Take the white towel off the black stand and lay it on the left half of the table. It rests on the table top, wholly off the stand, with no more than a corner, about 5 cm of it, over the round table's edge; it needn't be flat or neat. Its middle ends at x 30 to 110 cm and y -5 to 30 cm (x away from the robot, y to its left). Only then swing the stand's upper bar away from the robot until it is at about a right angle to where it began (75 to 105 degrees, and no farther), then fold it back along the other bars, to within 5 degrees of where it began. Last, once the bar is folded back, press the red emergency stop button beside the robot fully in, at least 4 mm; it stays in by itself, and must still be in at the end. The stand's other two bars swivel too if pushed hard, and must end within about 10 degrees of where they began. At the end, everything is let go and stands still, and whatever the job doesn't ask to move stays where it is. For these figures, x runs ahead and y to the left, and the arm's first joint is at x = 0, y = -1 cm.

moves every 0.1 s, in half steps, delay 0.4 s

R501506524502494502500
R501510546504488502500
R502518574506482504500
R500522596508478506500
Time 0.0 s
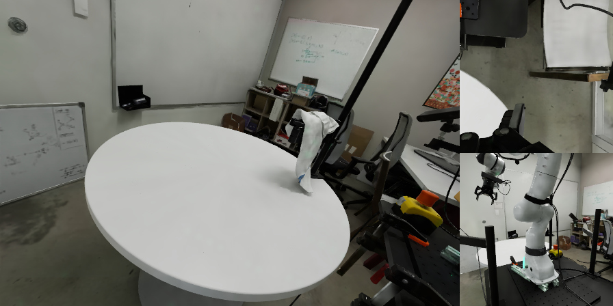C525 R546463285507592462444472422088e656396278

R498522606508474506500
R496516578506480504500
R494512578508480504500
R491510582510478505500
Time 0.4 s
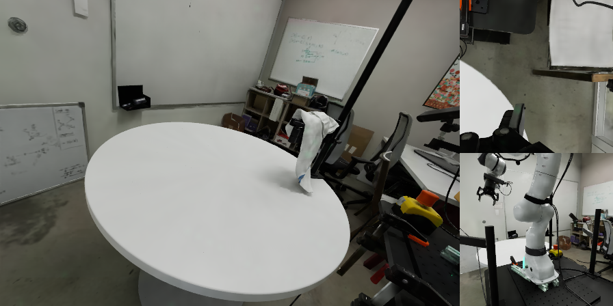C525 R547465292508593464450473418088e655396279

R490512596510476507500
R492506576508482504500
R491508582506480504500
R493510588508478504500
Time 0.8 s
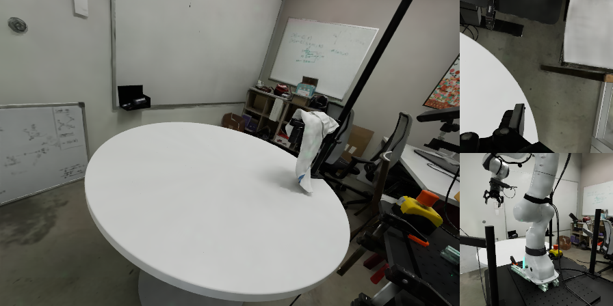C525 R547469304509594468459474412088e652396281

R492512600510474507500
R494508578508482504500
R493510580508482504500
R493510586508478504500
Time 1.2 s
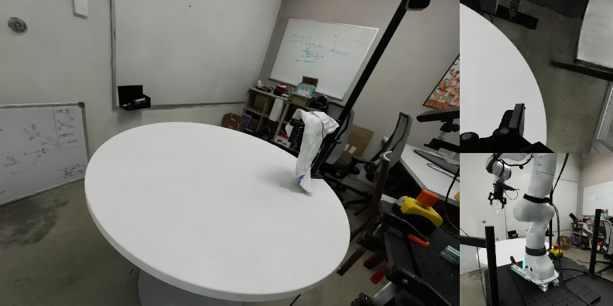C525 R547471315509596472469476408088e650395283

R492512598510474507500
R493508580508480504500
R493510582508480504500
R493510588508478504500
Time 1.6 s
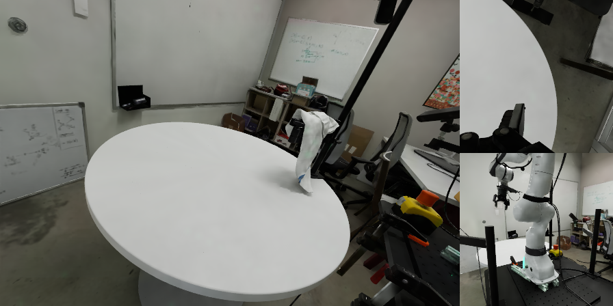C525 R547474326509597476479478405088e647395286

R494512600510476505500
R495508580508482502500
R495510584508482502500
R493510588510478505500
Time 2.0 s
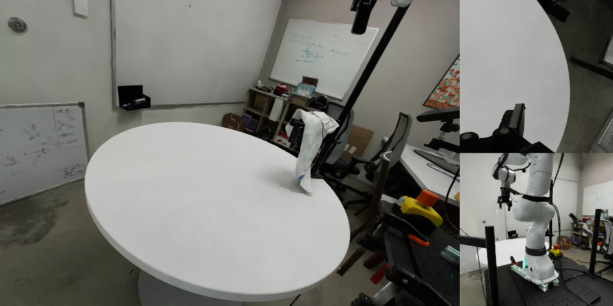C525 R547476337508598480490481402088e644395288

R494512602510474505500
R495508580508480502500
R497510584508480502500
R495512590510478505500
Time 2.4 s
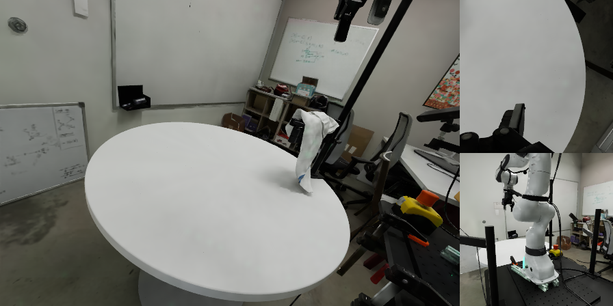C525 R547479348507598484500484401088e641395291

R496514602510476505500
R499508580508482502500
R501510584508482502500
R503512588508480502500
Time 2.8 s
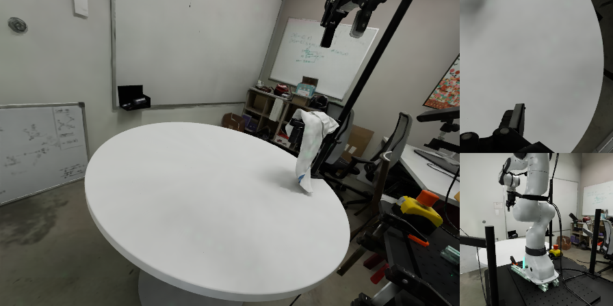C525 R547481359506599488510487401088e637396294

R504516600510476505500
R505512580508482502500
R509514583508482502500
R513516587508482502500
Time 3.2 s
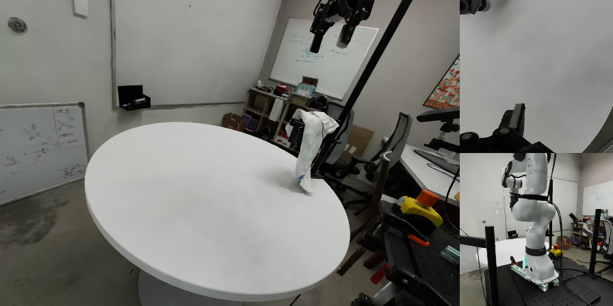C525 R548484370504600491520491402088e634397297

R516518597510478503500
R516514577508484500500
R524518577508486500500
R530520576508486500500
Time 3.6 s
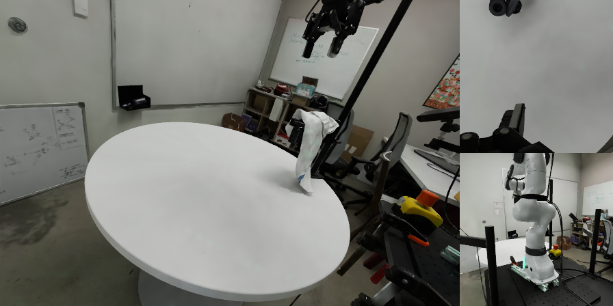C525 R549487381502600494529494404088e631398301

R539524584508484500500
R532518566506488500500
R543522559504492500500
R553524551504494500500
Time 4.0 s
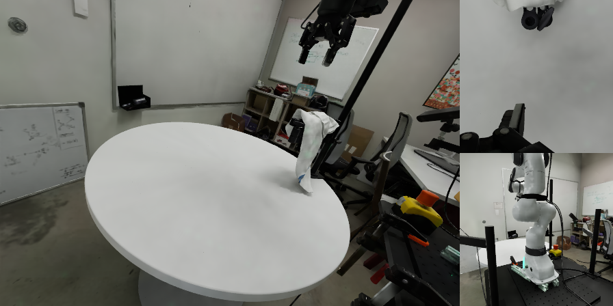C525 R553491391500600497536497407088e629399304

R561526550
R552524537
R548522529
R541520522
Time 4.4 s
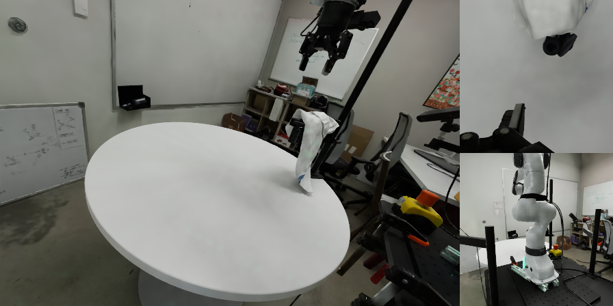C525 R559495400500600499540499408088e629399306

R537518518
R535516516
R531514516
R525512513
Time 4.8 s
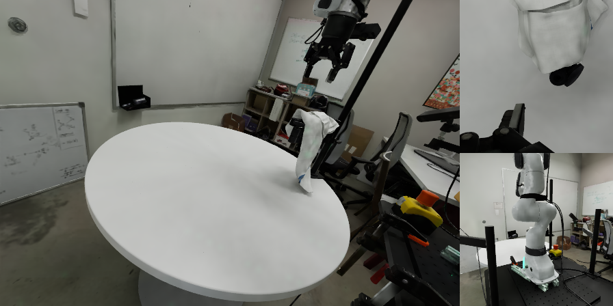C525 R567498405500600500541500409088e629400308

R521510511
R519510511
R519510511
R519510511
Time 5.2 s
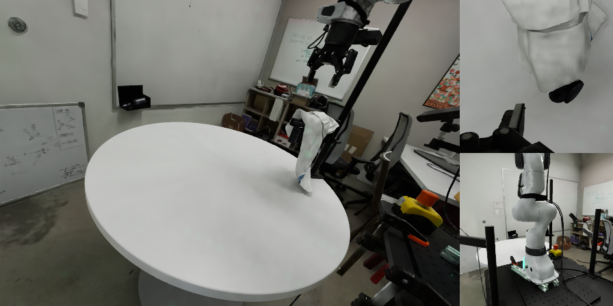C525 R572500407500600500541500409088e630400308

R516508509
R512506507
R506502504
R504502504
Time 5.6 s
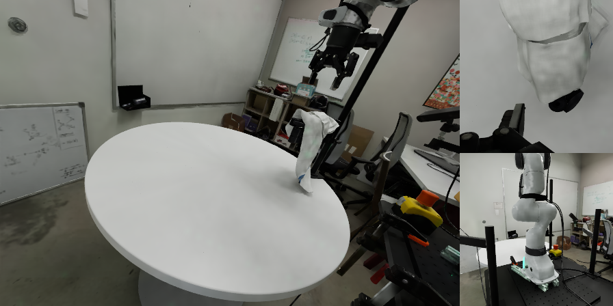C525 R574502408500600500541500409088e630400308

R504500502
R502500502
hold
hold
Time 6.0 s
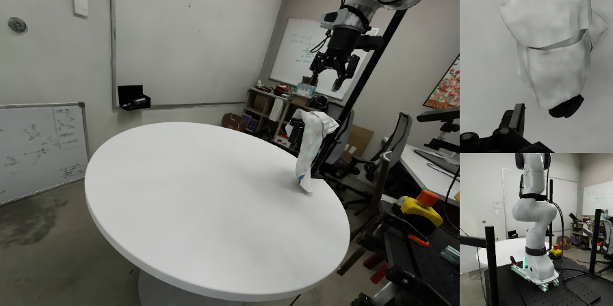C525 R575502409500600500541500409088e630400308

hold
hold
R504518502
R508536504
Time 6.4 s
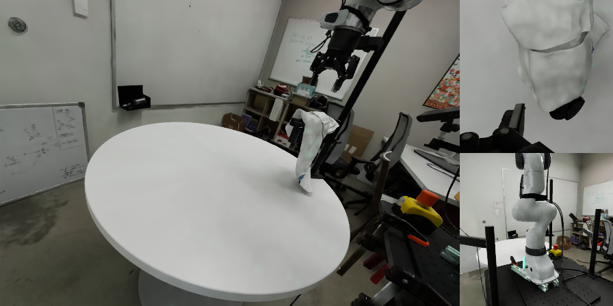C525 R575502409500600500542500409088e630400309

R514564509
R517584513498502500500
R515586513
R513588513
R511584513
R506568508
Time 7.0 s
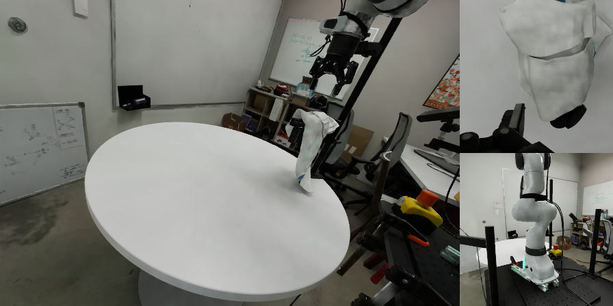C525 R578509410500600501542501409088e629400310

R502554504
R496530502498502502460
R492512500500502502460
R492502500500502502460
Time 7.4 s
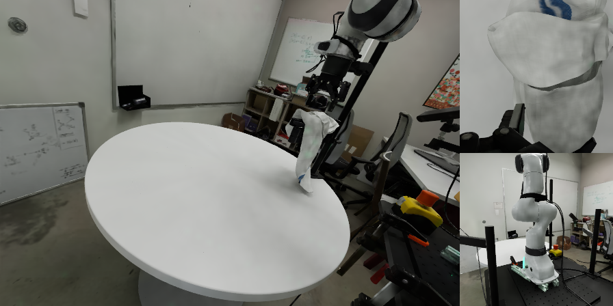C525 R580522412501600501541500409088e626403314

R492498498500502504460
R492498498498502502460
R492498496498502502460
R494500496498500502467
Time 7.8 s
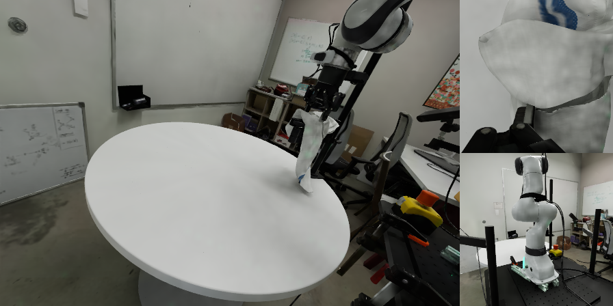C525 R581526412501600501541500409057e624404317

R496502496498500502482
R496502496498500500493
R498502496498500500495
R498502496498500500495
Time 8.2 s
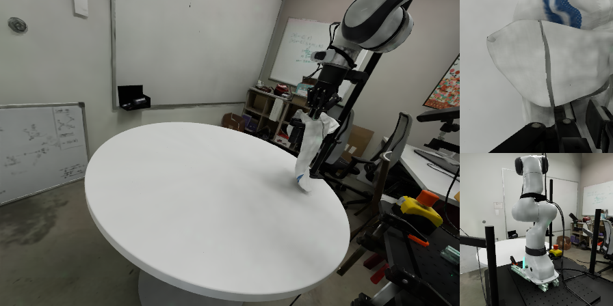C525 R580525412500600501541501409007e624404316

R498502496498500500495
R498502496
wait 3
R498486498
R498472498
R496438498
R494406502
R484372499
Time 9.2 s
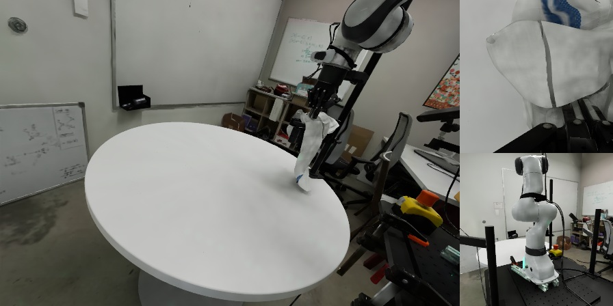C525 R580525412500600500540500409005e624404316

R478352497
R474344493506502498495
R472346492508504496495
R476350495508504494495
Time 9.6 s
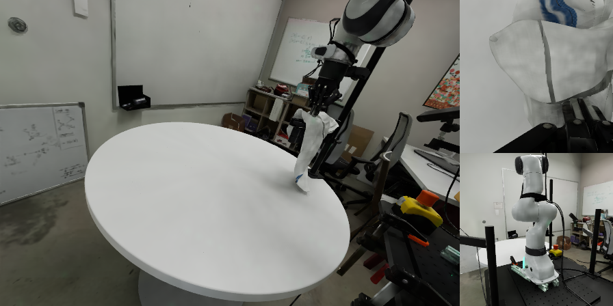C525 R578518411500600497541497409005e626403314

R478356497510504493495
R492396506510506493495
R503434512510506493495
R513468517509506490495
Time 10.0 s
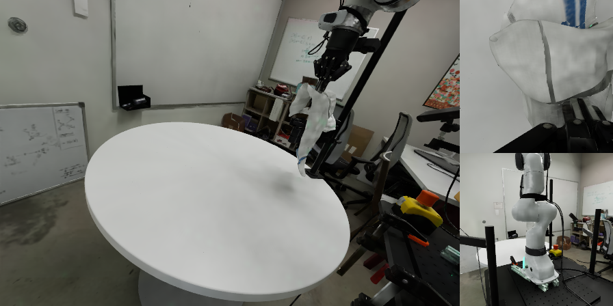C525 R572498407497600496543498410005e630400309

R519484517509506490495
R519486519509508490495
R517486519509508490495
R513486517508506492495
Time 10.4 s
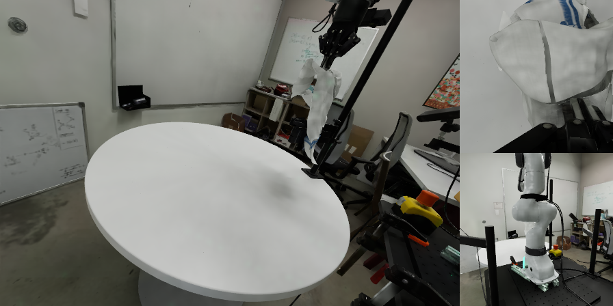C525 R569486406496600496543498410005e632399306

R507488510506504496495
R504492506
R502494502
hold
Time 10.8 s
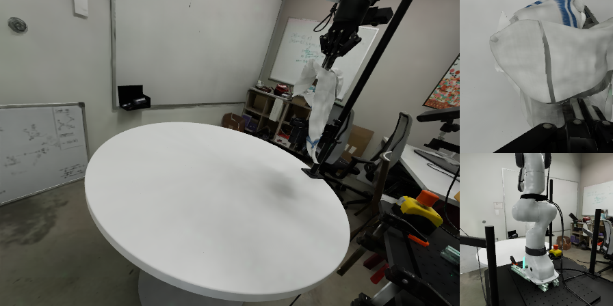C525 R570486407499600499541499409005e632399306

hold
hold
hold
hold
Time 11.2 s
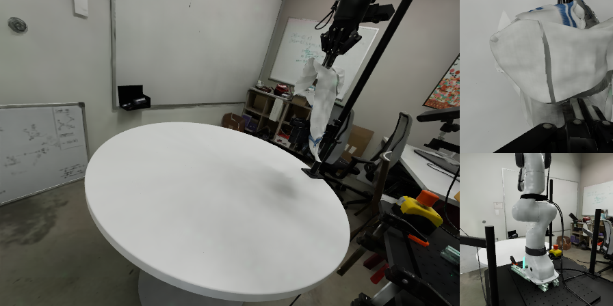C525 R571485408500600500540500408005e632399306

hold
R500502498
R500504498
R477504487
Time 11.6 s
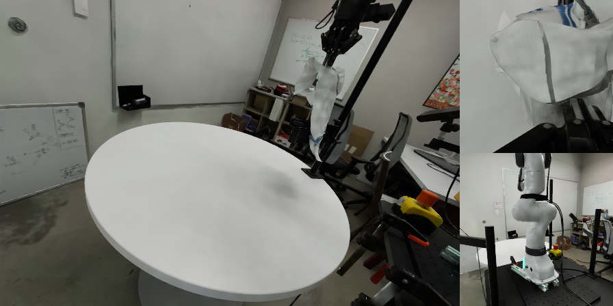C525 R571484408500600501540500408005e632399306

R453506475
R428508464
R412510459
R404512460
R425512474
R425516480
R421518483
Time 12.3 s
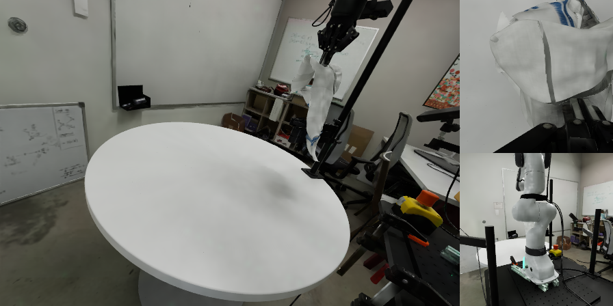C525 R563484403500600500541501409005e631399305

R409520481
R419520487
R417528485
R417538483
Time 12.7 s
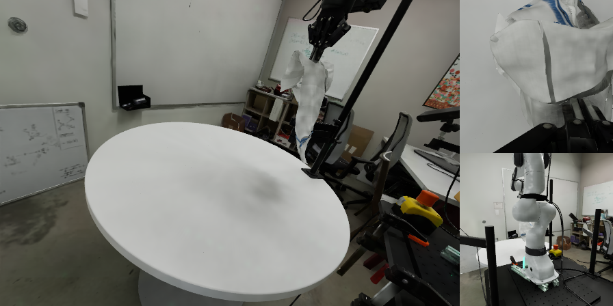C525 R553485396500600500541500409005e629399305

R413546477
R425542482
R429550478
R431556476
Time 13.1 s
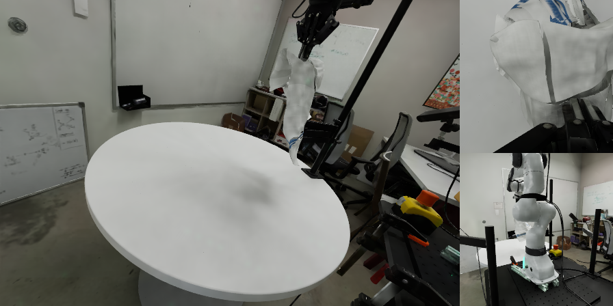C525 R543487391500600501541501409005e625400305

R429566472
R439558476
R445568473
R450576469
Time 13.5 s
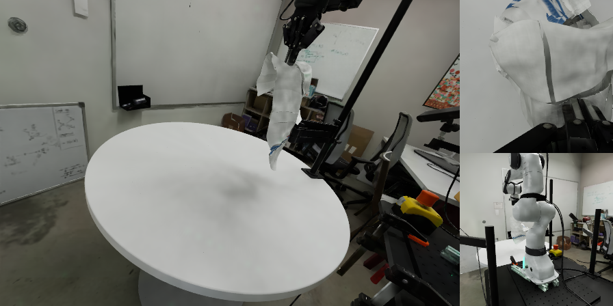C525 R534493386501600501541501409005e620401306

R450584465
R460574470
R462578468
R464582466
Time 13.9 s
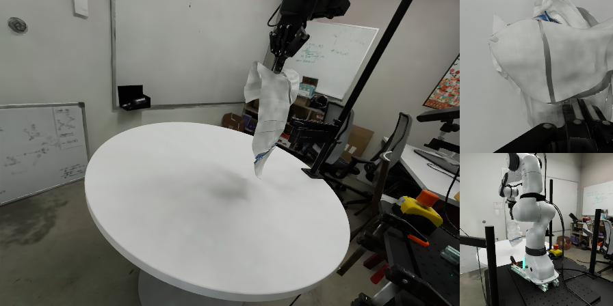C525 R526500382501600502541501409005e616403307

R462590462
R470578468
R468582466
R468584466
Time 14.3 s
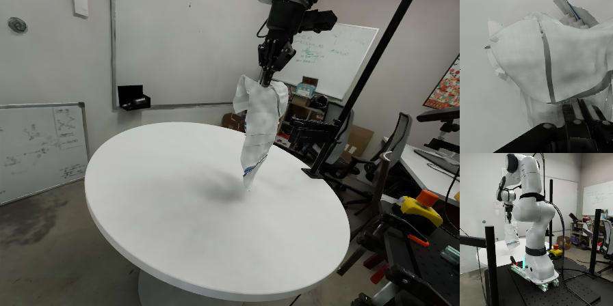C525 R521510377501600502541501409005e612405308

R464590462
R470578466
R470582464
R468584464
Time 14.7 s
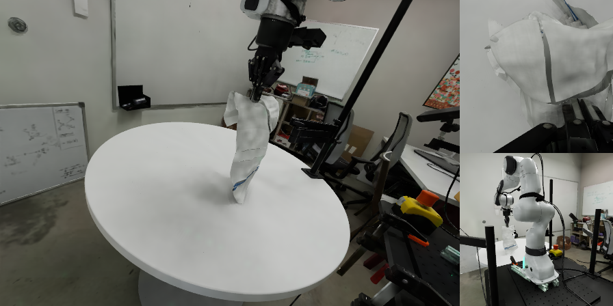C525 R517520371501600502542501409005e608408308

R466592460
R472580466
R470584466
R468586466
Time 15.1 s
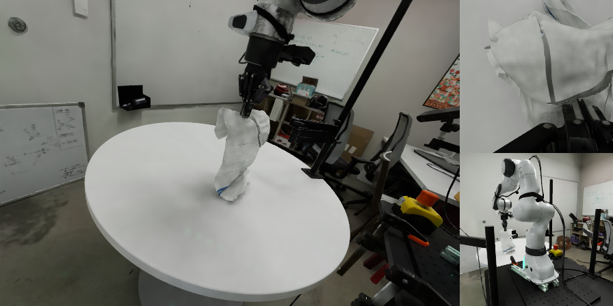C525 R514531366501600502542502409005e603410309

R464592462
R470580468
R465586474
R461590482
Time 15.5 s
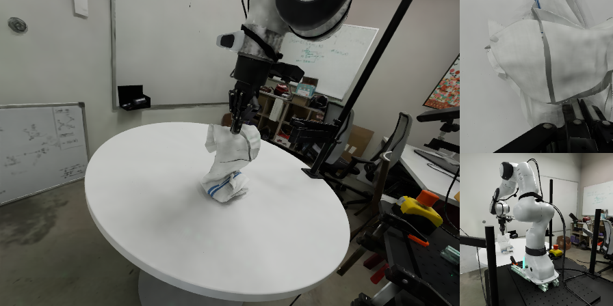C525 R510541361501600502542502409005e598414310

R457590485
R452588495
R452582503
R455572507
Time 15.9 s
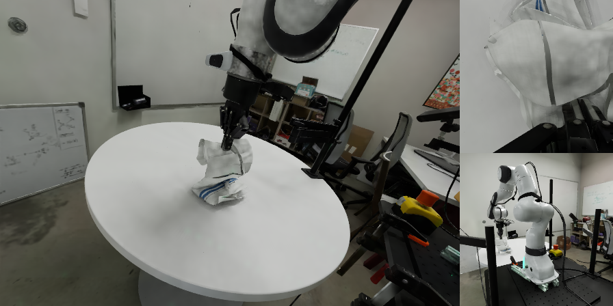C525 R507551356501600502542502409005e593419310

R459562510496504502495
R465554508496504502495
R472542506496504502495
R476538505496504502495
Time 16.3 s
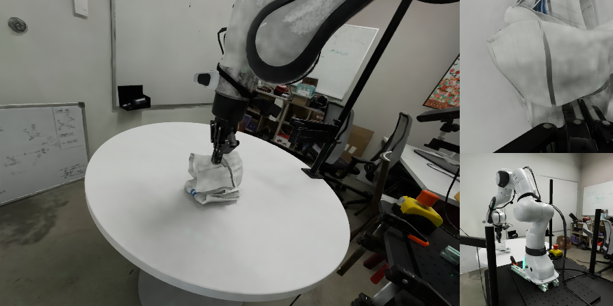C525 R502561355501600502542501409005e587425312

R478536503496504502495
R480538503494504502495
R480540503494504502495
R482542503494504502495
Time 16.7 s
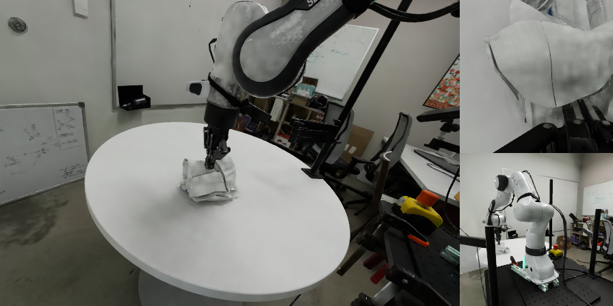C525 R500565356501600502542502409005e584429313

R484538503494504502495
R486532501494504502539
R486528501494504504539
R488524499494504504539
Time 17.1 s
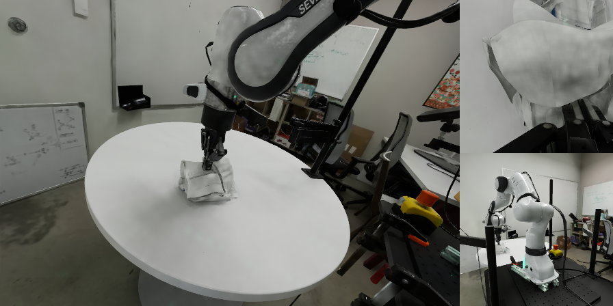C525 R499567356501600502542502409005e583431313

R488522499494504504527
R490522499494504504515
R490522501496504502500
R494518502496504502500
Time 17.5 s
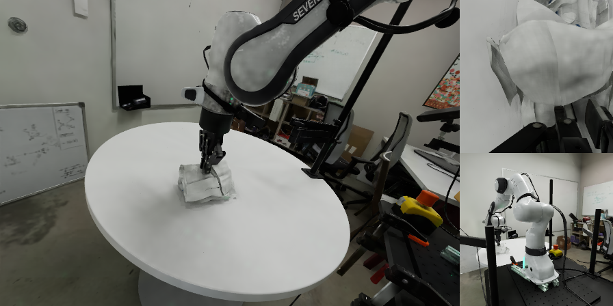C525 R498568356501600502543502410029e582433314

R496510500
R496504498
R498498496
R500494496
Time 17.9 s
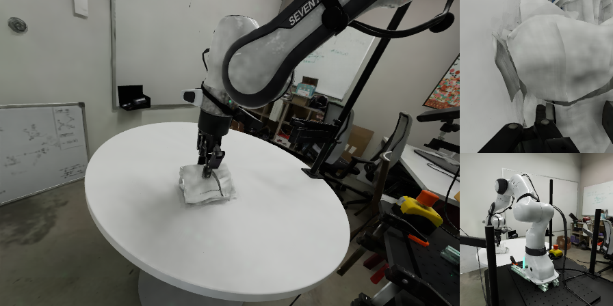C525 R497570357501600501542501409044e581434315

R502494498
R504494500
R504496500
R504496500
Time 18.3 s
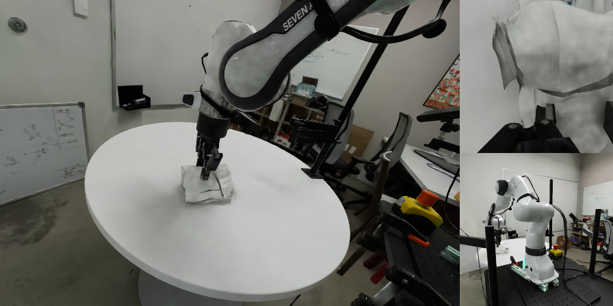C525 R496572357500600500540500409044e581435316

R504496500
R504496500
R504496500
R504496500
R504496500
R504496500
R504496500
R504498498
R506498498
R506500498
R506500498
R506500498
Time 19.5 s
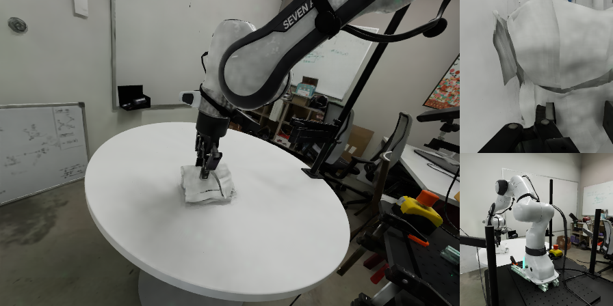C525 R496571357500600500540500409044e581435316

R506500498
R504500498
hold
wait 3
R504476502
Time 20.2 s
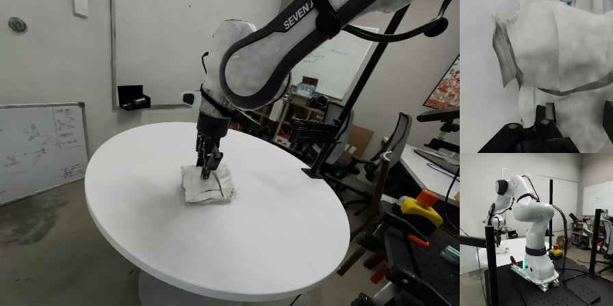C525 R497571357500600500541500409044e581435316

R508454504
R527418520
R544392531
R573386548
R593392559
R608404566
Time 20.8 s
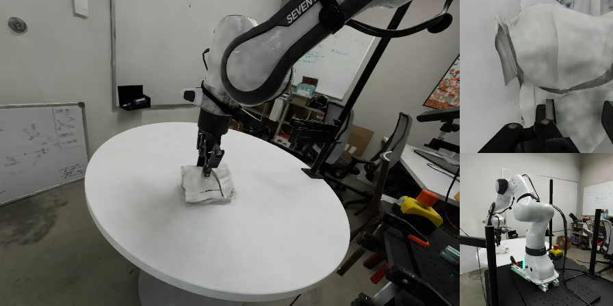C525 R497567357500600500541500409044e584431315

R612416567
R610420566
R606422564
R602420564
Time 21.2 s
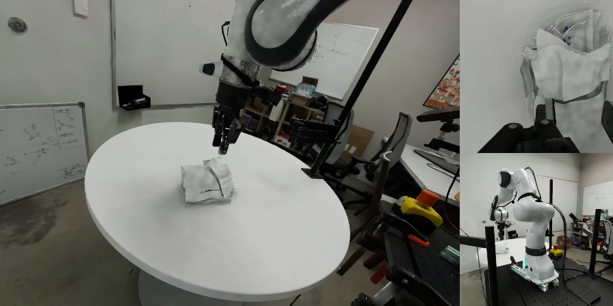C525 R508550366501600501541500409044e593421314

R600418564
R598418566
R598416568
R598416570
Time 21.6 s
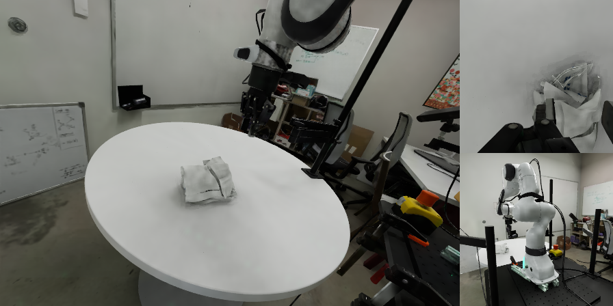C525 R525538377501600500541500409044e605412314

R596416570
R596418572
R596418572
R596418574
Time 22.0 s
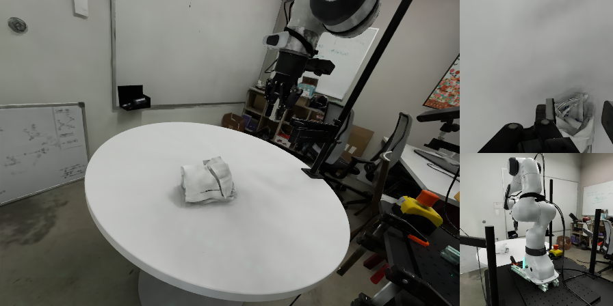C525 R541526388501600500541499409044e615406313

R596418576
R563440558
R530462540
R501482526
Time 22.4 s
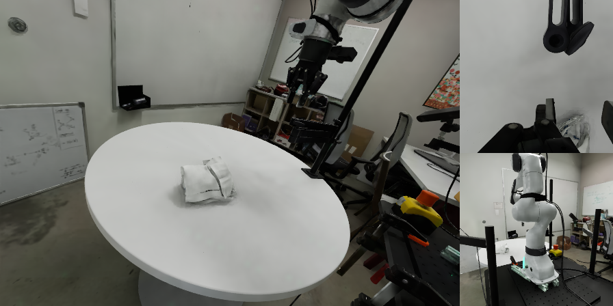C525 R557513398501600499541499409044e624402310

R487494519
R485498519
R485498519
R487498519
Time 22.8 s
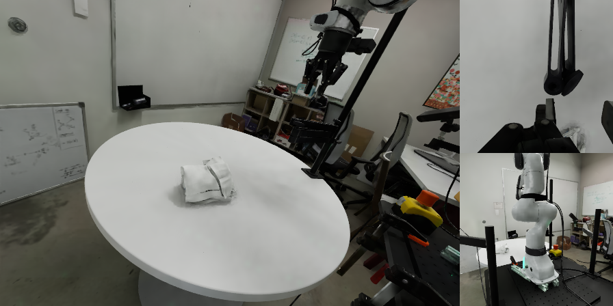C525 R567506402500600499541499409044e629400309

R491500520
R497504516
R501506512
R504504506
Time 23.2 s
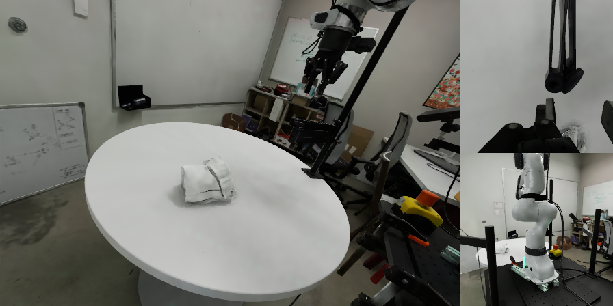C525 R566505403499600500541500409044e628400309

R504500502
R502498498
R502496498
R502496496
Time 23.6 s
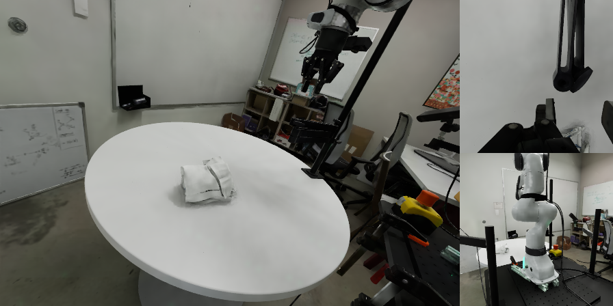C525 R565506405500600500541500409044e627401310

R502496498
R504496498
R504496498
R504496498
R504496498
R504496498
R504498498
R502498498
R502498498
R502500496
hold
R502502496
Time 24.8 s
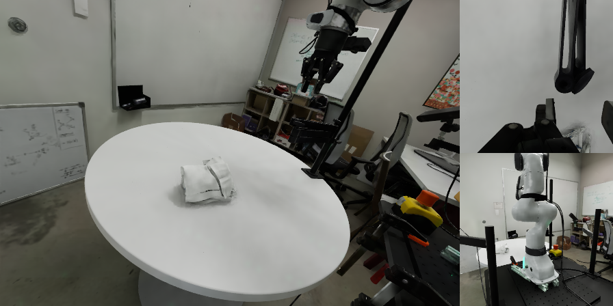C525 R565506405500600500541500409044e627401310

R500502496
R500502496
R512524503
R524544507
R533568516
R539584524
R540594530
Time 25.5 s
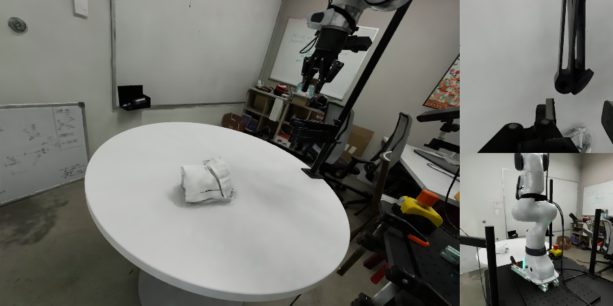C525 R565506405500600500541500409044e627401310

R528604530
R516610527
R505596522502494504500
R497580518500496504500
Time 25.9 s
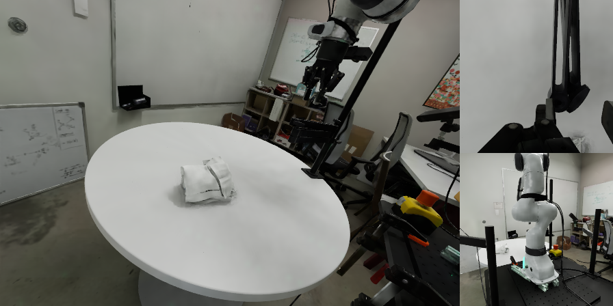C525 R571514405501600499539499408044e626402312

R493552516500496506486
R493528514500496506486
R491514514500496506487
R493510510500496506500
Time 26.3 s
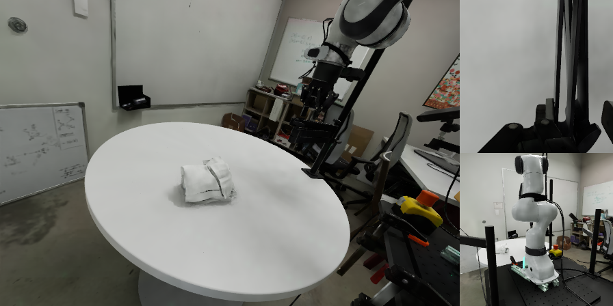C525 R574528407503600500540499408044e624404316

R493510510498496506500
R493510510498496506500
R493510510500498506500
R495508510
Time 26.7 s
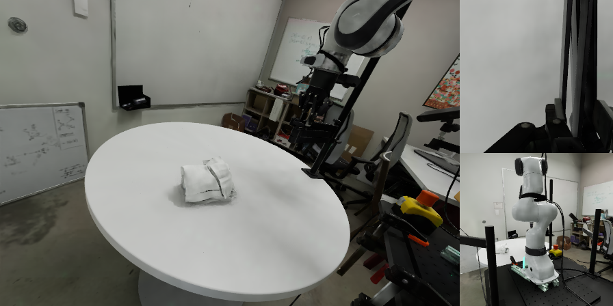C525 R574530408503600501540500408030e622405318

R497508510
R498504506
R491502522
R484498539500504500500
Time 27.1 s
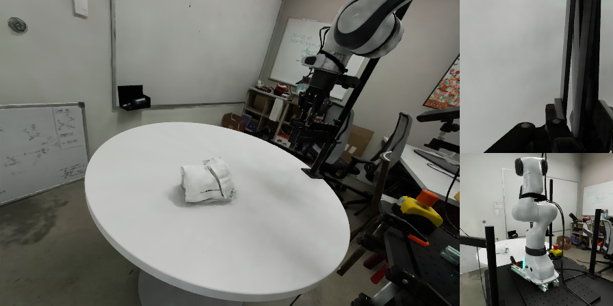C525 R573531408500600500541500409030e622405318

R476496567504516500500
R475498587506526500500
R477500581506526500500
R481500595512534501500
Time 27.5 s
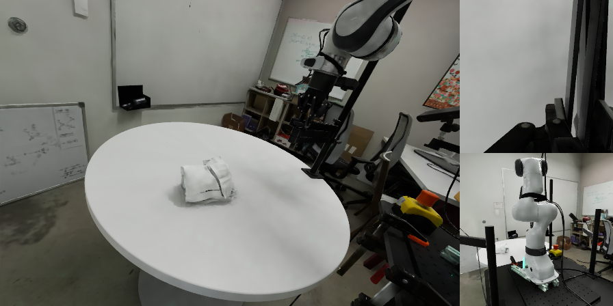C525 R573532410499600501541501409030e621406320

R484500603514542501500
R492500612516550501500
R495500620520554501500
R505502624522556499500
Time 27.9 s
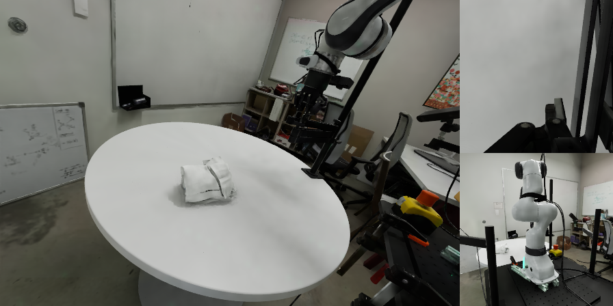C525 R570532416499600500532501405030e619409323

R511504627522556497500
R521504625522554495500
R529506626522554493500
R537506624522554493500
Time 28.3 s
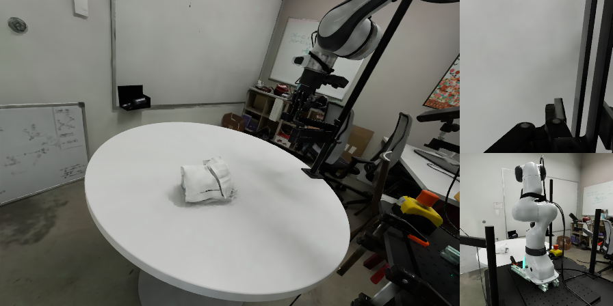C525 R569531425498600505508505400030e616412327

R545506623523556491500
R555508619523556489500
R561508616521556487500
R570508610521556485500
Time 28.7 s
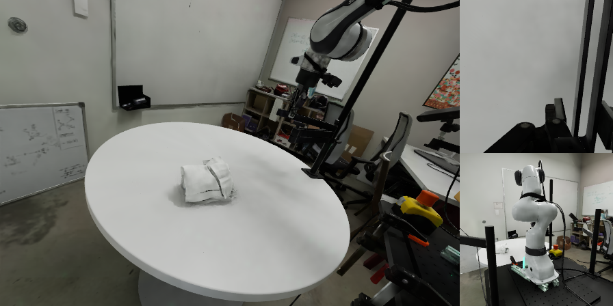C525 R570531437501599511483511402030e612417330

R576508605519554483500
R585508597517554483500
R589510591515556481500
R597510586513556481500
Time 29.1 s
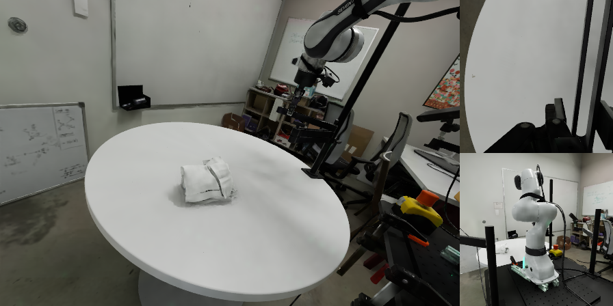C525 R574531449505598517458518411030e609422334

R602510580511556481500
R604510572507554482500
R603510562505548484500
R597512554503542486500
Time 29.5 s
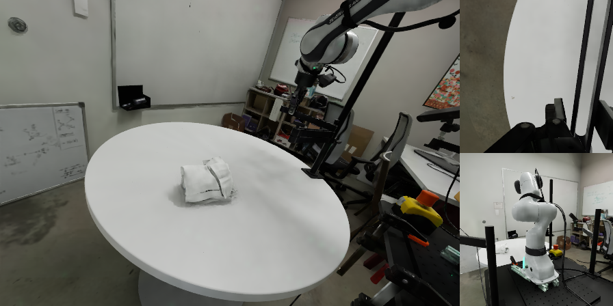C525 R580531458513597520438523425030e606427338

R584512541503532488500
R580512535503528488500
R574512528501526488500
R573512526501526490500
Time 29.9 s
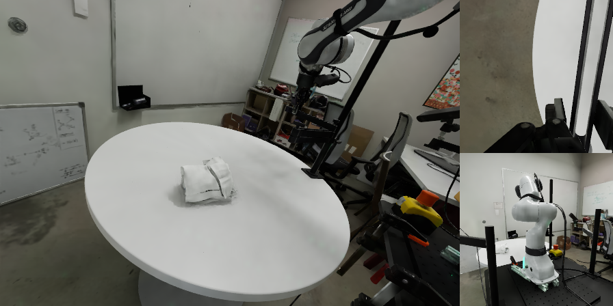C525 R588531465520596518424526441030e604433341

R573512524501526490500
R575512524501524490500
R575512522501524488500
R575512522501524488500
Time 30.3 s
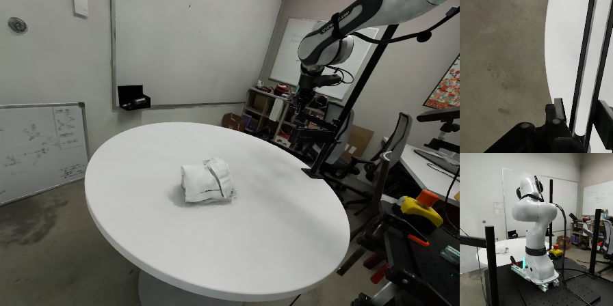C525 R591531467521596516419527448030e605435344

R569512520501520488500
R565512518501516488500
R559512515501514488500
R557512513501512490500
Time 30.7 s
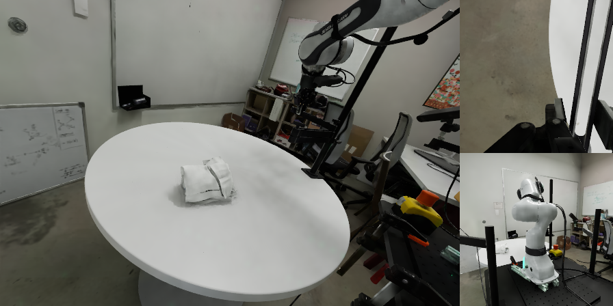C525 R594531468522596515416527453030e605437345

R557512513501512490500
R555512513501512490500
R555512513501512490500
R555512513501512490500
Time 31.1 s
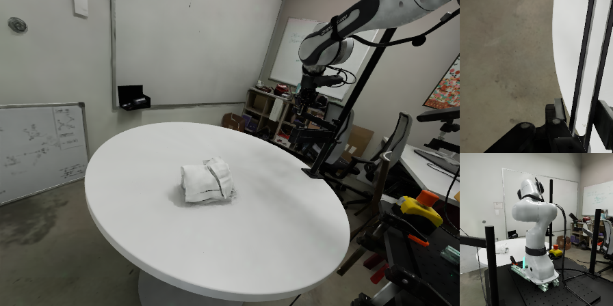C525 R595531469523596514415527455030e605438346

R528512502501510490500
R501512490501508490500
R493512488501508490500
R468506472501498490500
R446498461503490490500
R440494457502488492500
R421494439502478496500
R410494423502470498500
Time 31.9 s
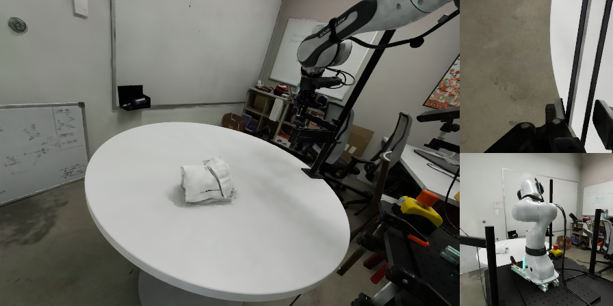C525 R594533468524596513415528454030e604438345

R416494423502470500500
R419494413500462504500
R421494407498458504500
R426492398494452508500
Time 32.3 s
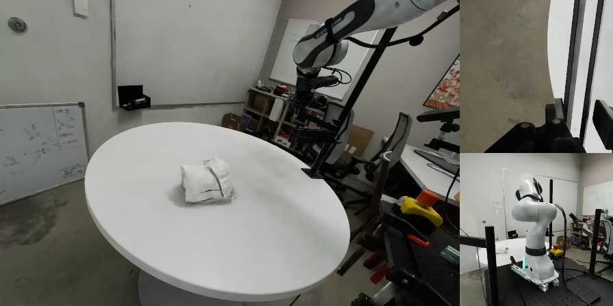C525 R589533465527595517421532448030e602437343

R426492388489448509500
R429492380485448511500
R435494372485446511500
R444494367483448509500
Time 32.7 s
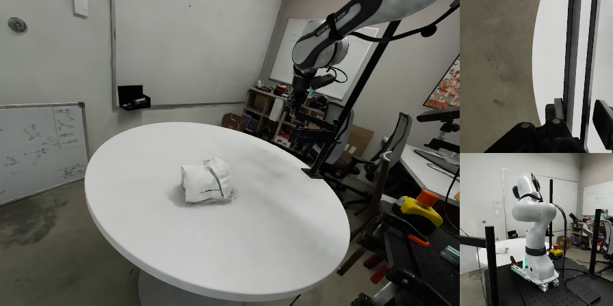C525 R581533459523595523432532434030e601431337

R452494363482446507500
R460494359482448507500
R470494358480446505500
R478494357480448505500
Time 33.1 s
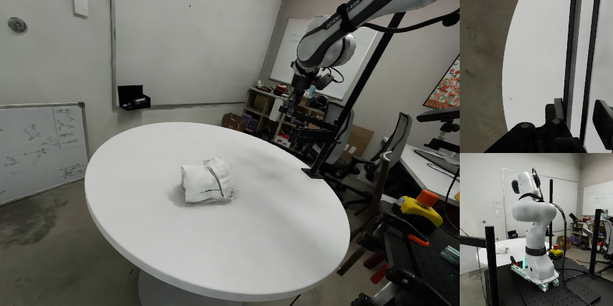C525 R574533450513596524451527417030e604424332

R486492353480448503500
R496492354480448503500
R505492352478448501500
R514492353478448499500
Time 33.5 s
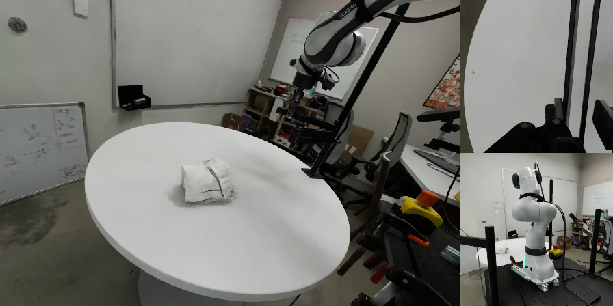C525 R570533439505598520474521406030e609417328

R524490353478448499500
R532492358478450499500
R538492364478456497500
R539492378478464497500
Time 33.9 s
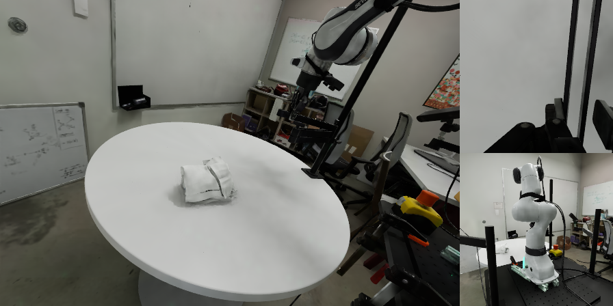C525 R569533427500599515500515401030e614412324

R540492388480472497500
R542492398482478495500
R541492406484482495500
R541492412484484495500
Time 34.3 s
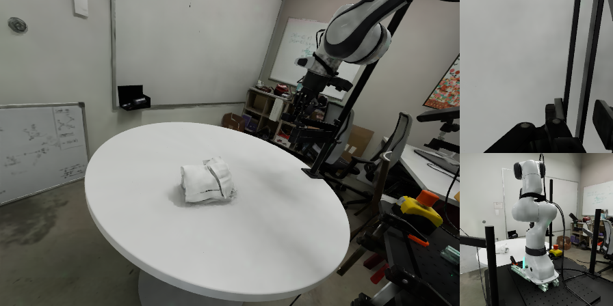C525 R570532417498599510524510403030e618408321

R541492416484486495500
R543492418484488495500
R543492420484488495500
R543492422486490495500
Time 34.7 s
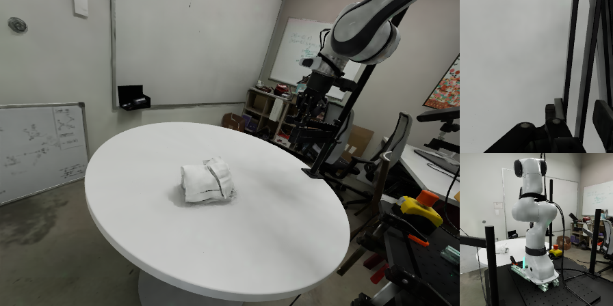C525 R572532412498600507534508406030e621406318

R540492428486492495500
R538494432488496495500
R536494438488498495500
R534494440488500495500
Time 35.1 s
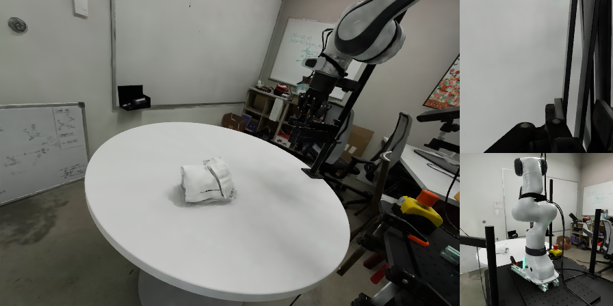C525 R573532409498600505539506408030e622405317

R533494442488500495500
R533494442488500495500
R533494442488500495500
R533494442488500495500
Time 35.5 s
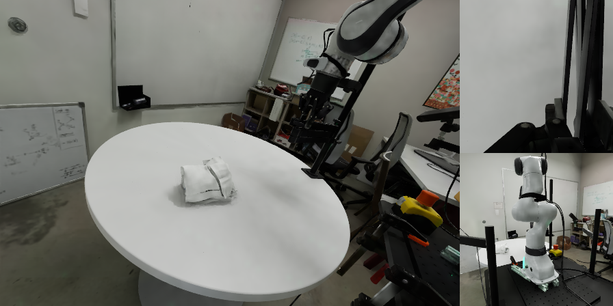C525 R574532408498600505541505409030e622405317

R520490461488500495506
R509486480488500495506
R502470494488500495505
R493452514492500498500
R496410508494502498500
R500374498496504498500
R524384467496516496500
R549402443498530494500
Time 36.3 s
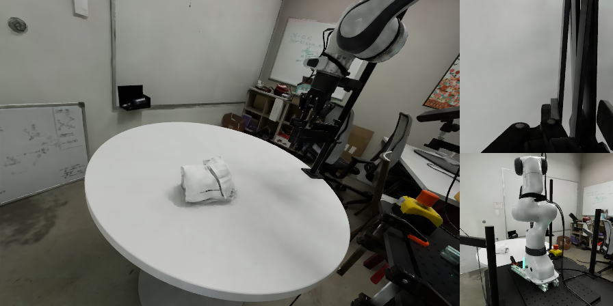C525 R574530408499600502541502409036e623404316

R564432432498534492500
R579462418499540490464
R585480411499542488464
R581488417501538488465
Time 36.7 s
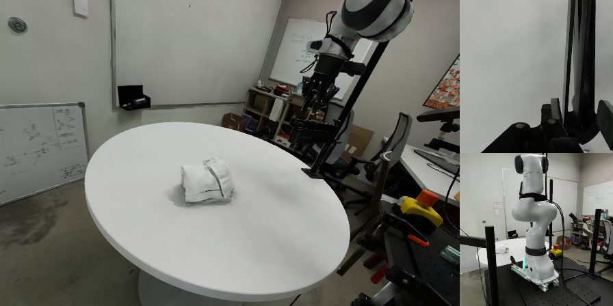C525 R573516408498600499536500407036e627402313

R583488415501540488480
R585488413503542488495
R581486419503540490500
R587488417503540490500
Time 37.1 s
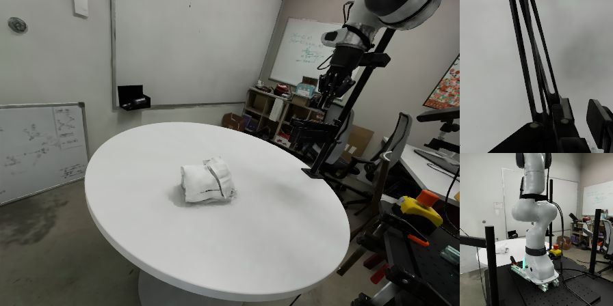C525 R582513399501600497518497402005e634398305

R591490417503540490500
R587492423503538490500
R590496425503538490500
R594500425503540488500
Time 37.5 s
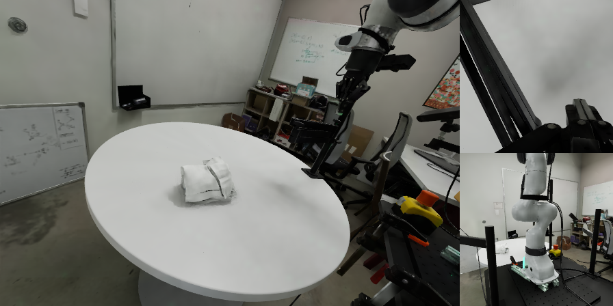C525 R590513390503600496499496400000e641396298

R594504429501540488500
R596508431501540488500
R598512434503540490500
R602514436503540490500
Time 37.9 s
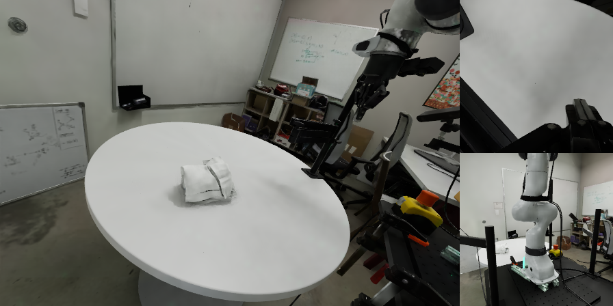C525 R601514382504600494480494402000e648395291

R604518438503538490500
R604522442503538490500
R601524446503536490500
R579518456504528492500
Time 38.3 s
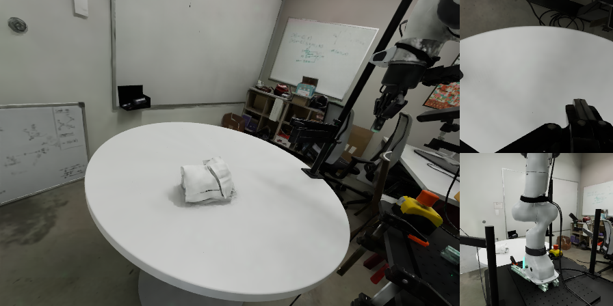C525 R613517374505599490462493408000e653396284

R576520460504528492500
R578524462504530492500
R586528461505532490500
R576524464505528490500
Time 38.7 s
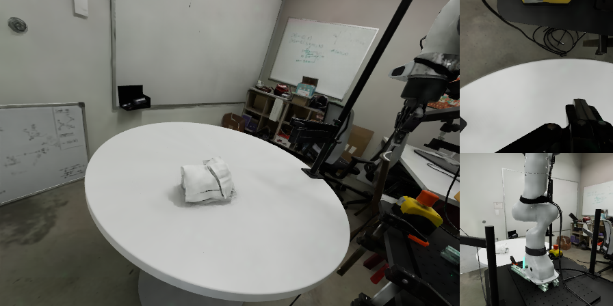C525 R626522368505599486446491416000e656396279

R568520466506524492500
R558514469506522492500
R552512471506520492500
R544510474506516492500
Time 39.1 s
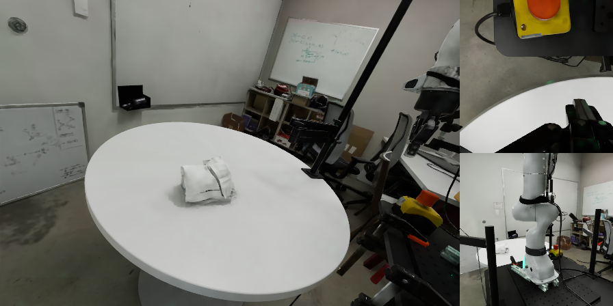C525 R637526364505599484435491424000e657397277

R537508476506514492500
R531506478506512492500
R529504480504512492500
R527502482504510492500
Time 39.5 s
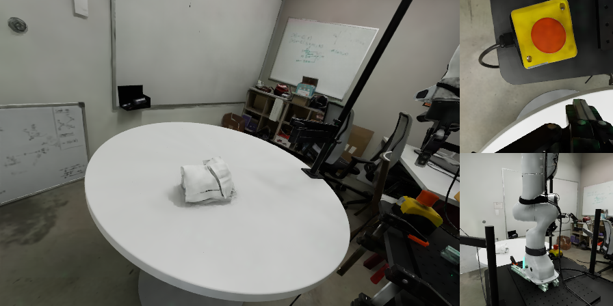C525 R644529361504598483429491431000e657397275

R527502482504510492500
R527502482506510492500
R523502483506508492500
R517500485506506492500
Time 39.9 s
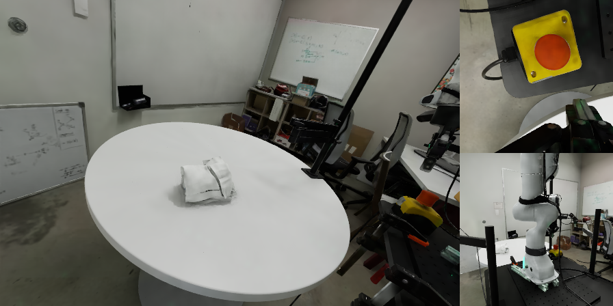C525 R647531360503598482425491434000e657397275

R511498487506504494500
R509498488504502494500
R509496488504502492500
R509496488504502492500
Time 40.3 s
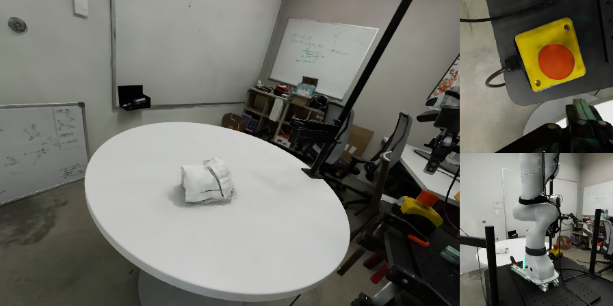C525 R650532359503598482423491436000e657397275

R507496488504502494500
R503496490
R500496494
hold
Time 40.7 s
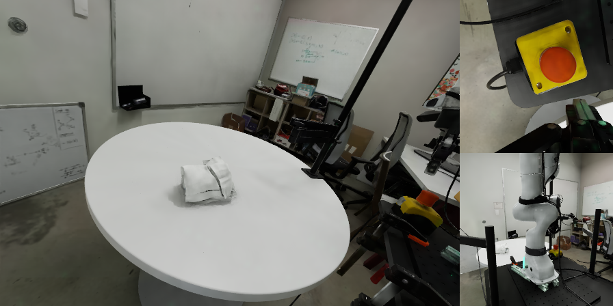C525 R650532359505598482423493437000e657397274

hold
hold
R504502502
R502502502
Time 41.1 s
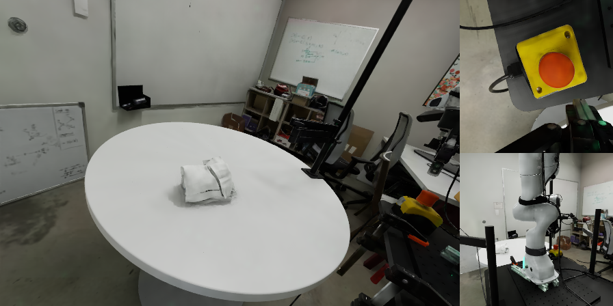C525 R650531357506599485423495437000e658398271

hold
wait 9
R502500504
R502498504
R500498504
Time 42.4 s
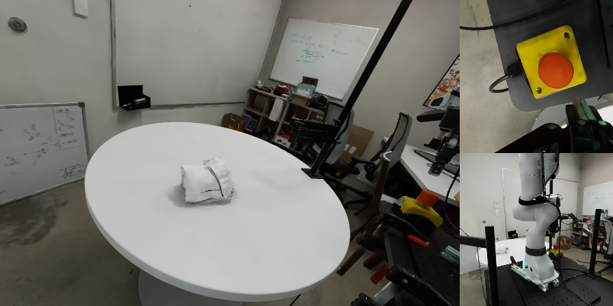C525 R650531357506599484422495437000e658398270

hold
hold
hold
hold
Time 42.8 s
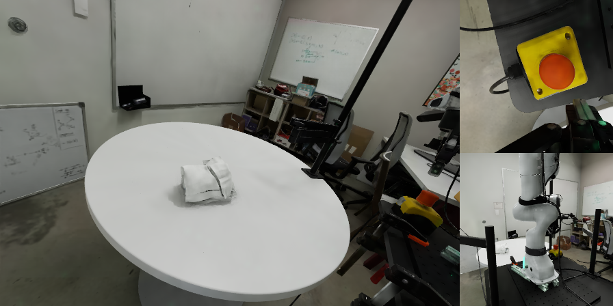C525 R651531358506599484422495437000e658398271

R502506498
R506514496
R508520494
R512524493
R515528491
R517530489
R517530487
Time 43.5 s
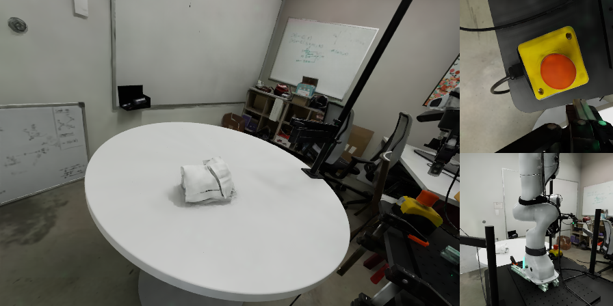C525 R651532358506598484422495437000e657397272

R515530485
R515530485
R515530485
R515530485
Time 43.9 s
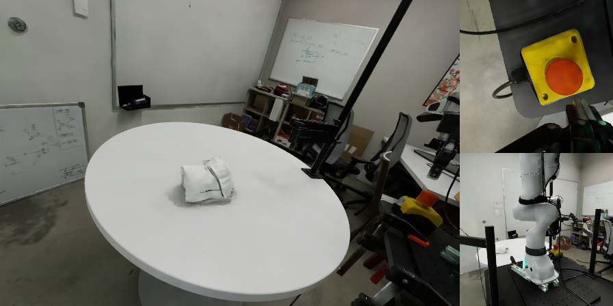C525 R653535358507598483422495438000e657397275

R515530483
R513530483
R511530483
R507526482
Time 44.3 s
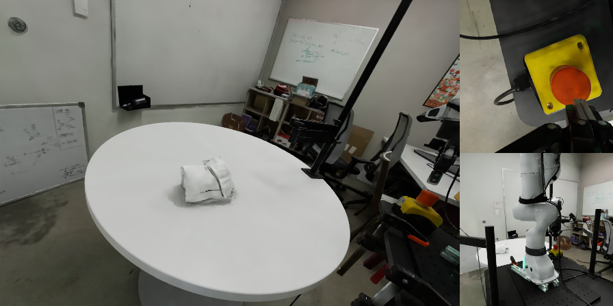C525 R655538357507598483422495438000e656396278

R503524482
R501522482
R499522482
R499522482
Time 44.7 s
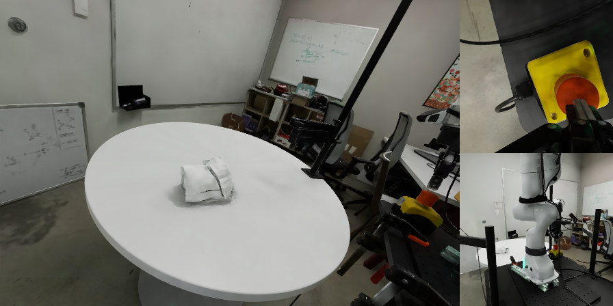C525 R657542356507598483422495438000e656396281

R499528478
R499532476
R500536472
R498540470e505500520
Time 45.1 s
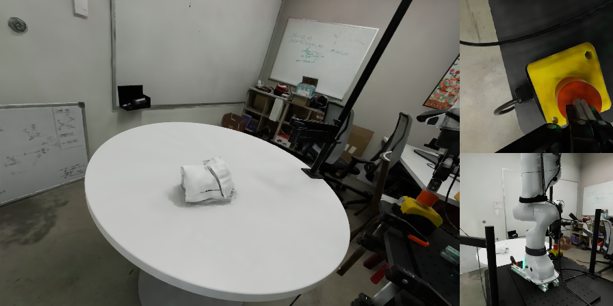C525 R657543356507598484422495438000e655396282

R498544466
R498546464
R498548462
R496548460
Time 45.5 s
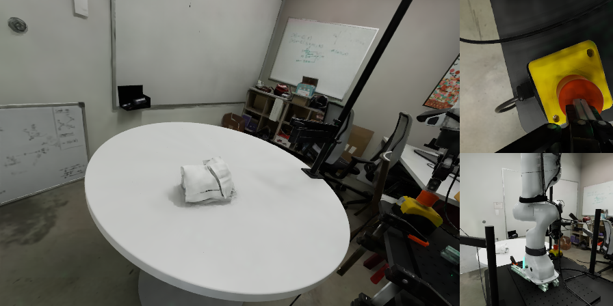C525 R657543356507599485422496437000e656396282

R500500500500500500500
hold
R500498500
hold
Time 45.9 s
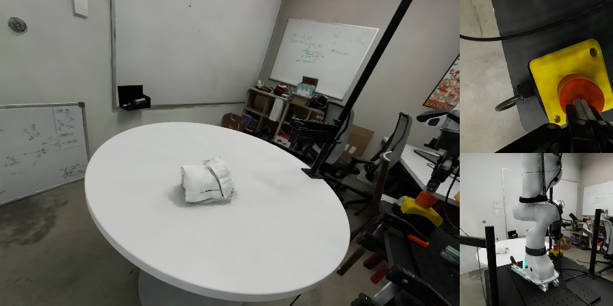C525 R657544356506599486423496437000e656396283

hold
R494480500498500500500
R488460501496500500500
R476420507496500502540
R459384510498502502540
R445358511502504504540
R437346508506504506540
R446386501506504508540
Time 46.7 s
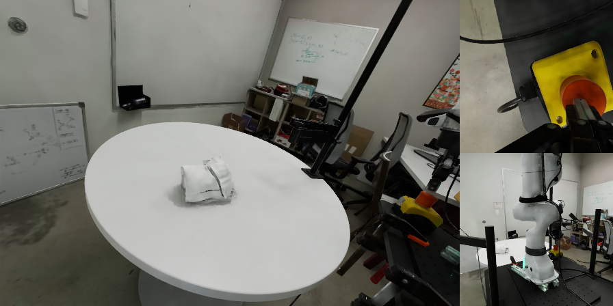C525 R658542357508598484423496436001e657396280

R460430494506504508540
R471470486504506508539
R477490485500506508527
R477498485500506506515
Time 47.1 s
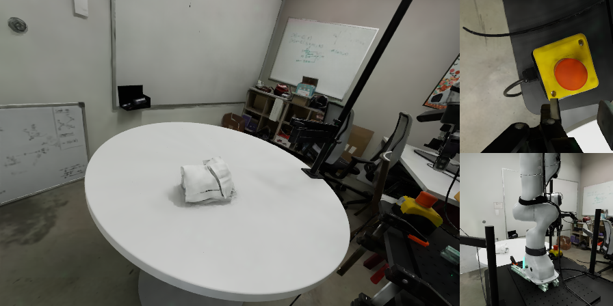C525 R653523361510598484424497435049e659398270

R477498485500506506500
R481498487500504506500
R485496489
R490496491
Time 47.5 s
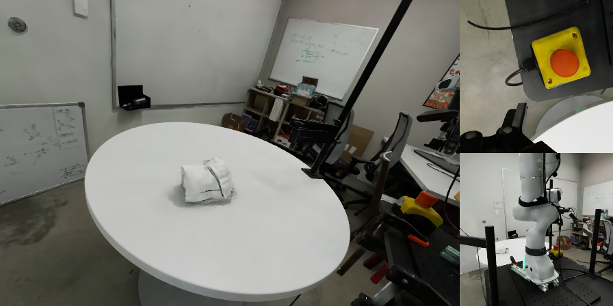C525 R652519361508598485423497436088e661400264

R494496494
R498496496
hold
hold
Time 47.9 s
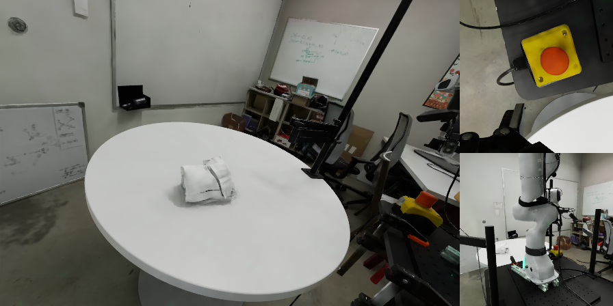C525 R650519359506598484422494437088e661400264

hold
R504502502
R504502502
R504502502
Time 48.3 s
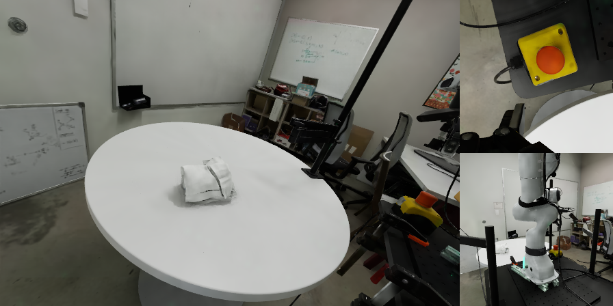C525 R649519359505599485422494437088e662401262

R504502502
R504502502
R504502502
R504502502
R504502502
R504502502
R504502502
R504502502
R504502502
R504502502
R504502502
R502502502
hold
R502500504
R500498504
R500498506
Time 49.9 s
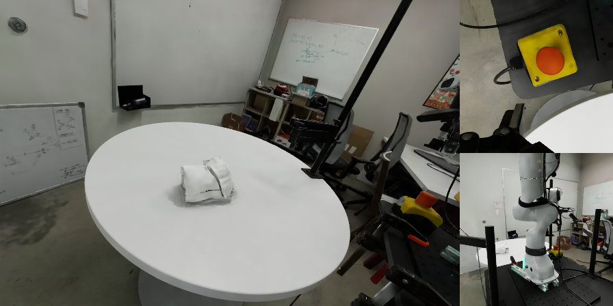C525 R649519358505599484422494438088e662401262

R500498506
R500498504
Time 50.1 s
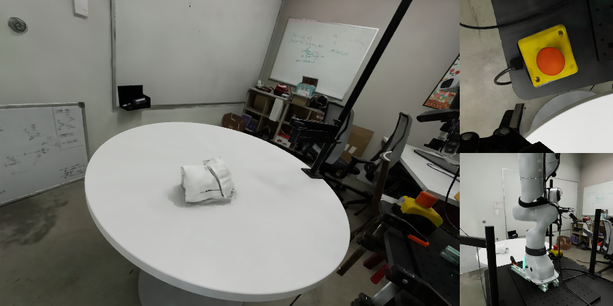C525 R649519359505599484422494438088e662400262

done
